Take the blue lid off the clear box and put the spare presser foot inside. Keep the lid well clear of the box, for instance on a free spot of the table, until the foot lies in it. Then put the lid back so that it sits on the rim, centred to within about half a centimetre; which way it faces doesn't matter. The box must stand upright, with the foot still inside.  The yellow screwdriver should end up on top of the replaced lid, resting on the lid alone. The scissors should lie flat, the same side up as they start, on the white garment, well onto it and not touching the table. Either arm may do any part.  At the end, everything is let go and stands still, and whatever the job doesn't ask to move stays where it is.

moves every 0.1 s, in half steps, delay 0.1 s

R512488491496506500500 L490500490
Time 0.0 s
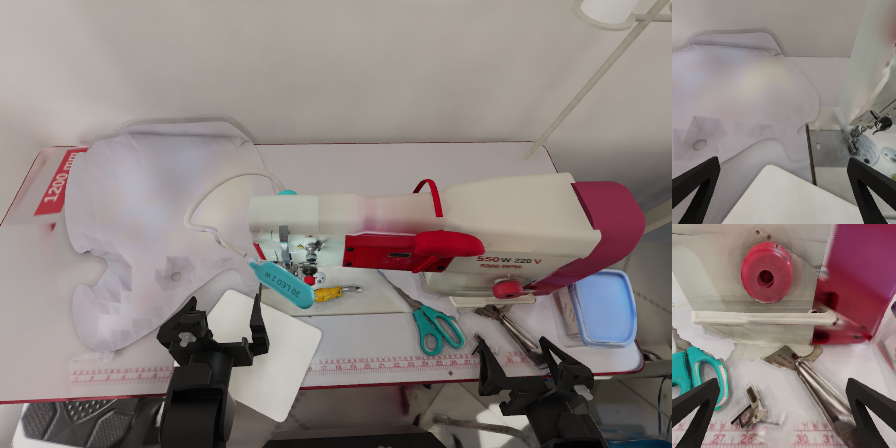C562 R576633269497537593600498504099e593624148 L458627284493533594600501507098e455628162

R527474479494512500500 L481500479
R553446470494520502500 L454500454496500500500
R572440459490526504500 L435500435494500502500
R588440468490526504500 L418496420492498504500
R595444482490524504500 L414494414492500502500
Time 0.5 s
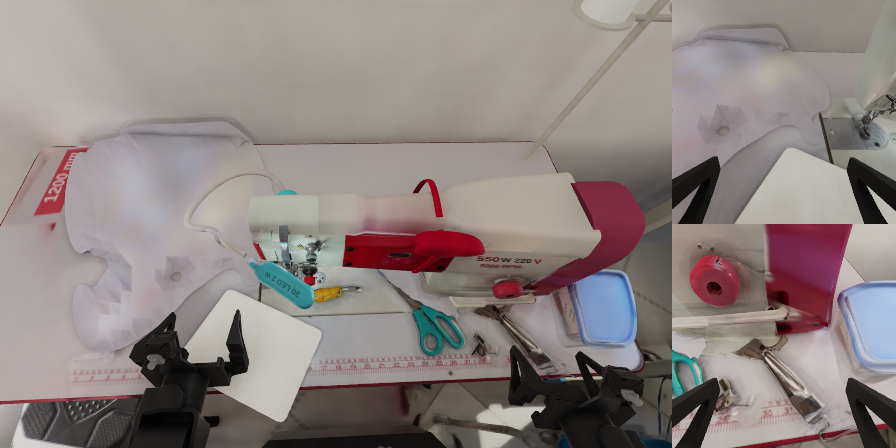C562 R588627263510548587599499489099e593623147 L450627275494535593600500506098e449625154

R604448499490524500500 L412490412494500504500
R606444511494522500500 L408492412494498504500
R577462524500514500500 L412490412494500502500
R559486529500510498500 L412492412494500504500
R531516525 L425494426494498506500
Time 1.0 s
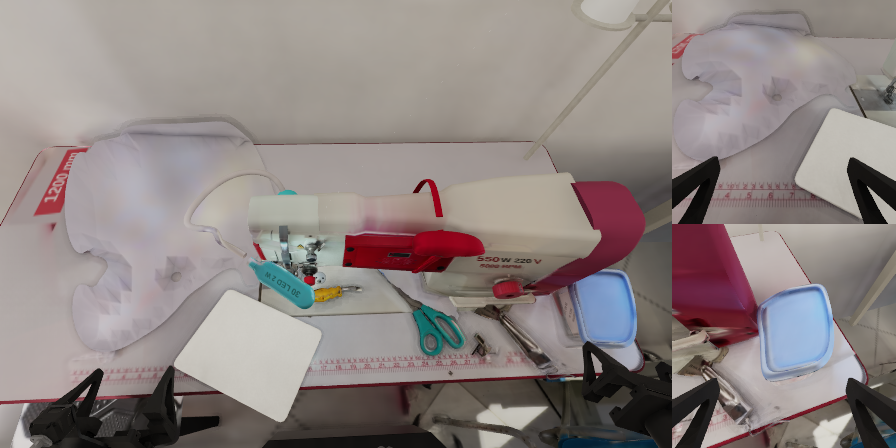C562 R609618262522557579596500473099e600623153 L429625254496540592600499505098e435614134

R519530521 L445498443494498504500
R510524508 L475496473
R504512504 L488500489
hold
hold
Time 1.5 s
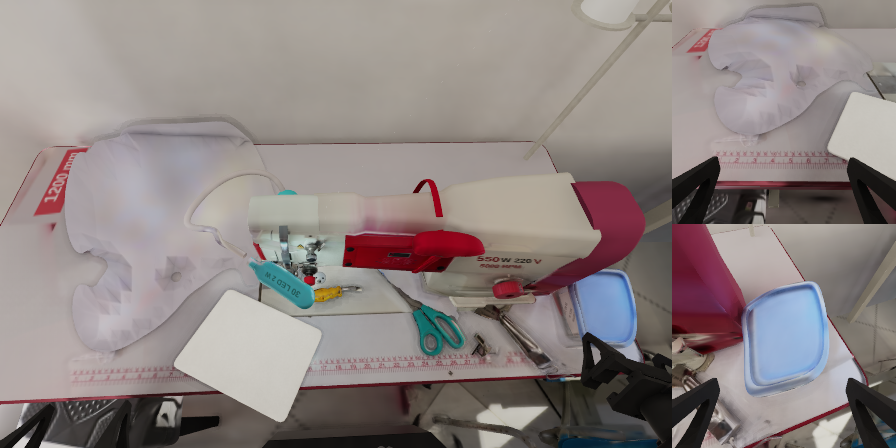C562 R612622265524558578596501470099e601623156 L419624245494542590600502506098e430606124

hold
R505510518
R511520533500502498500
R514526539
R512526537
R509524526
R507520518
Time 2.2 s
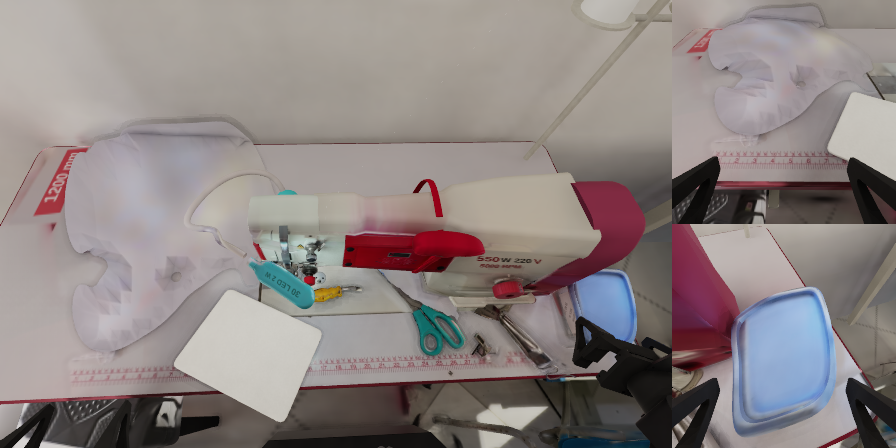C562 R615626272525557578595501469099e601624161 L419624245494542590600502506098e430606124

R500518510
R498516506
R496510502
R496504502
R496502500500498500475
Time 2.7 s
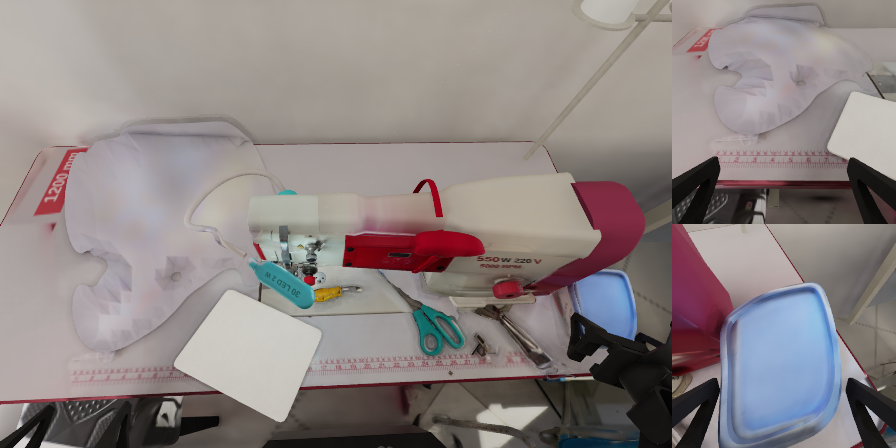C562 R616629274526557578595500469099e601624162 L419624245494543590600502506098e430606124

R496502500500498500475
R496502500498500500485
R498502500498500500485
R496502502500498500485
R496502500
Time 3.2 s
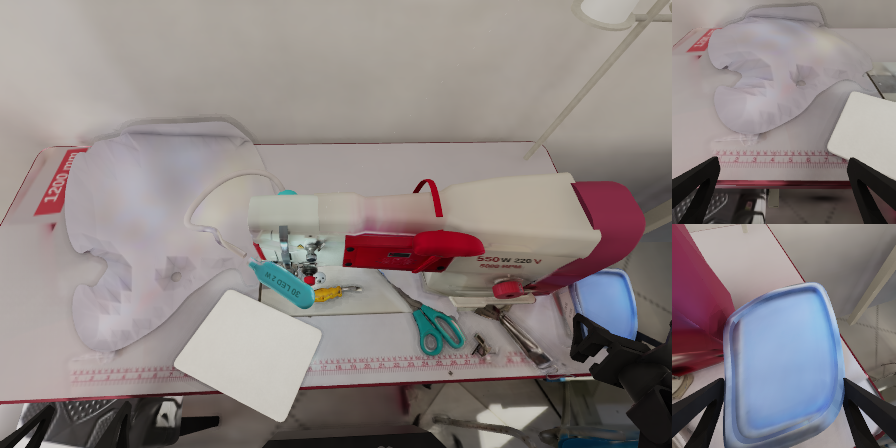C562 R615629274525557578595500469089e601624162 L419624245494543590600502506098e430606124

hold
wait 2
R500490498
R500478498
R500454496
R500432494
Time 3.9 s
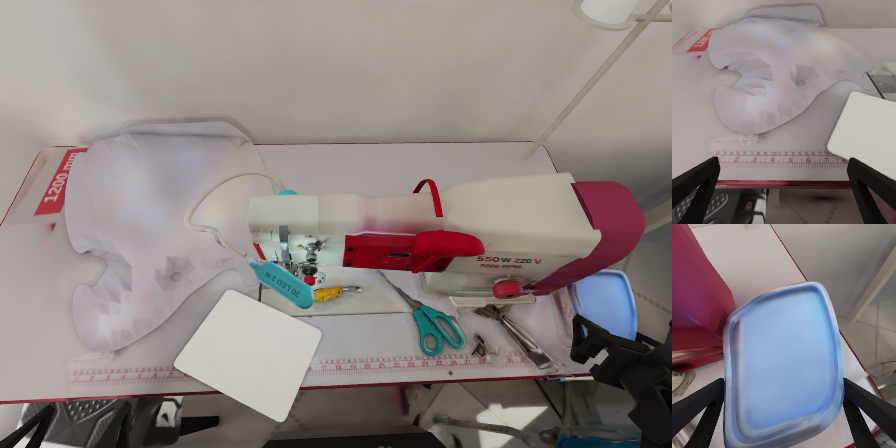C562 R615629273524560577595500470089e602624161 L419624245494543590600502506098e430606124

R500418466512498497490
R495416436520494495490
R474444409516490495490
R452466406512488495490
R417464438514482499490
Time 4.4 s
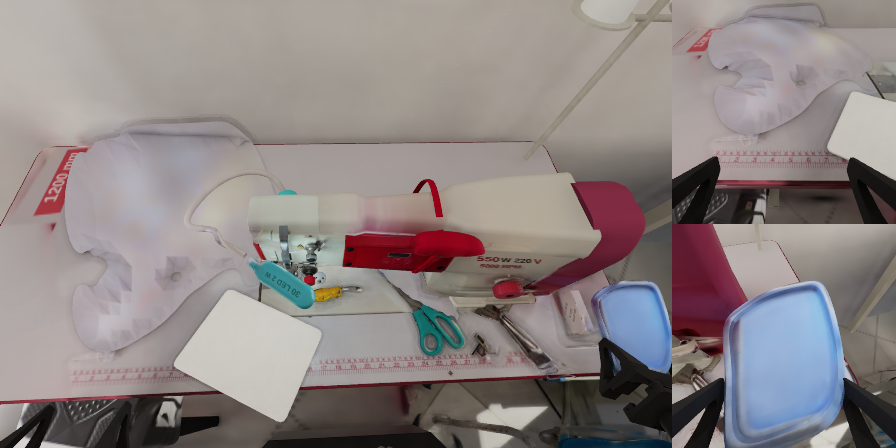C562 R611616262521553582597499476089e603621152 L419624245494543590600502506098e430606124

R394466461514480501490
R381470482512478501490
R377476484510478502490
R378484486508476502490
R379492484506476504490
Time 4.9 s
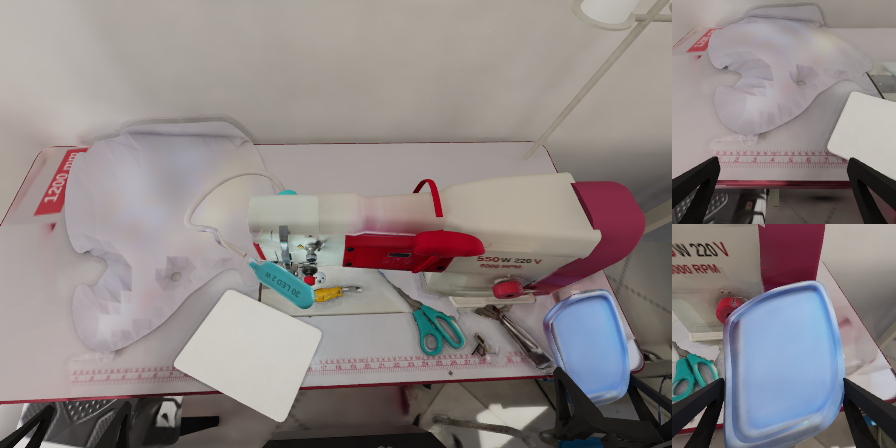C562 R585611255506545589600499494089e593621142 L419624245494543590600502506098e430606124

R382502487502478504490
R382510487500478504490
R386526489498478504490
R392544491492478504490
R398568495486478501490e487506513
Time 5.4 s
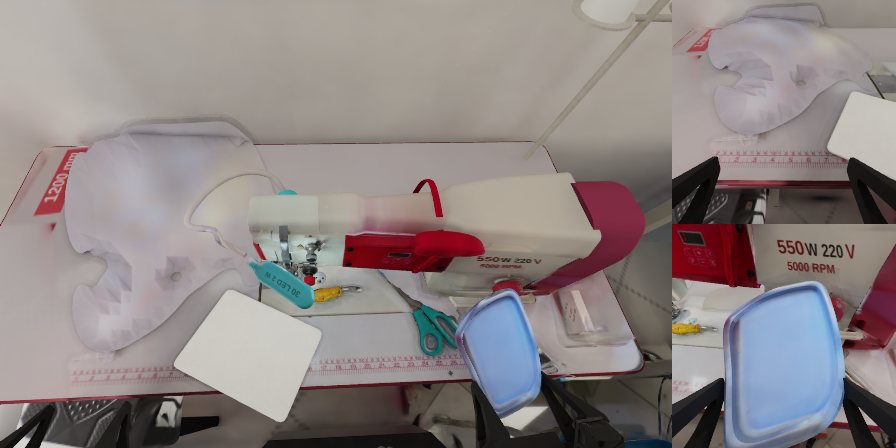C562 R557613253487543589599499514089e583623142 L419624245494543590600502506098e430606124

R404572502486478499490e497510526
R410580506484478495490
R419578514486482495490
R433570513488486497490
R444564509490488498490e502510536
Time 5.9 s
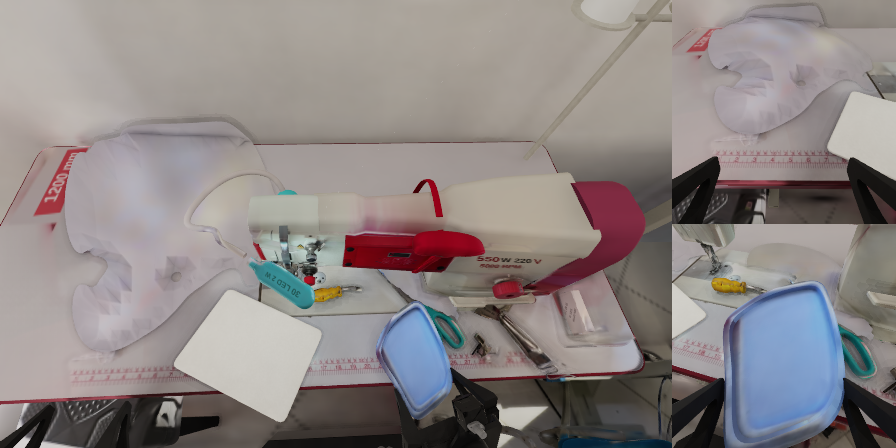C562 R535632253474555579595500532089e580625147 L419624245494543590600502506098e430606124

R468550509496494498490e517506531
R482542507500494498490
R498534504
R500526504
R502512504
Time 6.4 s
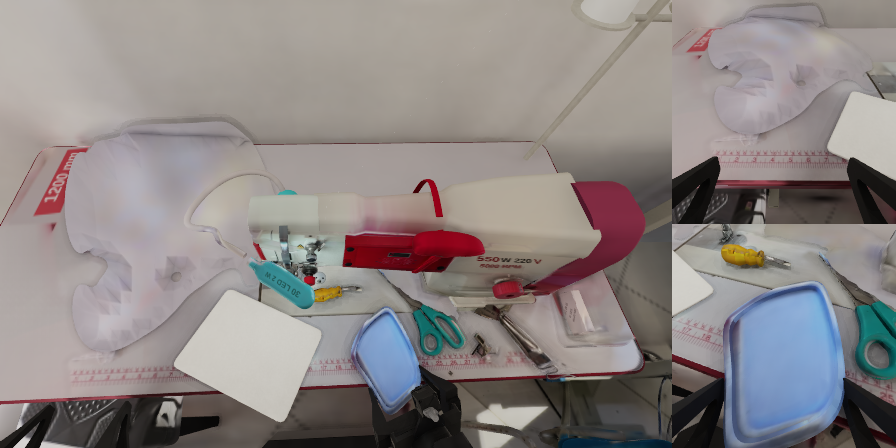C562 R528643254470557576593500537089e581626151 L419624245494543590600502506098e430606124

R504504504
R504498504500500500514
R504496506500502500512
R504496506502502500510
R502494506e508502508
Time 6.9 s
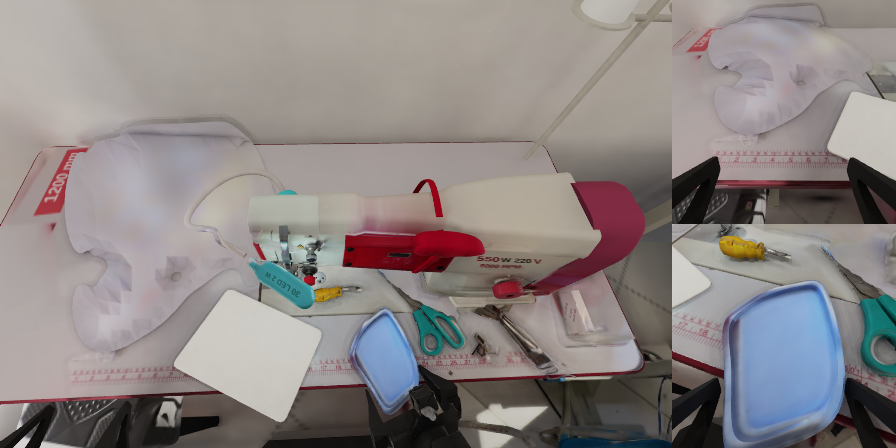C562 R528644254470558576593500537098e582626151 L419624245494543590600502506098e430606124

R502496504e508500508
hold
hold
hold
hold
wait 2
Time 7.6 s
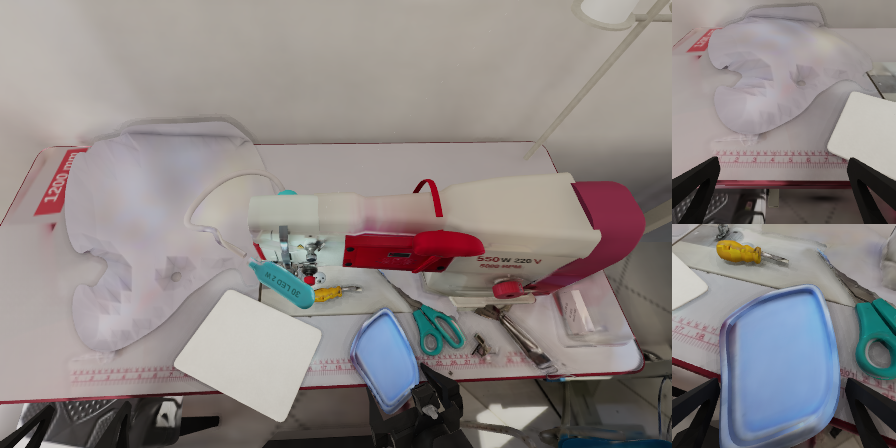C562 R529644255471557577593499536098e583626152 L419624245494543590600502506098e430606124

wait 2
R504490492
R507482482
R516460465
R524448447
R544452458496498498496
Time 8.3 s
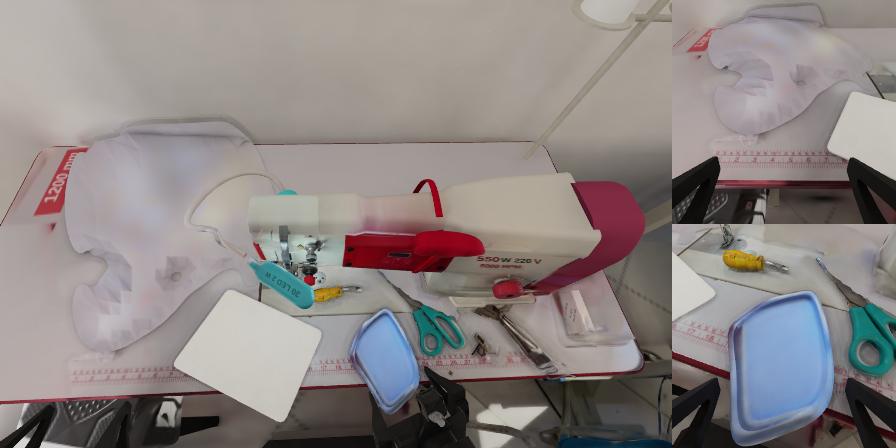C562 R530639252470558576593500536098e585626151 L419624245494543590600502506098e430606124

R559456479492496498500e558488497
R589468520490496492489
R610474551491496488491
R619472570493496488486
R619476562491496488491
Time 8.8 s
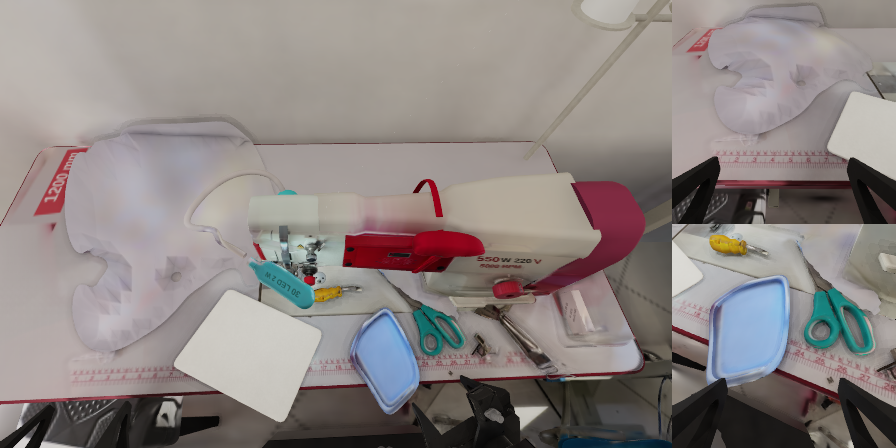C562 R545633251467568565591503542084e600623155 L419624245494543590600502506098e430606124

R620482556489496483487
R618486555487498485492
R592502554489500487492
R566518549492502490500
R527536531494502496500
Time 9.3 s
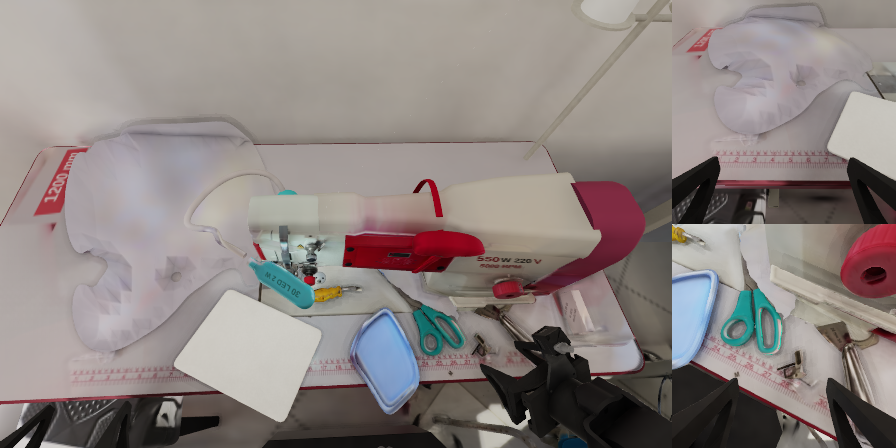C562 R568629263470577556588500547067e619616170 L419624245494543590600502506098e430606124

R513546521
R508532508
R502518500
R500504500
R498504500
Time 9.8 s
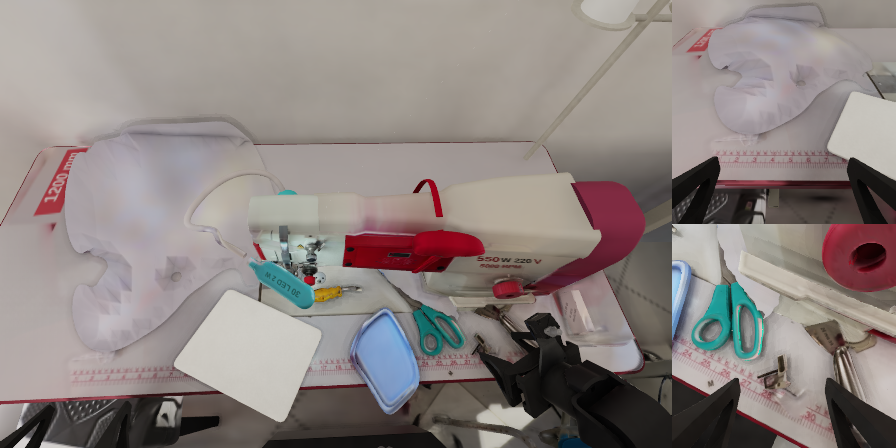C562 R571635267472579555589500546066e620616173 L419624245494543590600502506098e430606124

R500504500
R500504502
R498504500
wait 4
R495514512500500500466
R489528524500502500466
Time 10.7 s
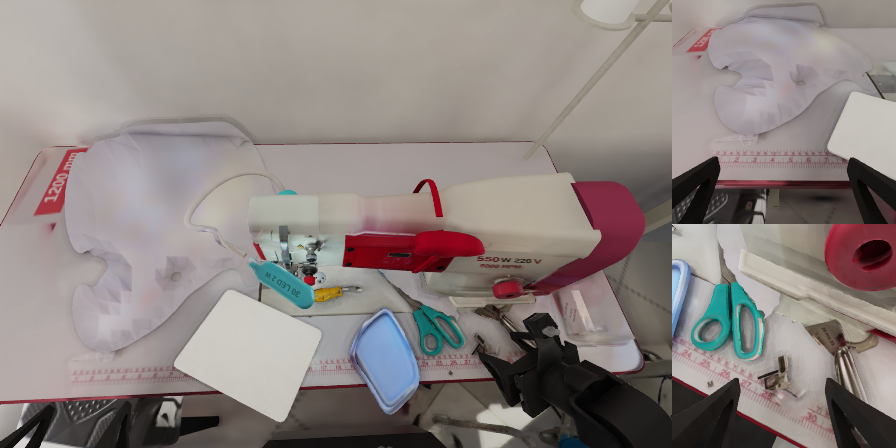C562 R571635267472579555589499546060e619616173 L419624245494543590600502506098e430606124

R485534527498504502472
R483532525498502502491
R491528518
R497524512
R500518506
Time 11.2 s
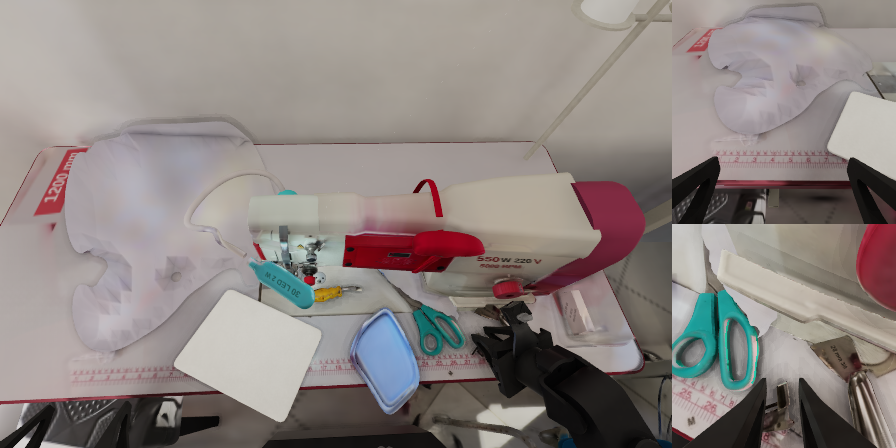C562 R568642272472579555589500545025e616618177 L419624245494543590600502506098e430606124

R500514502
R498506502
hold
R500500500500500500475
R500500500500500500475
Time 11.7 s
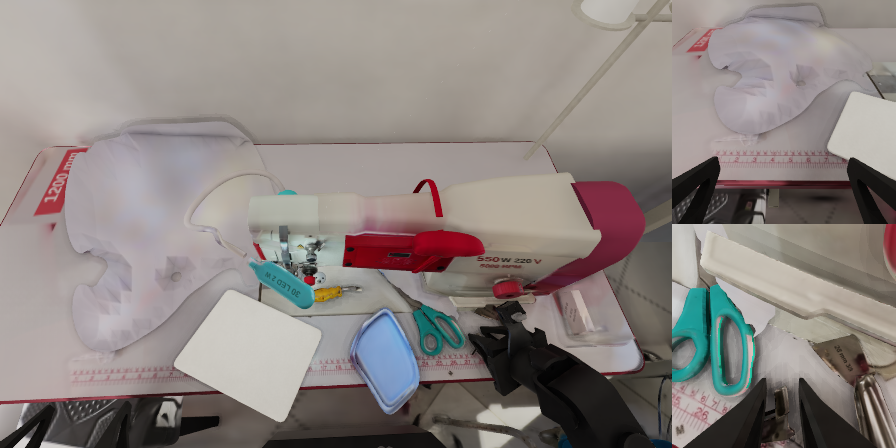C562 R567645273472579555589500545018e615619177 L419624245494543590600502506098e430606124

R500500500500500500488
R500500500500500500492
R500500500500500500492
R500500500500500500492
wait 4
R500488500
R500476500
R518454501504510502492
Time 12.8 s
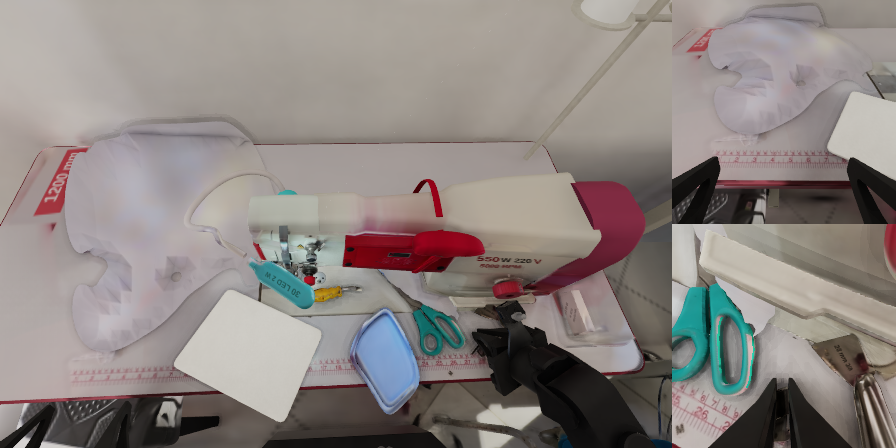C562 R568645273473580554589500545009e615619177 L419624245494543590600502506098e430606124

R536434504506520502492
R568420505510534502492
R590420504512546503492
R602426507510552502492
R598434509506550502492
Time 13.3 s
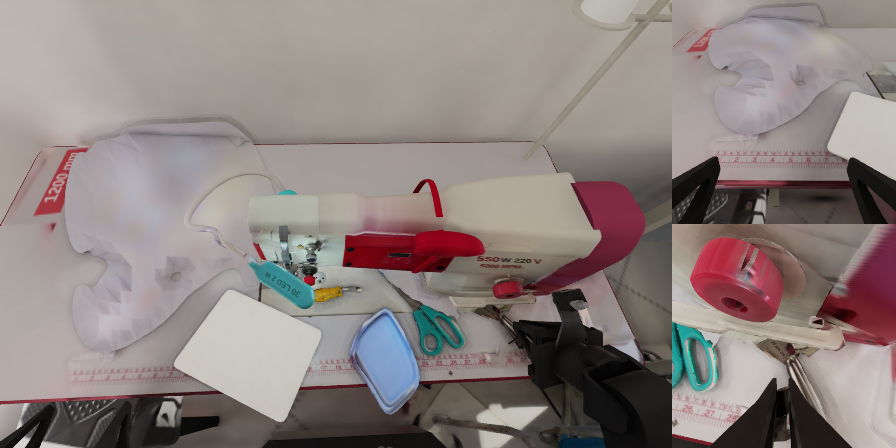C562 R582630275489578562598499519009e615619176 L419624245494543590600502506098e430606124

R601442521506548500492
R606438537512548501492e510492539
R612452545510550500492e512490549
R616474545504550496492
R614498555502554498492
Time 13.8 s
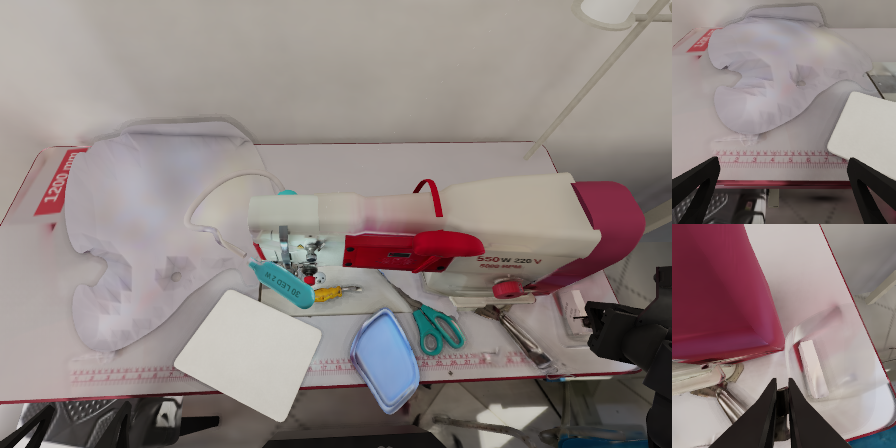C562 R607619281517575564597500475009e613619183 L419624245494543590600502506098e430606124

R601514561502554500492
R572528553500544504492
R550530540500532504492
R529518517498518502492
R516508503498508502492
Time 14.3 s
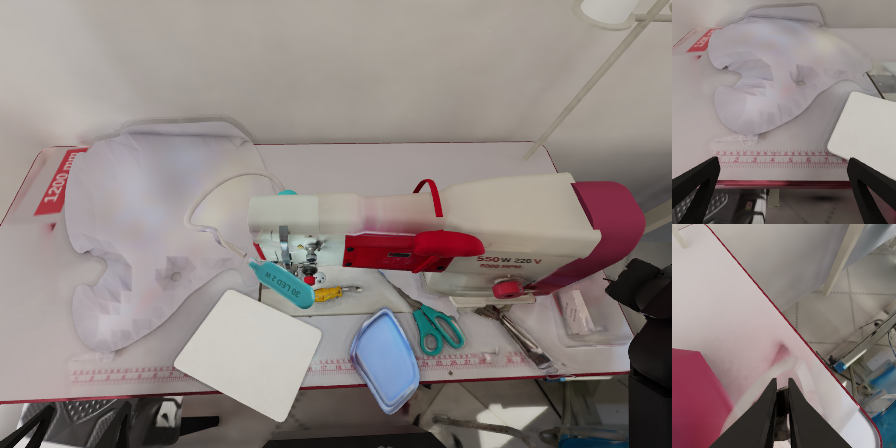C562 R626621294540573555581499442009e609619197 L419624245494543590600502506098e430606124

R510500498
R508498498
R506498496
R506498498
R506498498
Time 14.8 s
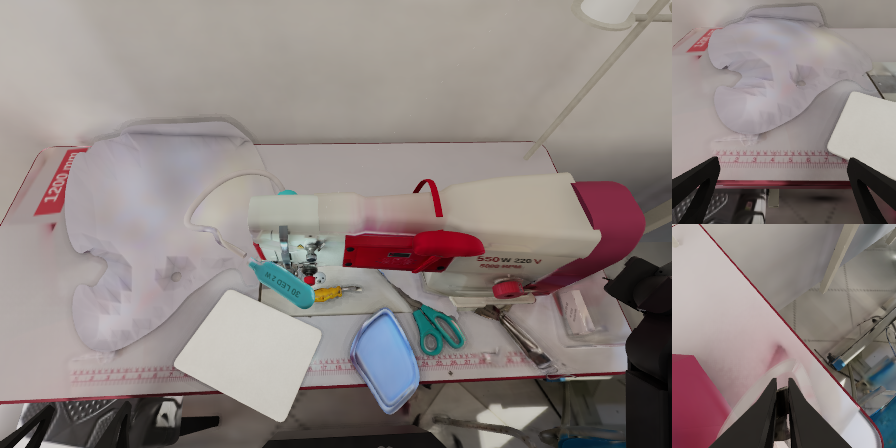C562 R627622294541574554580499440009e608619198 L419624245494543590600502506098e430606124

hold
hold
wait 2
R500516500
R502534500
R498560494
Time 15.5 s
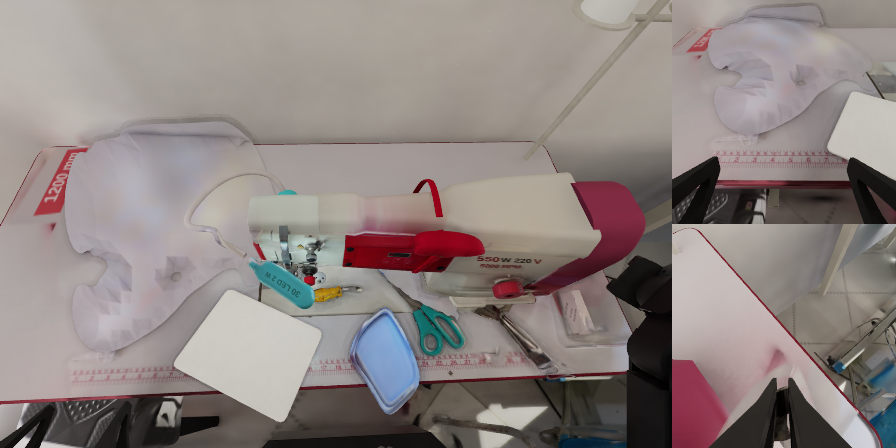C562 R628622295542572556580500440009e608619198 L419624245494543590600502506098e430606124

R498572490494502502492
R497576486492500504492
R497568488494500504492
R501550488
R499544488
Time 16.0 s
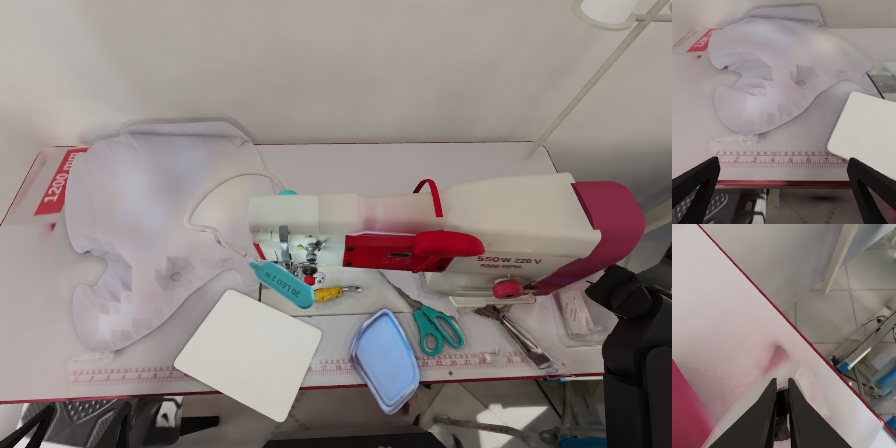C562 R628633295542572556579501439009e605621196 L419624245494543590600502506098e430606124

R499532488
R499524488
R498518490496500500514
R498516490496498500509
R498516490496498500507
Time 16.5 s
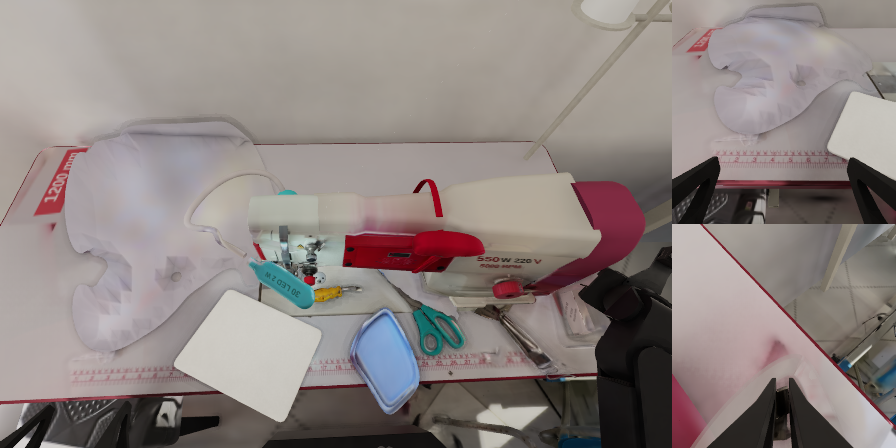C562 R628636295542572555579501439013e604621195 L419624245494543590600502506098e430606124

R498514490
R500512492
R500506496
R500504498
hold
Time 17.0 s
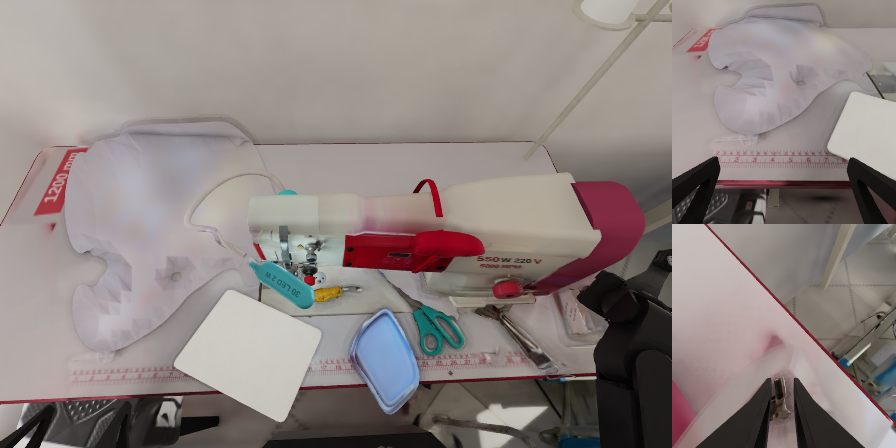C562 R628638294542573554579500439017e604622194 L419624245494543590600502506098e430606124

hold
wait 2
R500486500
R500472500
R504436502
R506402506506500496500
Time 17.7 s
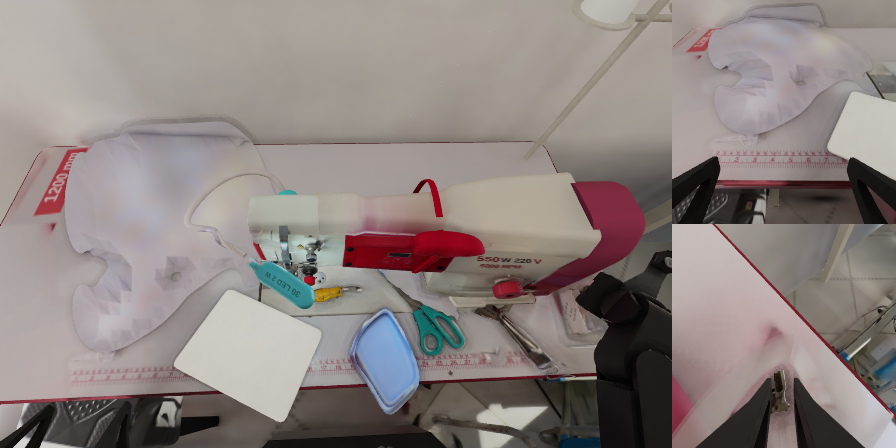C562 R627638292540576551579500439017e604621193 L419624245494543590600502506098e430606124

R482390495512490495506
R455392484514480495506
R424428456514470493513
R411468434512466493510
R397492425508464496515
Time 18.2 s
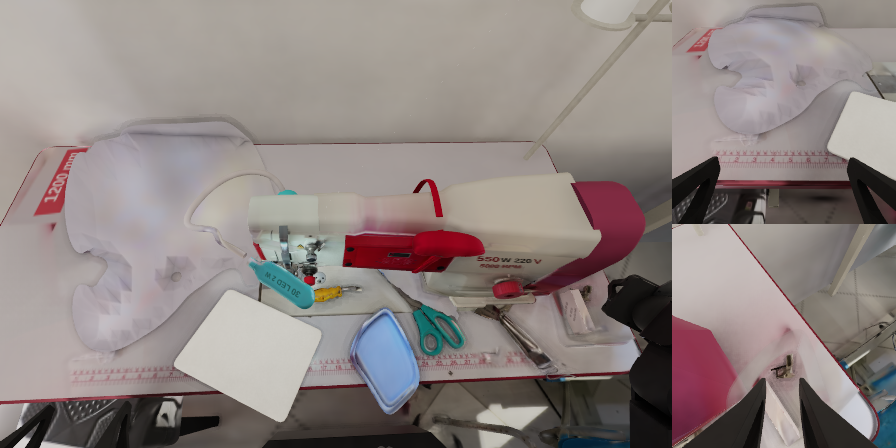C562 R618621285535572560587500450028e608621189 L419624245494543590600502506098e430606124

R395488435512466497511
R386488445512466499516
R382498447508466500511
R382500451510466502515
R382500451510468502511
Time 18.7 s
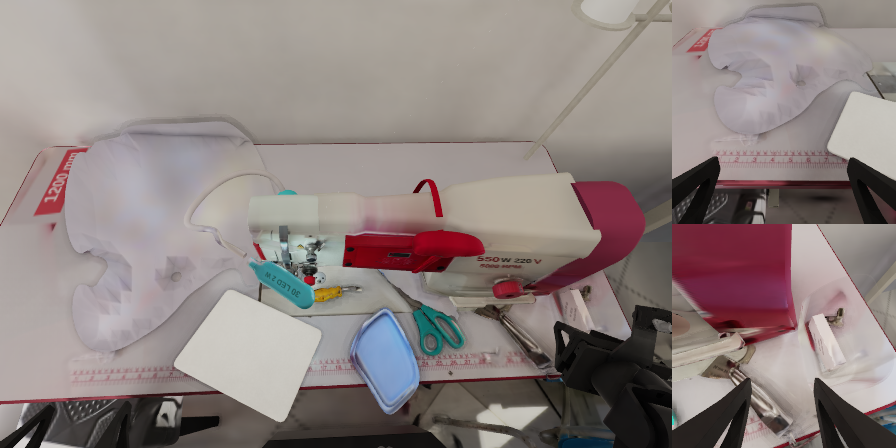C562 R594623270518567572597498477051e605623169 L419624245494543590600502506098e430606124

R384506447508468502516
R384506449508468502511
R388510447506468502515
R386510449508468502511
R388510447508468502515
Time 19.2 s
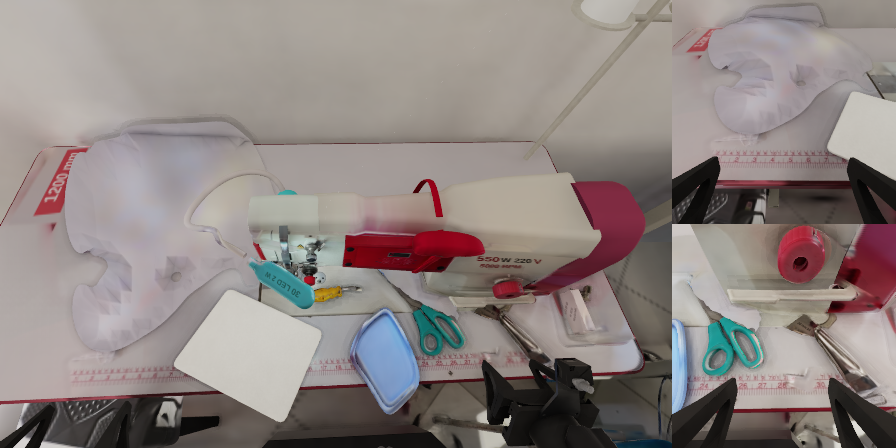C562 R566627258496563578600499505073e601623156 L419624245494543590600502506098e430606124

R388510445506468504511
R390510447506470504515
R390512449506470504510
R405520468504474504510
R425530485502482502506
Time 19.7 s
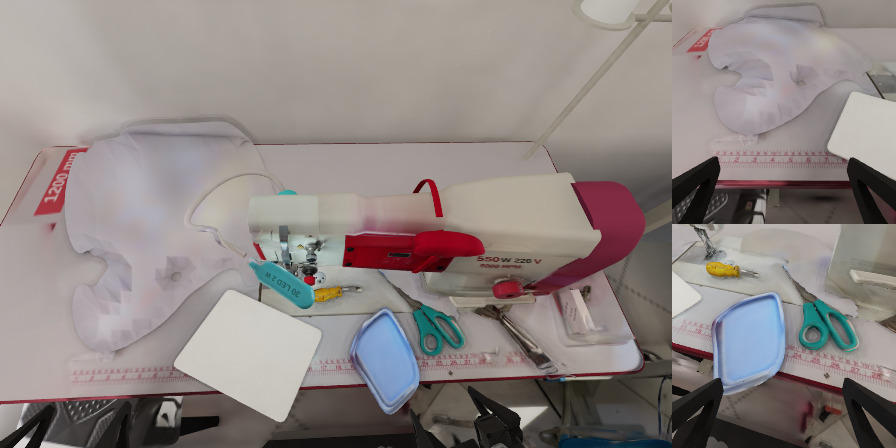C562 R540630246474557577595500532095e597622148 L419624245494543590600502506098e430606124

R460534506500492500500
R475534515
R491518518
R495502516
R495488514
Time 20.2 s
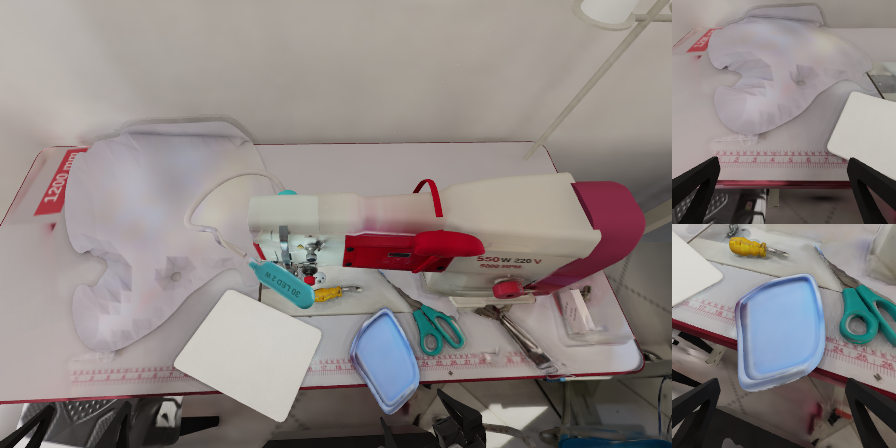C562 R533639245470559575593500538098e595623149 L419624245494543590600502506098e430606124

R495488514
R495488514
R495488514
R496490510
R498494504
hold
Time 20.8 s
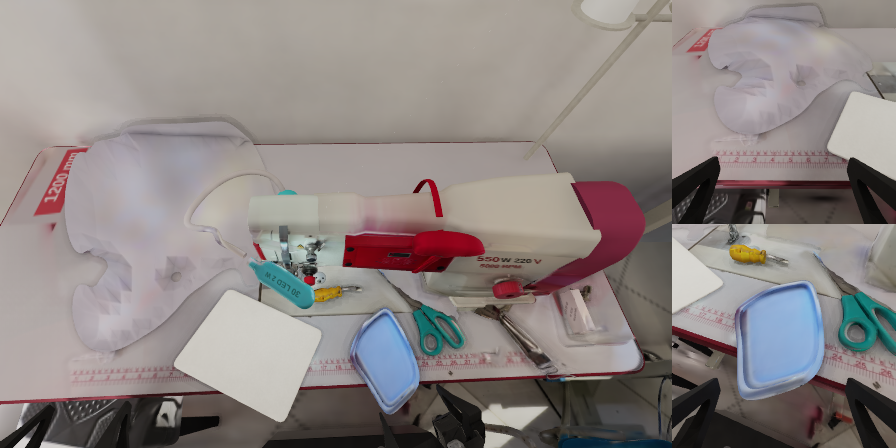C562 R533638246469558576593500537098e594624150 L419624245494543590600502506098e430606124

hold
R491508514
R483518527500498500500
R478528533
R483528531
R487528519
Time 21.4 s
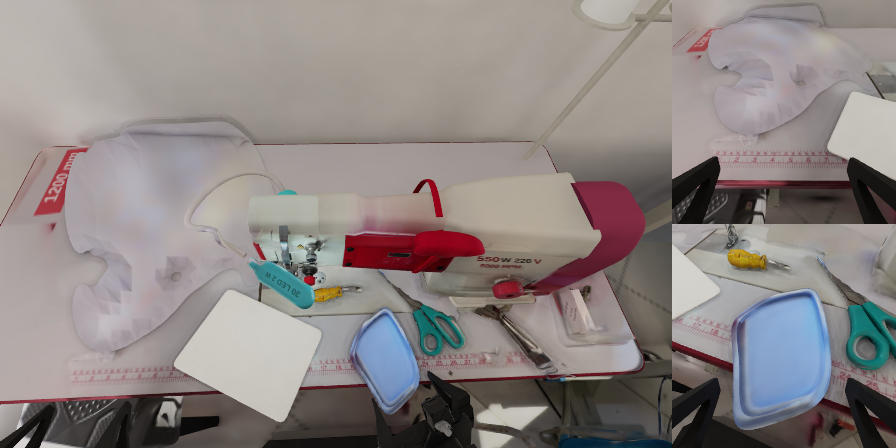C562 R530640252469557576593500538098e592625155 L419624245494543590600502506098e430606124

R491524514
R496522504
R498520500
R500514498
R500508498
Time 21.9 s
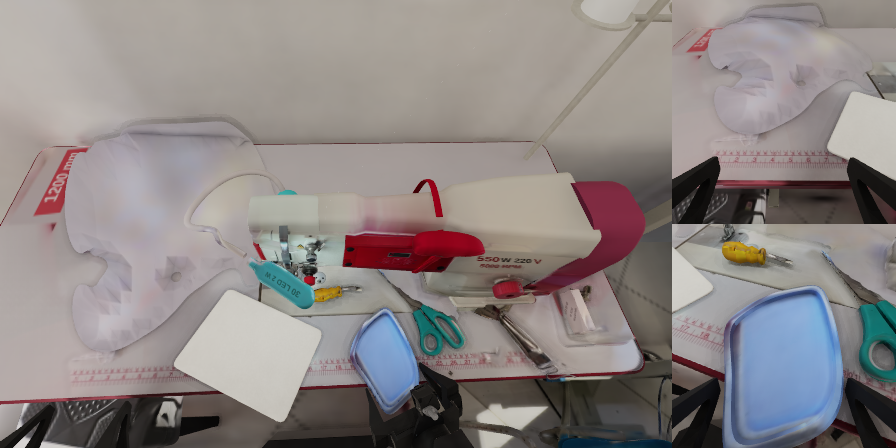C562 R528644254469557576592500538098e591626157 L419624245494543590600502506098e430606124

R500504498500498500475
R500504498500498500475
R502506498498500498485
R504506498498500498485
R502504498500500498485
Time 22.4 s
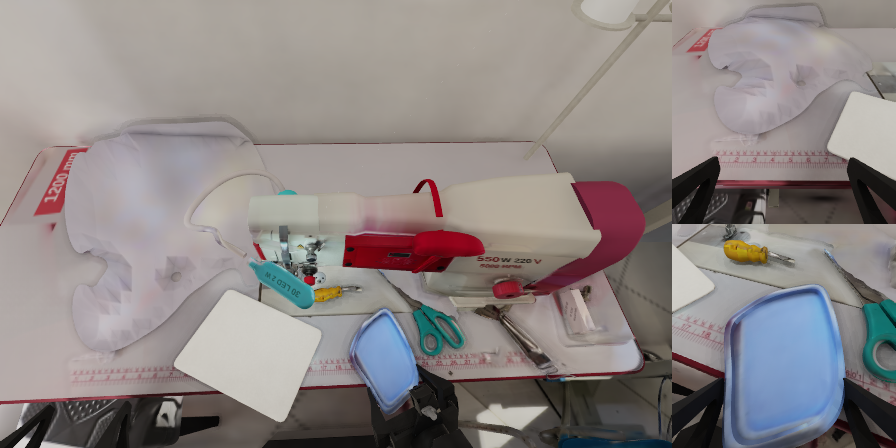C562 R528644254468557576592500539089e591626157 L419624245494543590600502506098e430606124

R502504498
R500504498
R500504498
R500504498
R500504498
R500504498
R500504498
R500504498
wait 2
R500490498
R500478498
R514454499502502502490
R526432501508506504490
R552402502518514507490
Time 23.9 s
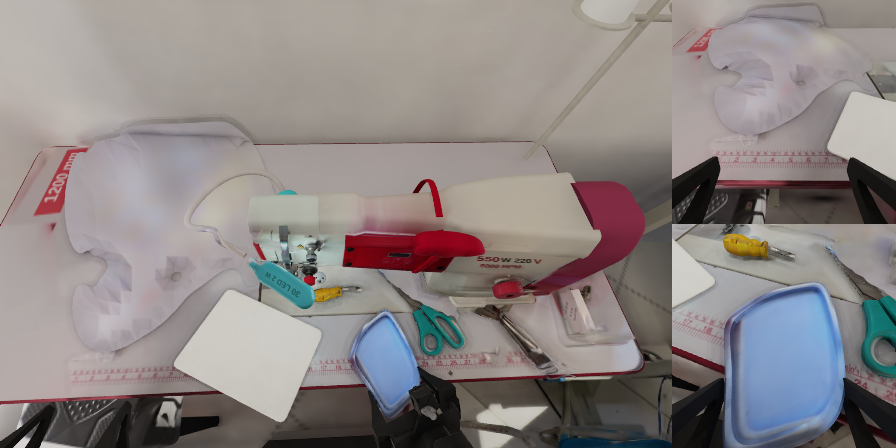C562 R529642253469559574592500539089e591626157 L419624245494543590600502506098e430606124

R574392497520520509490
R592394494520524507490
R596394496520524505490
R602404497518524505490
R608414497518526503490
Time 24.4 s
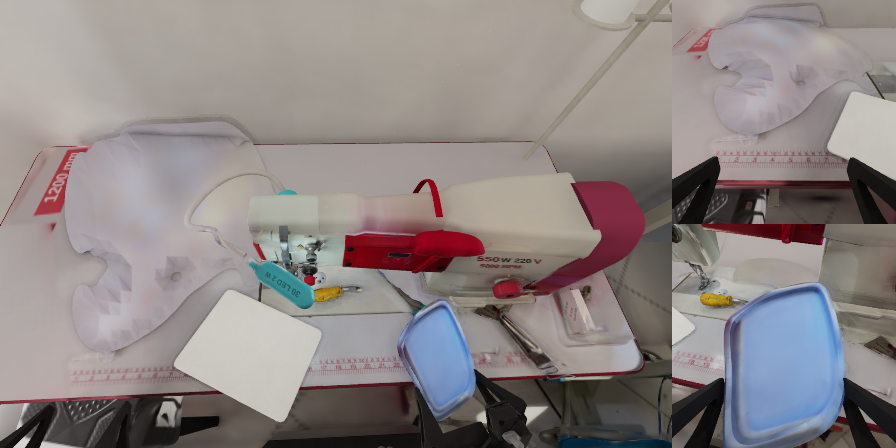C562 R546622253480549585597500523089e596623151 L419624245494543590600502506098e430606124

R618436499512526501490
R620448502508526500490
R626464504504526498490
R622476502502524500490
R624492502498524498490
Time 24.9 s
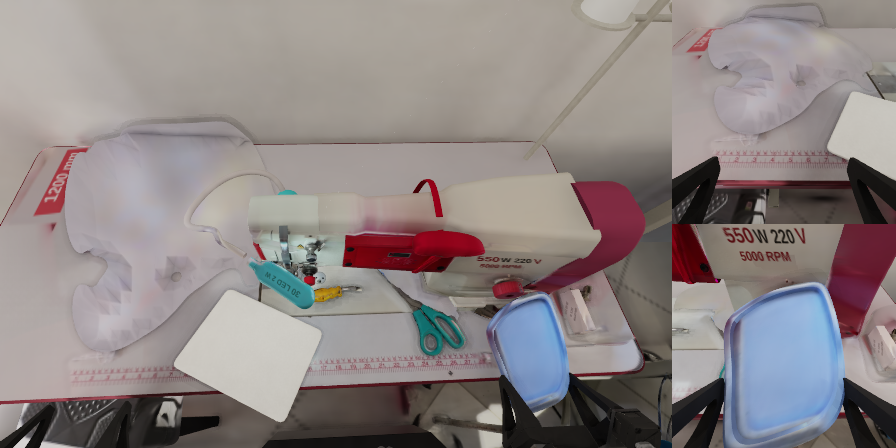C562 R573614254498545589600501501089e606619147 L419624245494543590600502506098e430606124

R624504502496522498490
R620516506494522498490e533476483
R624528508490522496490e529480489
R613526529490522500490
R608520547488522497490
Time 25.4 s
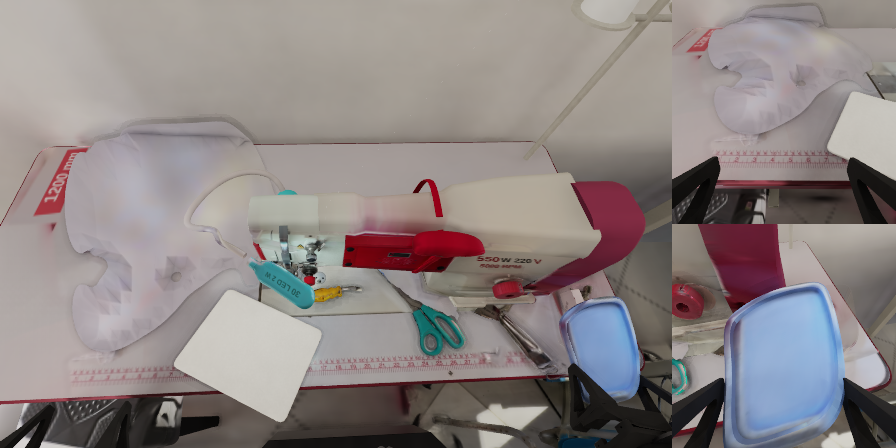C562 R601619256514552584599501483089e615614146 L419624245494543590600502506098e430606124

R574502580496518500490
R548488596500512500490
R523502575500506500490
R512518551
R503530520
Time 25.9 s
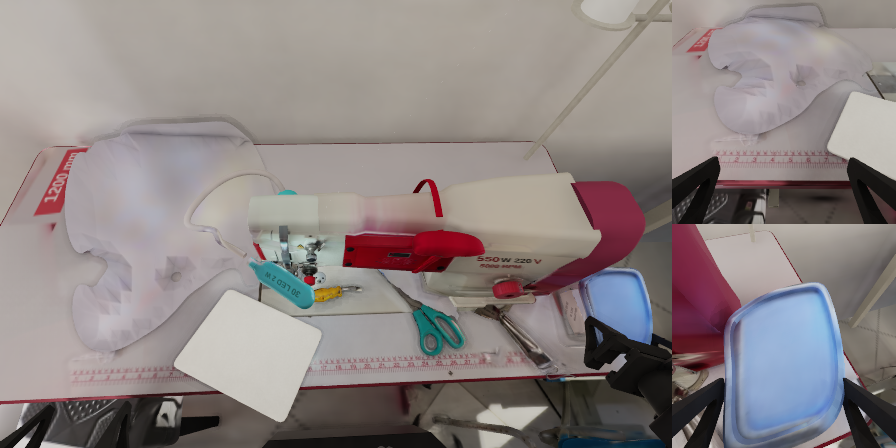C562 R615623273523557579596500472089e618616162 L419624245494543590600502506098e430606124

R500528508
R496512506
R492510502
R494508500
R492506500
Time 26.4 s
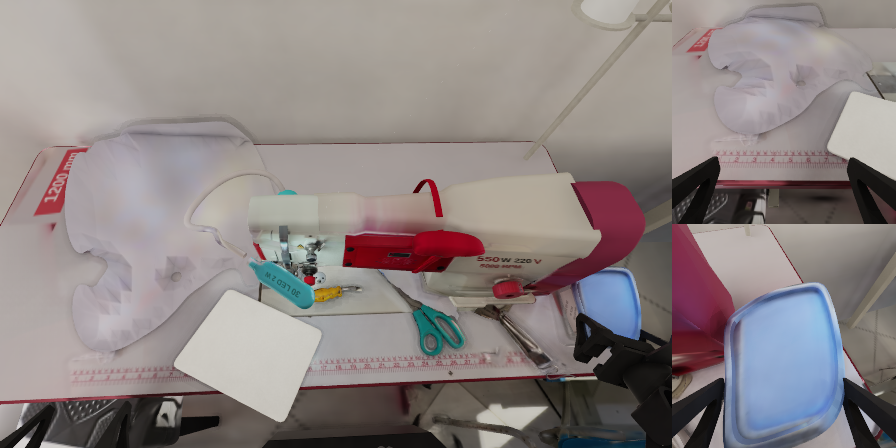C562 R616628275524556579596498471089e618616163 L419624245494543590600502506098e430606124

R492506500
R492506500
R492506500
R494506500
R494506500
R494506498
R496504498
hold
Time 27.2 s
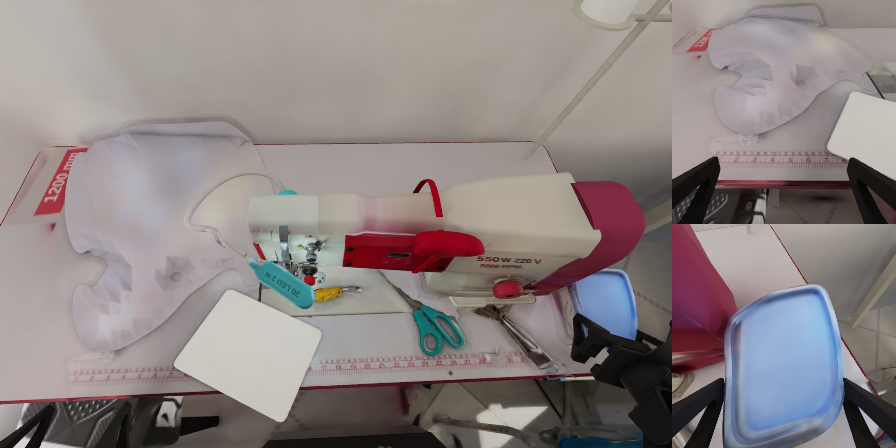C562 R615629275524557579596499472089e617617163 L419624245494543590600502506098e430606124

hold
hold
R500498500500502502514
R500498500500502502511
R500498500500500500509
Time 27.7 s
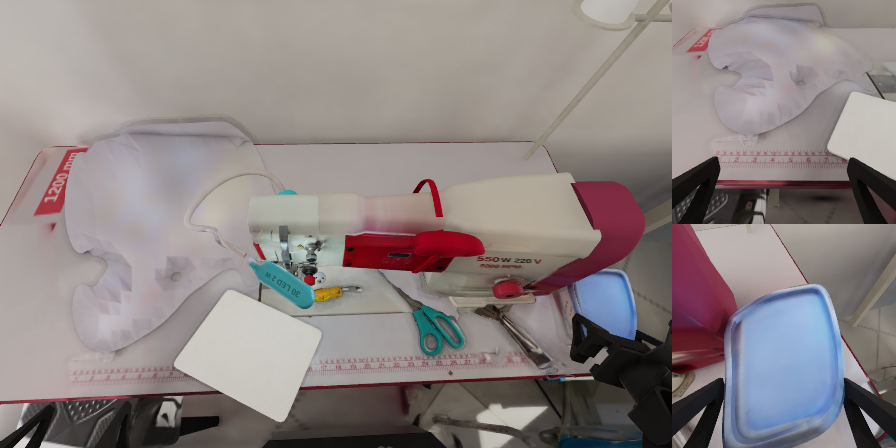C562 R615630274523558578596500472094e617617163 L419624245494543590600502506098e430606124

R502492502
R504490502
R502490502
R502492502
R498484492
R497476480
R486452465
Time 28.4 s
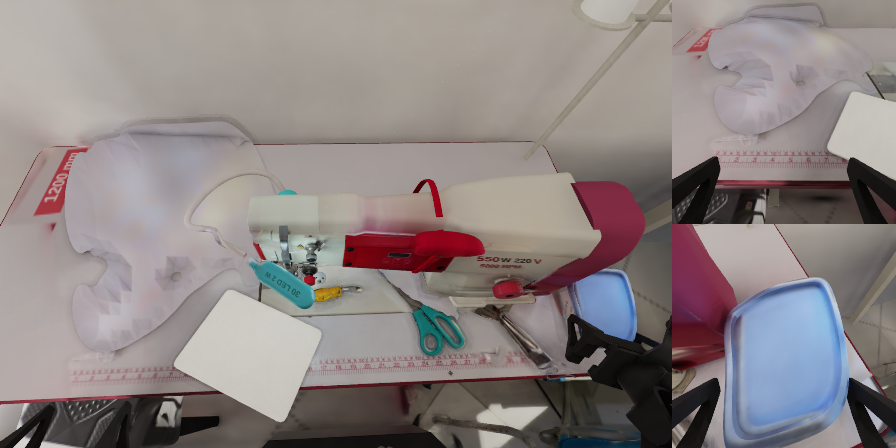C562 R614629274523558578596501471098e617617162 L419624245494543590600502506098e430606124

R480442447502496498500
R440446455506482496500
R411458468508472494500
R385486485506462496495
R376504492504460498495
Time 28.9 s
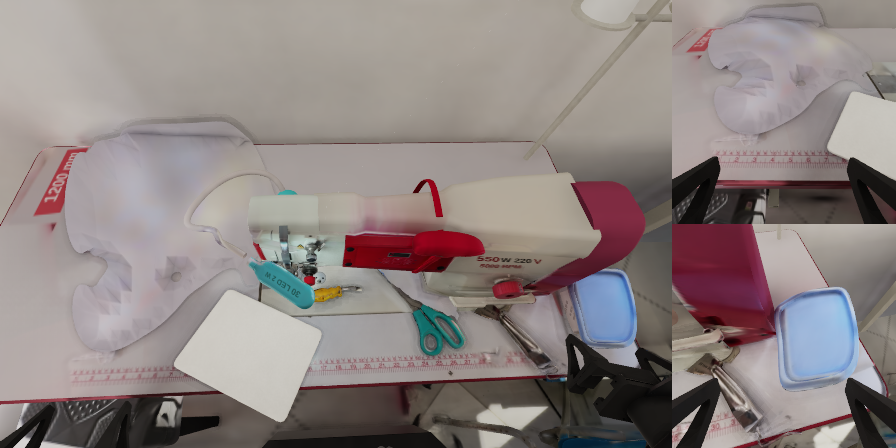C562 R601620266514556582599498485098e617616156 L419624245494543590600502506098e430606124

R378516494502460498493
R376518498504460498500
R380520502504460498494
R380524506504460498495
R385526513506462498494
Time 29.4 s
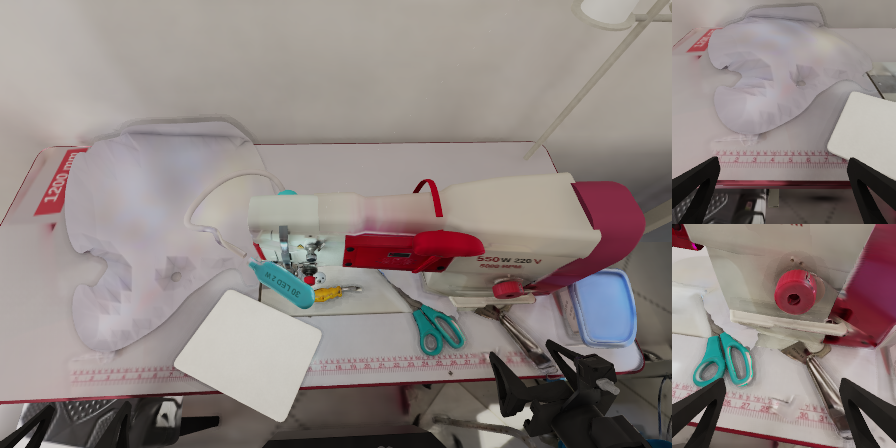C562 R570624264484552584597495522088e616617159 L419624245494543590600502506098e430606124

R385530513504462498500
R385534511502462498494
R385530513504462498500
R385532511504462498494
R383532511504462500500
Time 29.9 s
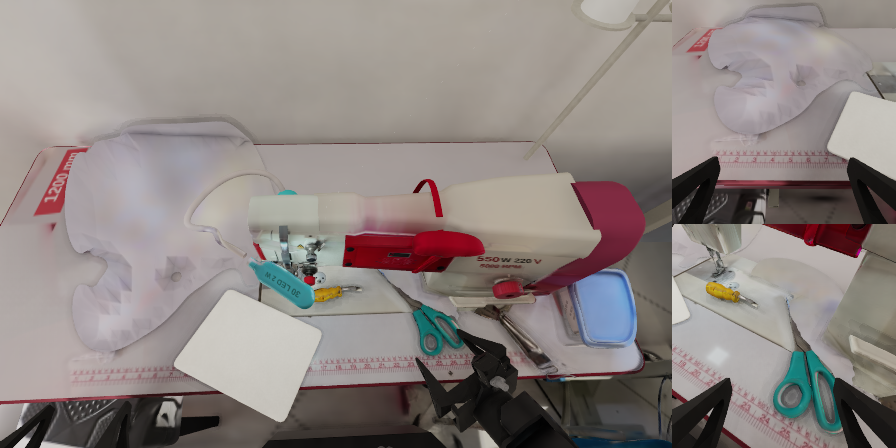C562 R541630266456549575584492554079e612620172 L419624245494543590600502506098e430606124

R391530527504456498493
R398528541504450496495
R427518569504450494493
R446516580500448492500
R460518590502452490494
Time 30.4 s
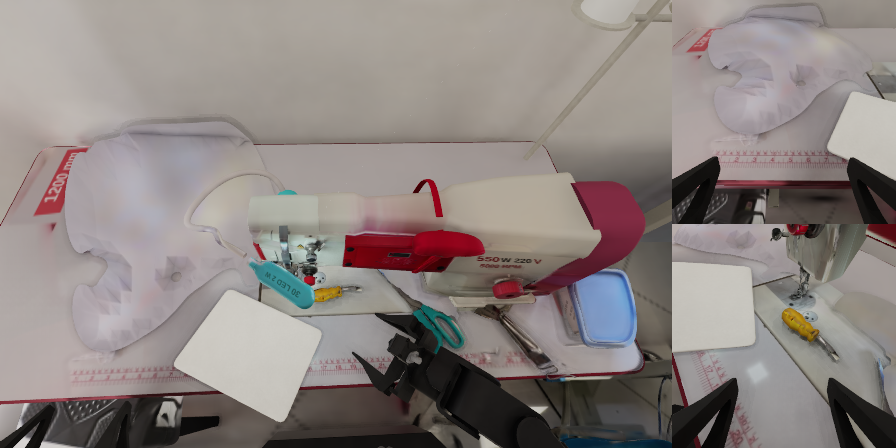C562 R514634272426546549550489586069e607619197 L419624245494543590600502506098e430606124

R467522599503456488500e471440649
R473532569498476490500
R466532544496496496500
R474528503
R488514499
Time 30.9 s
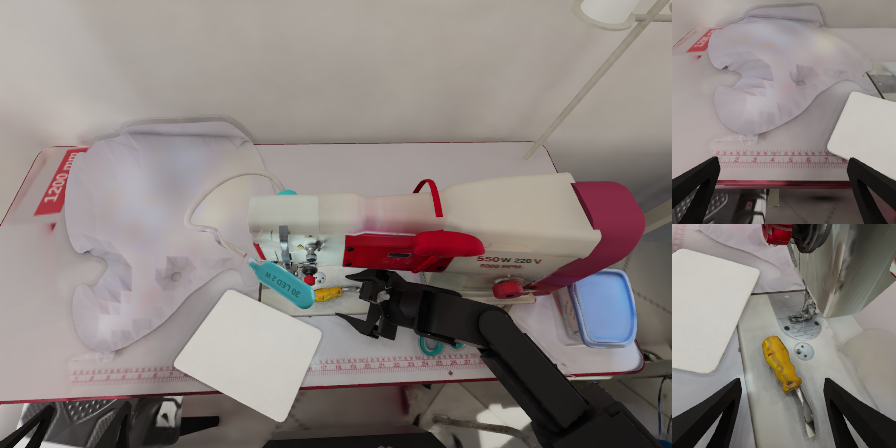C562 R506638287418549530526486595064e602610222 L419624245494543590600502506098e430606124

R500500506
R502498506
R502498506
R502498506
R502498506
R502498506
R502498504
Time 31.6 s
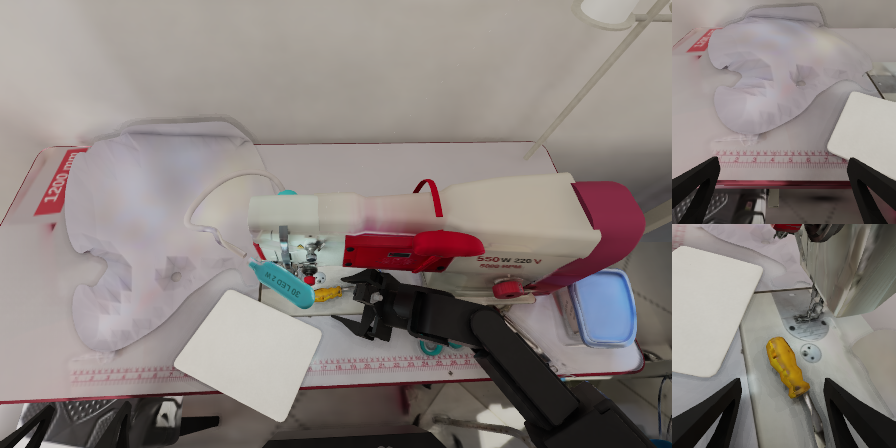C562 R505639287418549529526486596064e600610223 L419624245494543590600502506098e430606124

hold
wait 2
R482504505
R463508510
R449506512498496502500
R446506507
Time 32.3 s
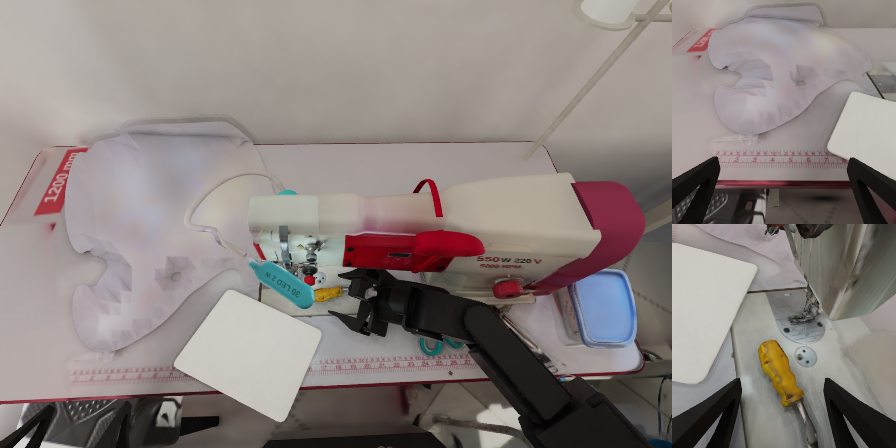C562 R502640289418549529526486596064e598610225 L419624245494543590600502506098e430606124

R464512508
R476518503
R488520497
R492516496
R494508498
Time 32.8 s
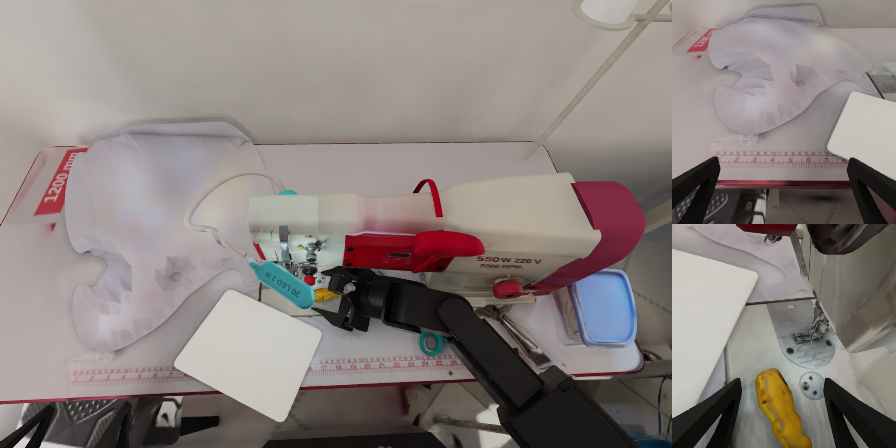C562 R496642291417549528524486596064e592609228 L419624245494543590600502506098e430606124

R492506496
R492502496500500500460
R492500496500500500460
R490500494500498500460
R490500494500498500478
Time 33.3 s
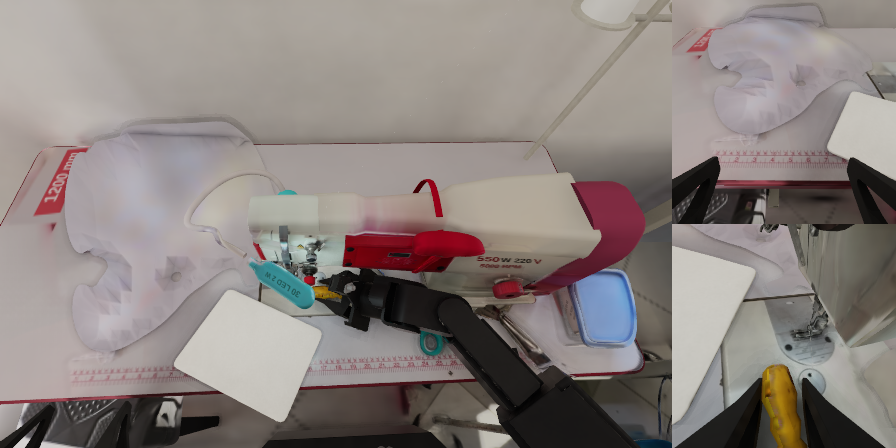C562 R496643291418549528525486596025e592609228 L419624245494543590600502506098e430606124

R492500496500500500488
R496498498500500500488
R498500498500500500488
R500500498
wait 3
R506494490
R511484484
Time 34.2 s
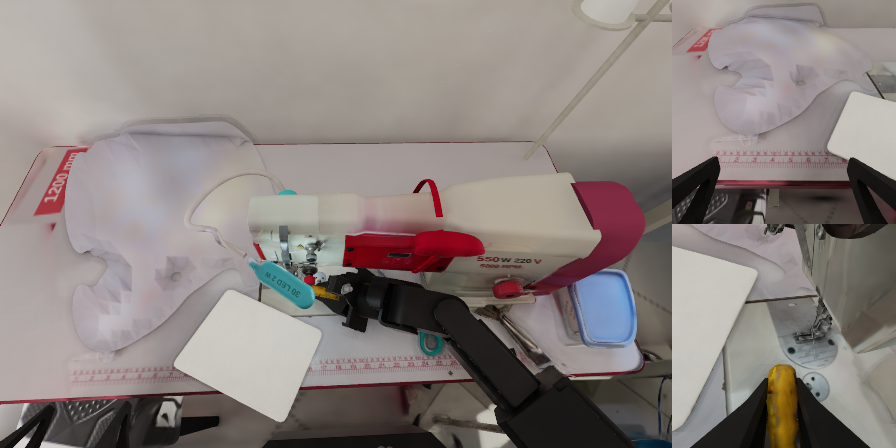C562 R495643291418550528525486596020e592610227 L419624245494543590600502506098e430606124

R529472473502506504490
R554472464502514502490
R588474456500528502490
R602468453502540504490
R609462447504544506490
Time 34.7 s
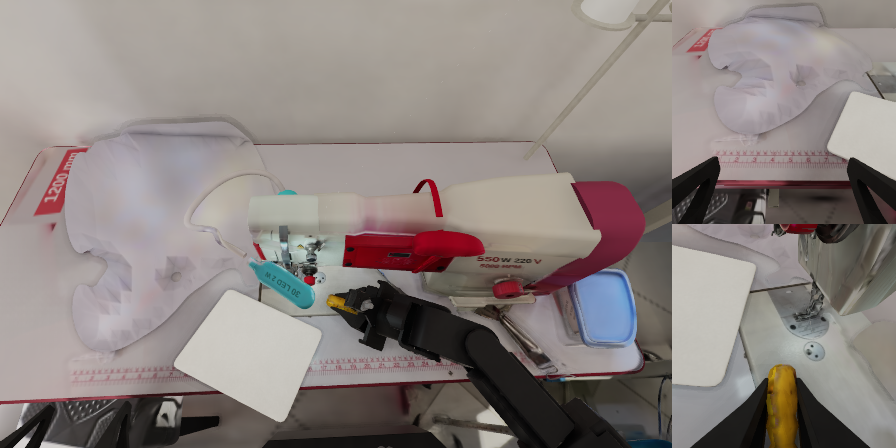C562 R506639284424552540538486591020e600614215 L419624245494543590600502506098e430606124

R607462447504542506490
R610460457504542504490
R616460465504542502490
R619460471504540500490
R619462475502540498490
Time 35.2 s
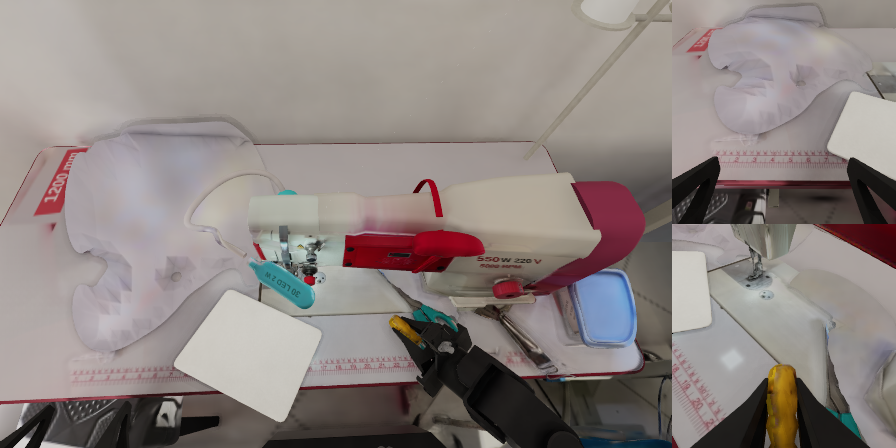C562 R533633274444550566571488570020e612619187 L419624245494543590600502506098e430606124

R621462484502540498490
R621462488502538500490
R624464494502540498490
R626464500502540496490e513490445
R620464508504540498490
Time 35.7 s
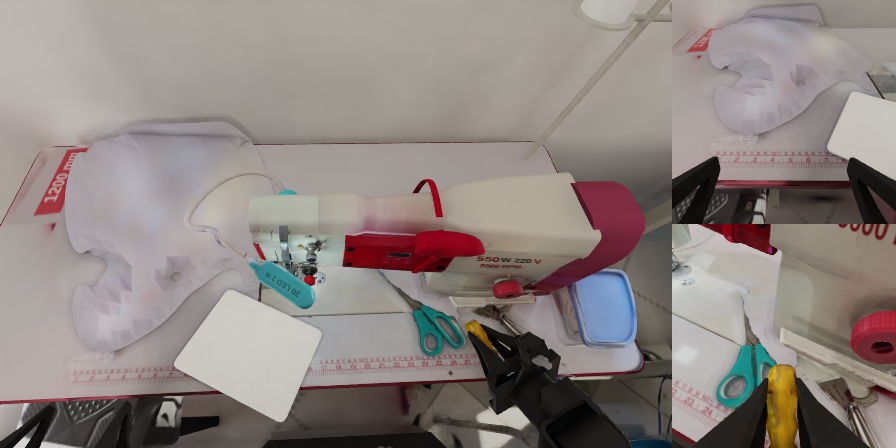C562 R562626271471552581590487541020e619616170 L419624245494543590600502506098e430606124

R623464516504542500490
R617470521502540500490
R617472525502542500490
R616478535504544500490
R616480547504544498490
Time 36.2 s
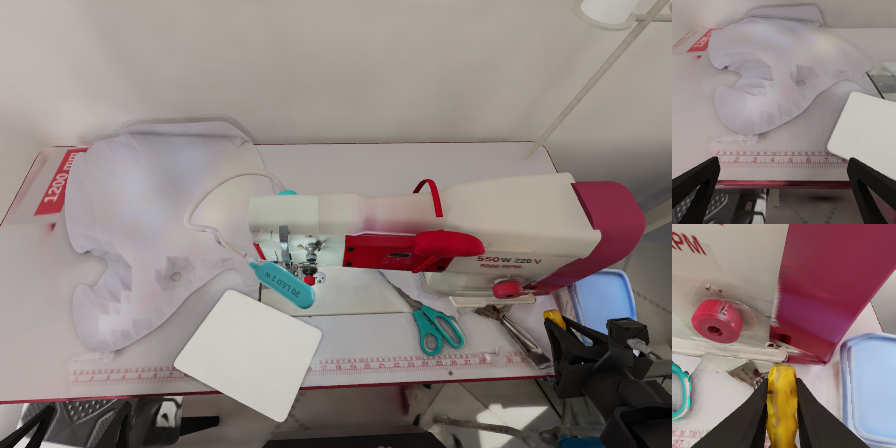C562 R591620275502551586599487506020e619616166 L419624245494543590600502506098e430606124

R615490557502544500490
R617494559504544500490
R602506551502538500490
R586516542500532500490
R559526527500522500490
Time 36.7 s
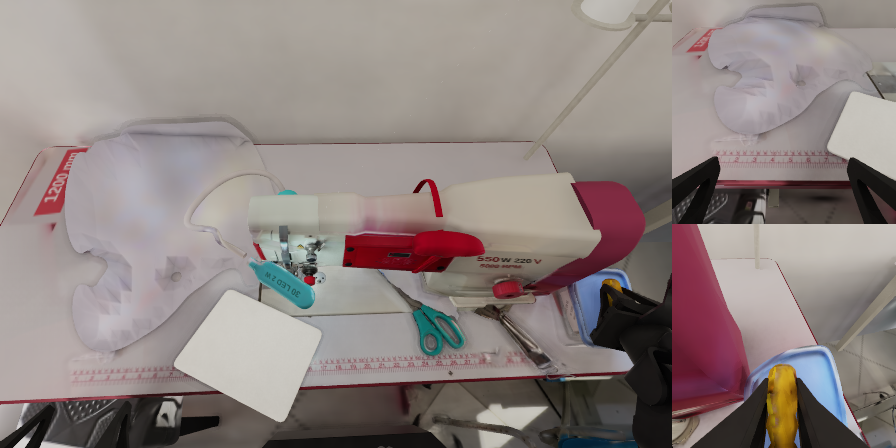C562 R615618287531549581595486472020e616618176 L419624245494543590600502506098e430606124

R537534516500514502490
R520534505498508502490
R514528503
R512512503
R512504501
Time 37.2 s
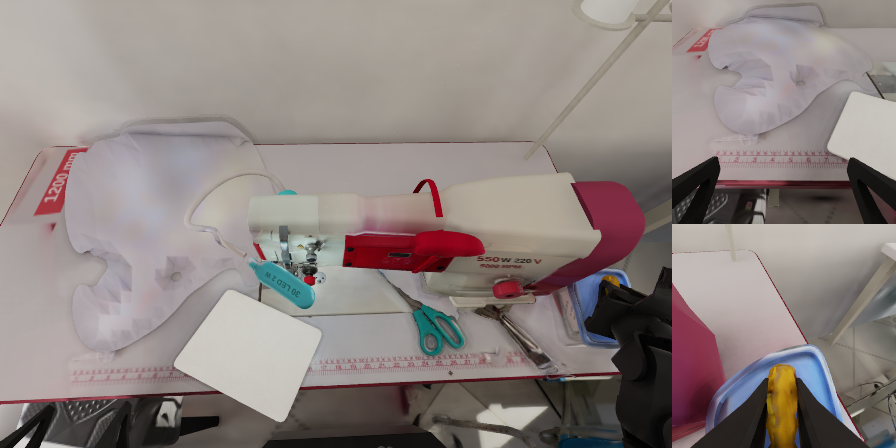C562 R620625290537550578593487465020e614619179 L419624245494543590600502506098e430606124

R510500500500502500516
R510498500500502498516
R510498500500502500513
R510500500
R510498500
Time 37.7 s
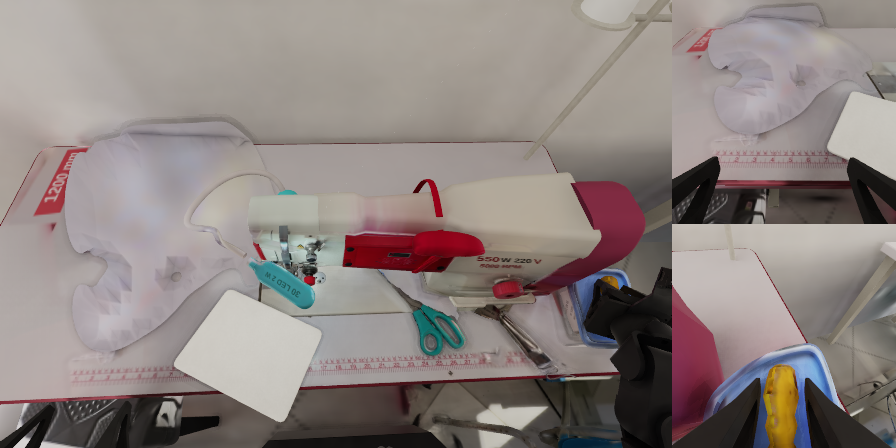C562 R621625290537550578593486465034e613620179 L419624245494543590600502506098e430606124

R506500500
hold
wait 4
R498486496
R496474492
R485450483
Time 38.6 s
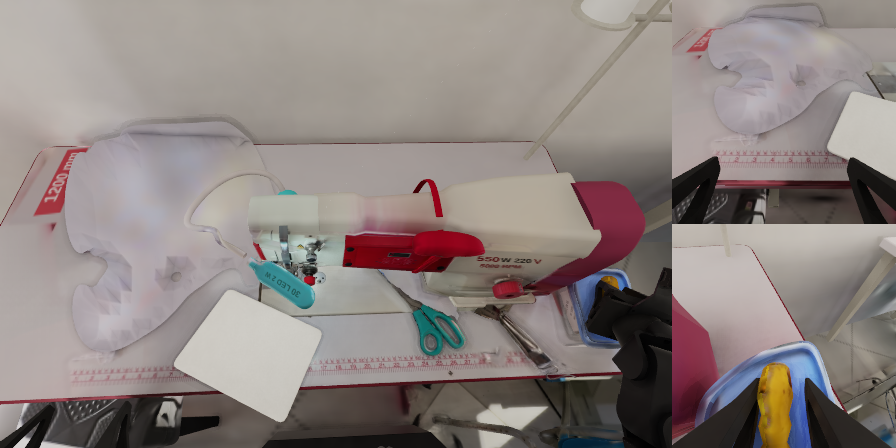C562 R622625289538552577592487464034e613619178 L419624245494543590600502506098e430606124

R475432475506496498500
R442450463510484498511
R414478450508476500511
R395518437500474504516
R379528440500472506511
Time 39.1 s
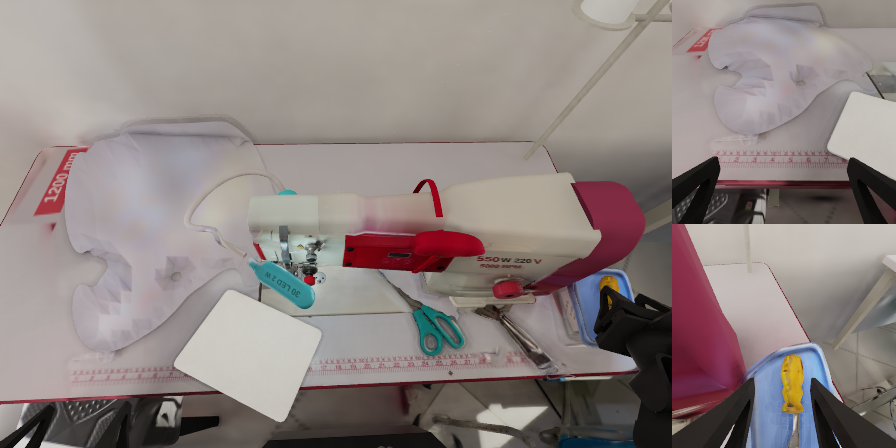C562 R612616283531548582595488471046e613620173 L419624245494543590600502506098e430606124

R376528446502470508516
R380530446502470508511
R384532447500472508516
R382534445498472508511
R382534445498472508516
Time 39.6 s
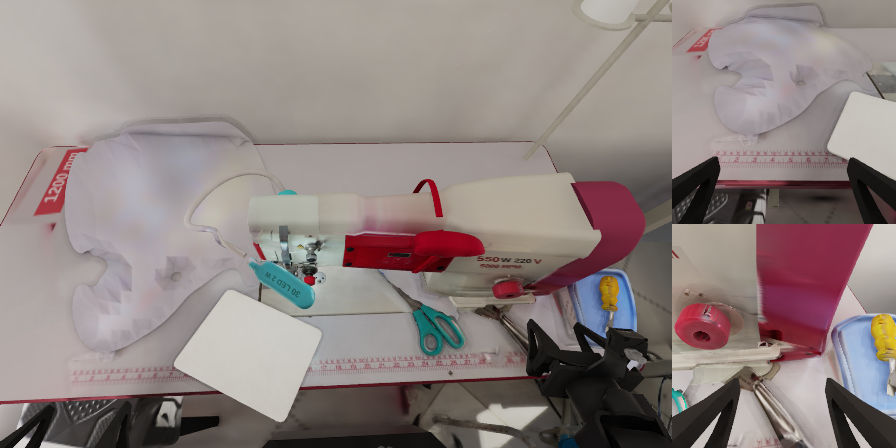C562 R585623272509547588600493493069e607621161 L419624245494543590600502506098e430606124

R386534445500474508511
R386534445498474508515
R387536443496472508510
R408534464498478506510
R431540483496486504506e470508491
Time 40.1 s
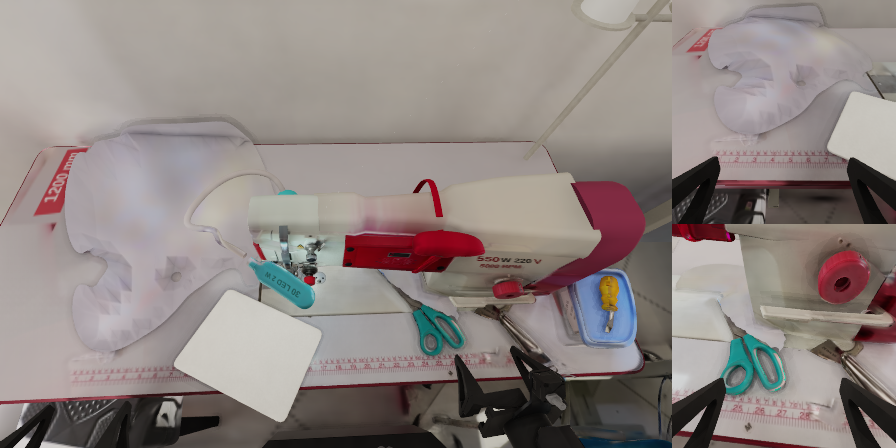C562 R560629263487546588599499515090e602622154 L419624245494543590600502506098e430606124

R460546498496492502500
R478548503
R490530502
R490512500
R488500497
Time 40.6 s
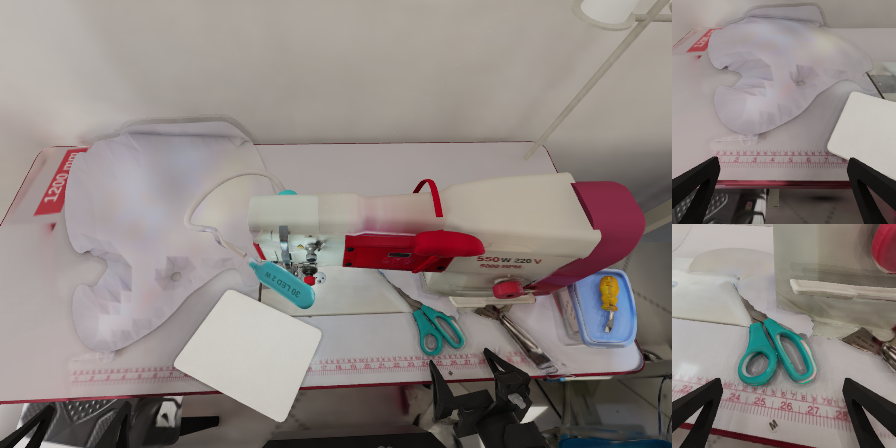C562 R555637263483547587598499519094e599623153 L419624245494543590600502506098e430606124

R488500497
R490500498
R492500498
R496500500
hold
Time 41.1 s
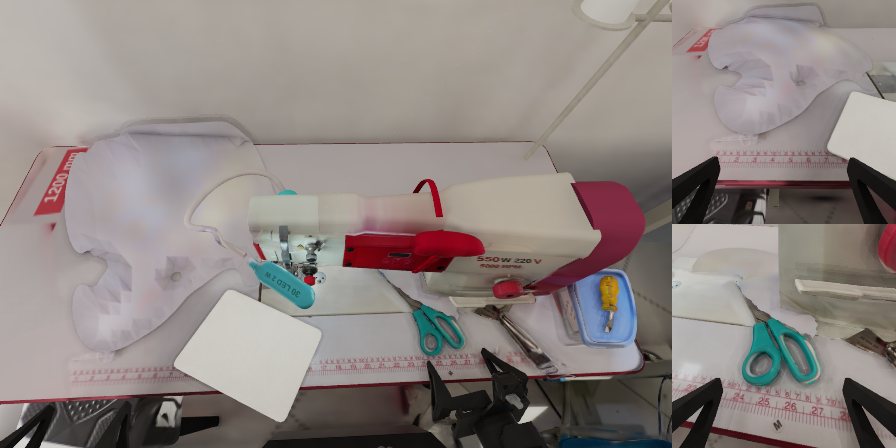C562 R554637262483547587598500520094e598623154 L419624245494543590600502506098e430606124

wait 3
R495512514
R491522532
R490528540
R490526538
R493526524
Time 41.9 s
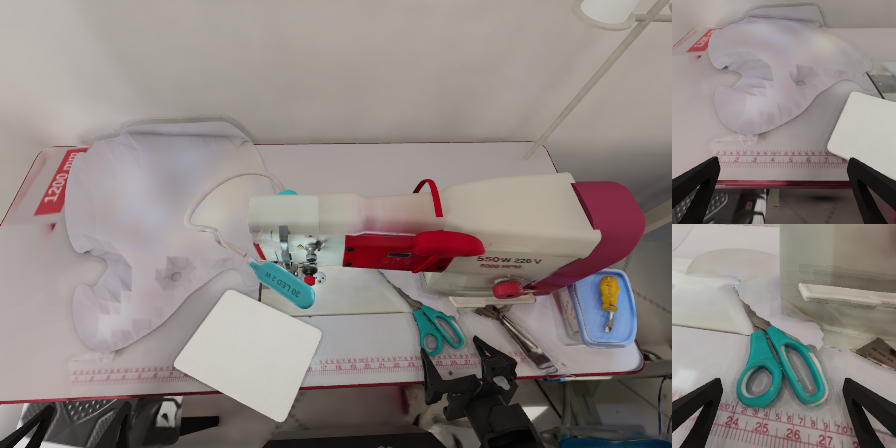C562 R552640268482546587598500520094e597625159 L419624245494543590600502506098e430606124

R495524516
R496520506
R498518502
R498510500
R498504500
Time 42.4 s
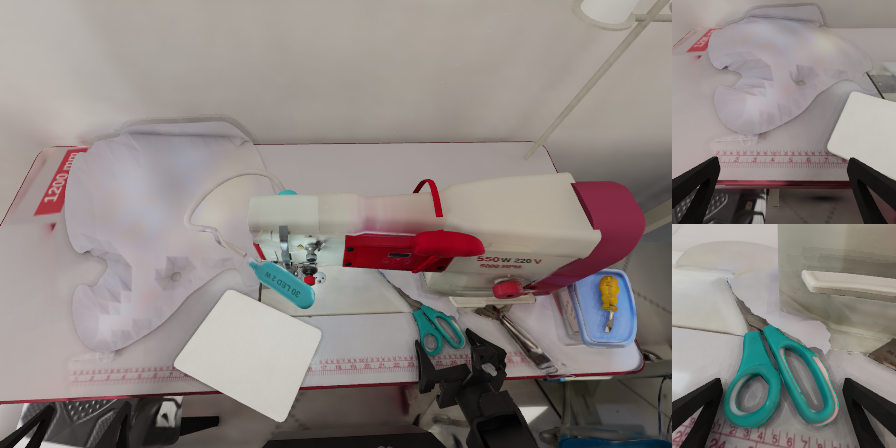C562 R552644271482546587598499520094e596626162 L419624245494543590600502506098e430606124

R498504500498502500469
R498502500498502500469
R498502500500502500481
R500502498500500500483
R500504498498500500483
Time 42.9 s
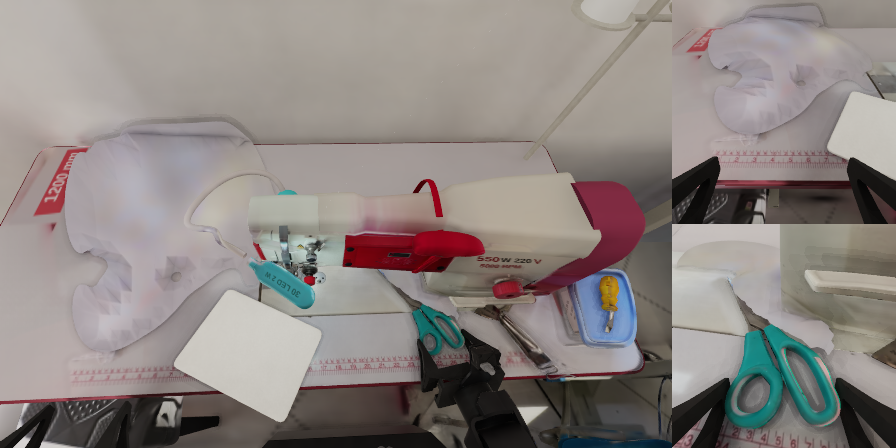C562 R551644272482547587598500520081e595626162 L419624245494543590600502506098e430606124

R500502498500500500483
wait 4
R494500490
R489496479
R493484472
R500474462
R491464470502494500490
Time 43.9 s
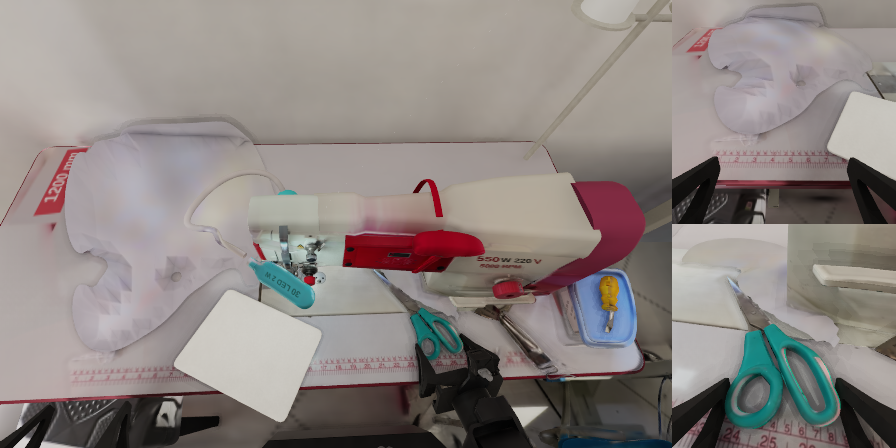C562 R550644268482548586598500520081e595626160 L419624245494543590600502506098e430606124

R479456479504486500490
R442458489504472500490
R414462496506462500490
R392466505506458502490
R391468511506458502490
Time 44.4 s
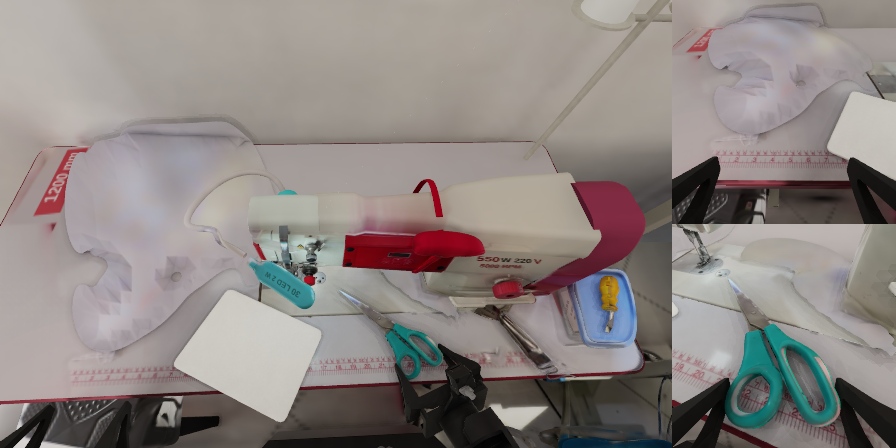C562 R536639263464549580591501540081e596625162 L419624245494543590600502506098e430606124

R391482509504458500490
R392492505502458500490
R390490505502458500490
R388486507504460500490
R388484507502460502490
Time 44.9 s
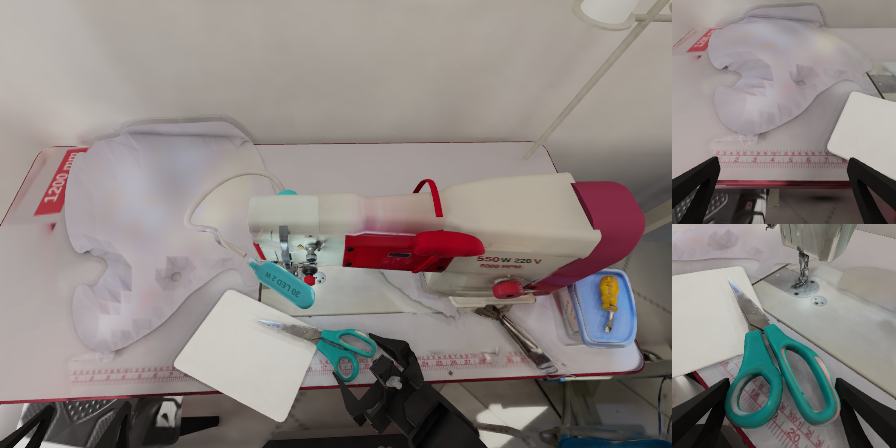C562 R508636263437548561569500572081e593627181 L419624245494543590600502506098e430606124

R390486505500460502490
R408494508502466500490
R424500508502472500490
R456520506500484500490
R480530505500494500490
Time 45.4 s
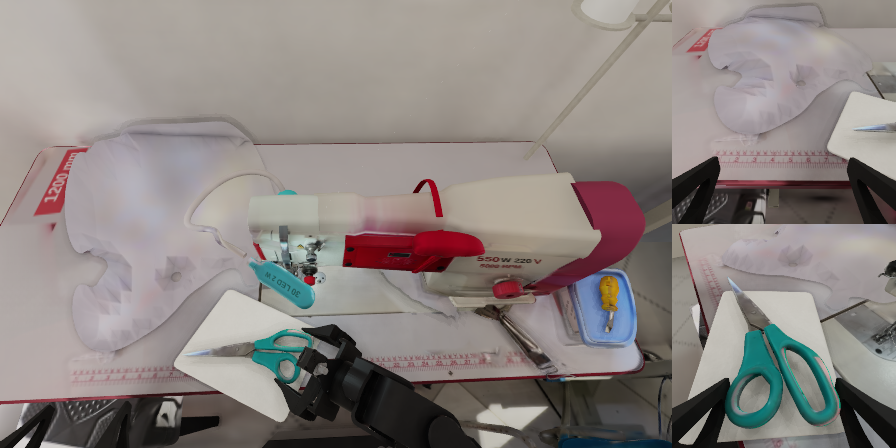C562 R484636263421547539544500590081e585626199 L419624245494543590600502506098e430606124

R496532502
R500524502
R500508502
hold
R500494502502500500514
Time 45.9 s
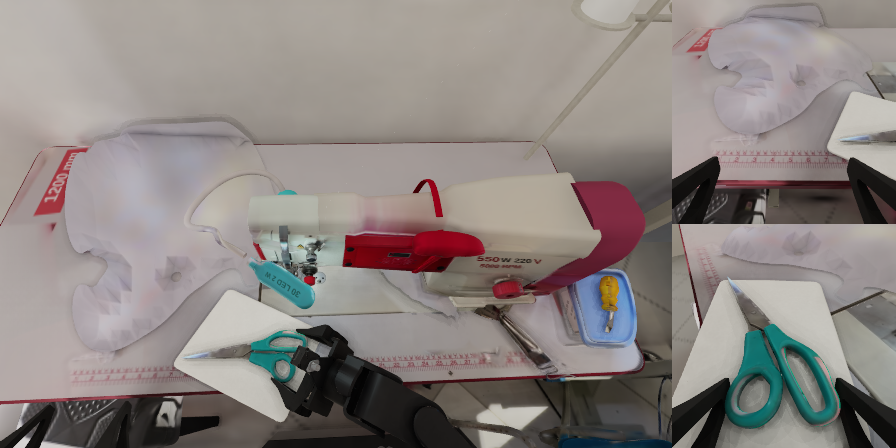C562 R483642263420547537543501590081e583625200 L419624245494543590600502506098e430606124

R500494502502500500513
R500494502502500500511
R500496502
hold
hold
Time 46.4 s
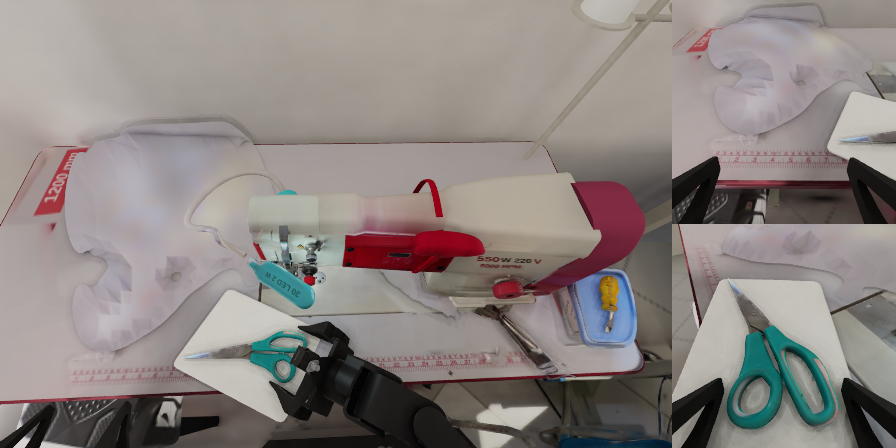C562 R483642263420548538543501590092e584625200 L419624245494543590600502506098e430606124

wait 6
R508486496500500500507
R516478493500500500507
R531454487502500502505
R549448480
R553446482
R547454480
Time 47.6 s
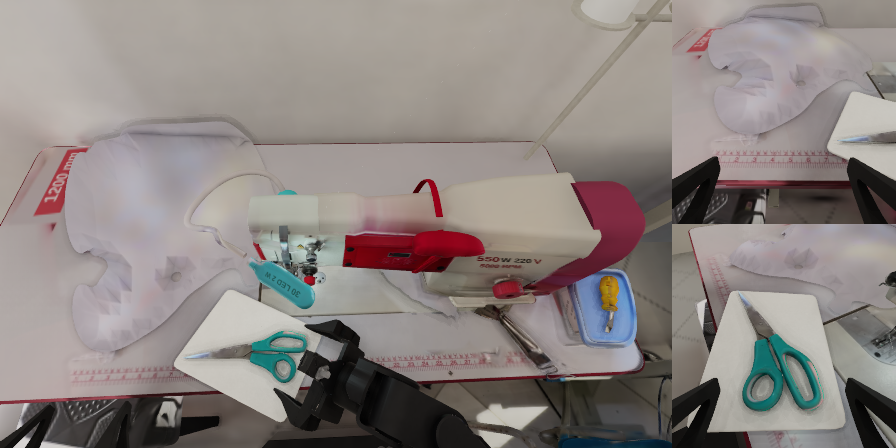C562 R487631261420548537542498591098e587625200 L419624245494543590600502506098e430606124

R529478487
R516496495
R510512496
R510512496
R510512496
R510512496
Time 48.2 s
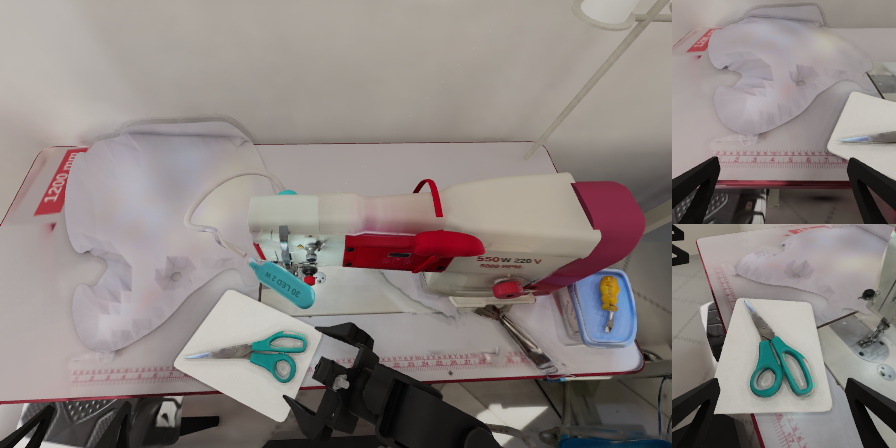C562 R491626260420546538542498591098e590625198 L419624245494543590600502506098e430606124

R508510496
R506506500
R504502500
hold
hold
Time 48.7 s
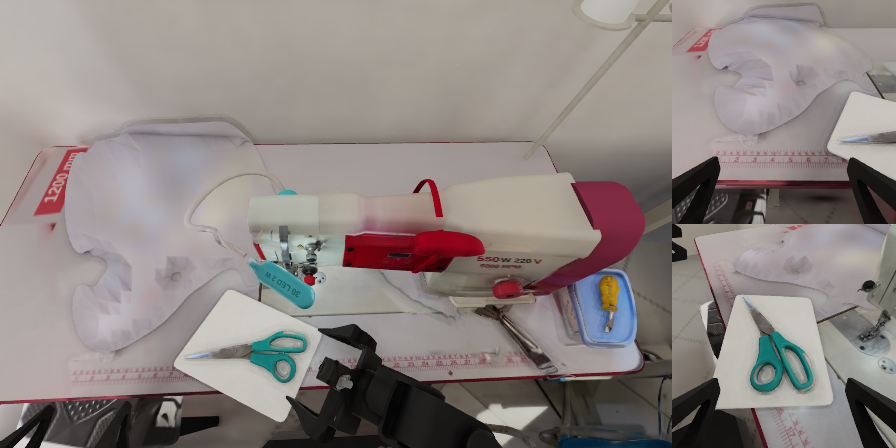C562 R492627259420547538543499590098e591625197 L419624245494543590600502506098e430606124

hold
hold
hold
hold
hold
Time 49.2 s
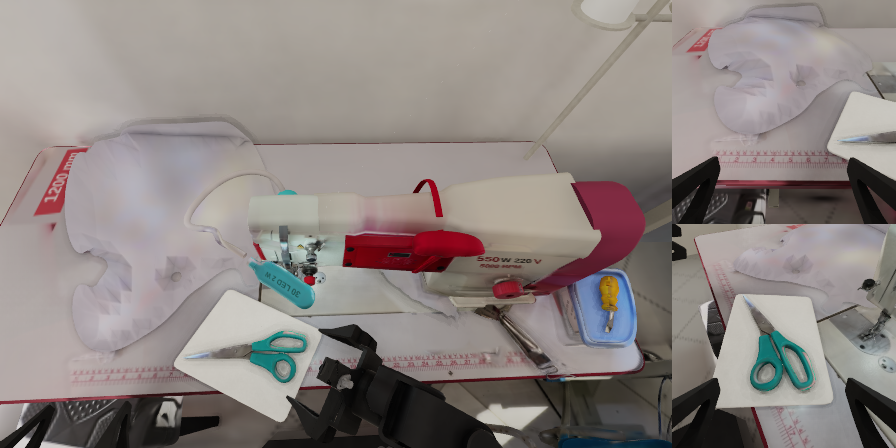C562 R492627259420547538543499590098e591625197 L419624245494543590600502506098e430606124

hold
hold
hold
hold
hold
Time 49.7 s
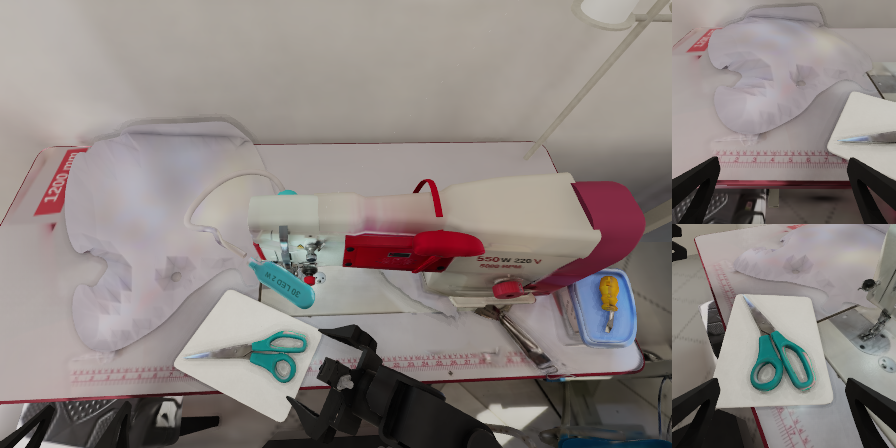C562 R492627259420547538543499590098e591625197 L419624245494543590600502506098e430606124

done
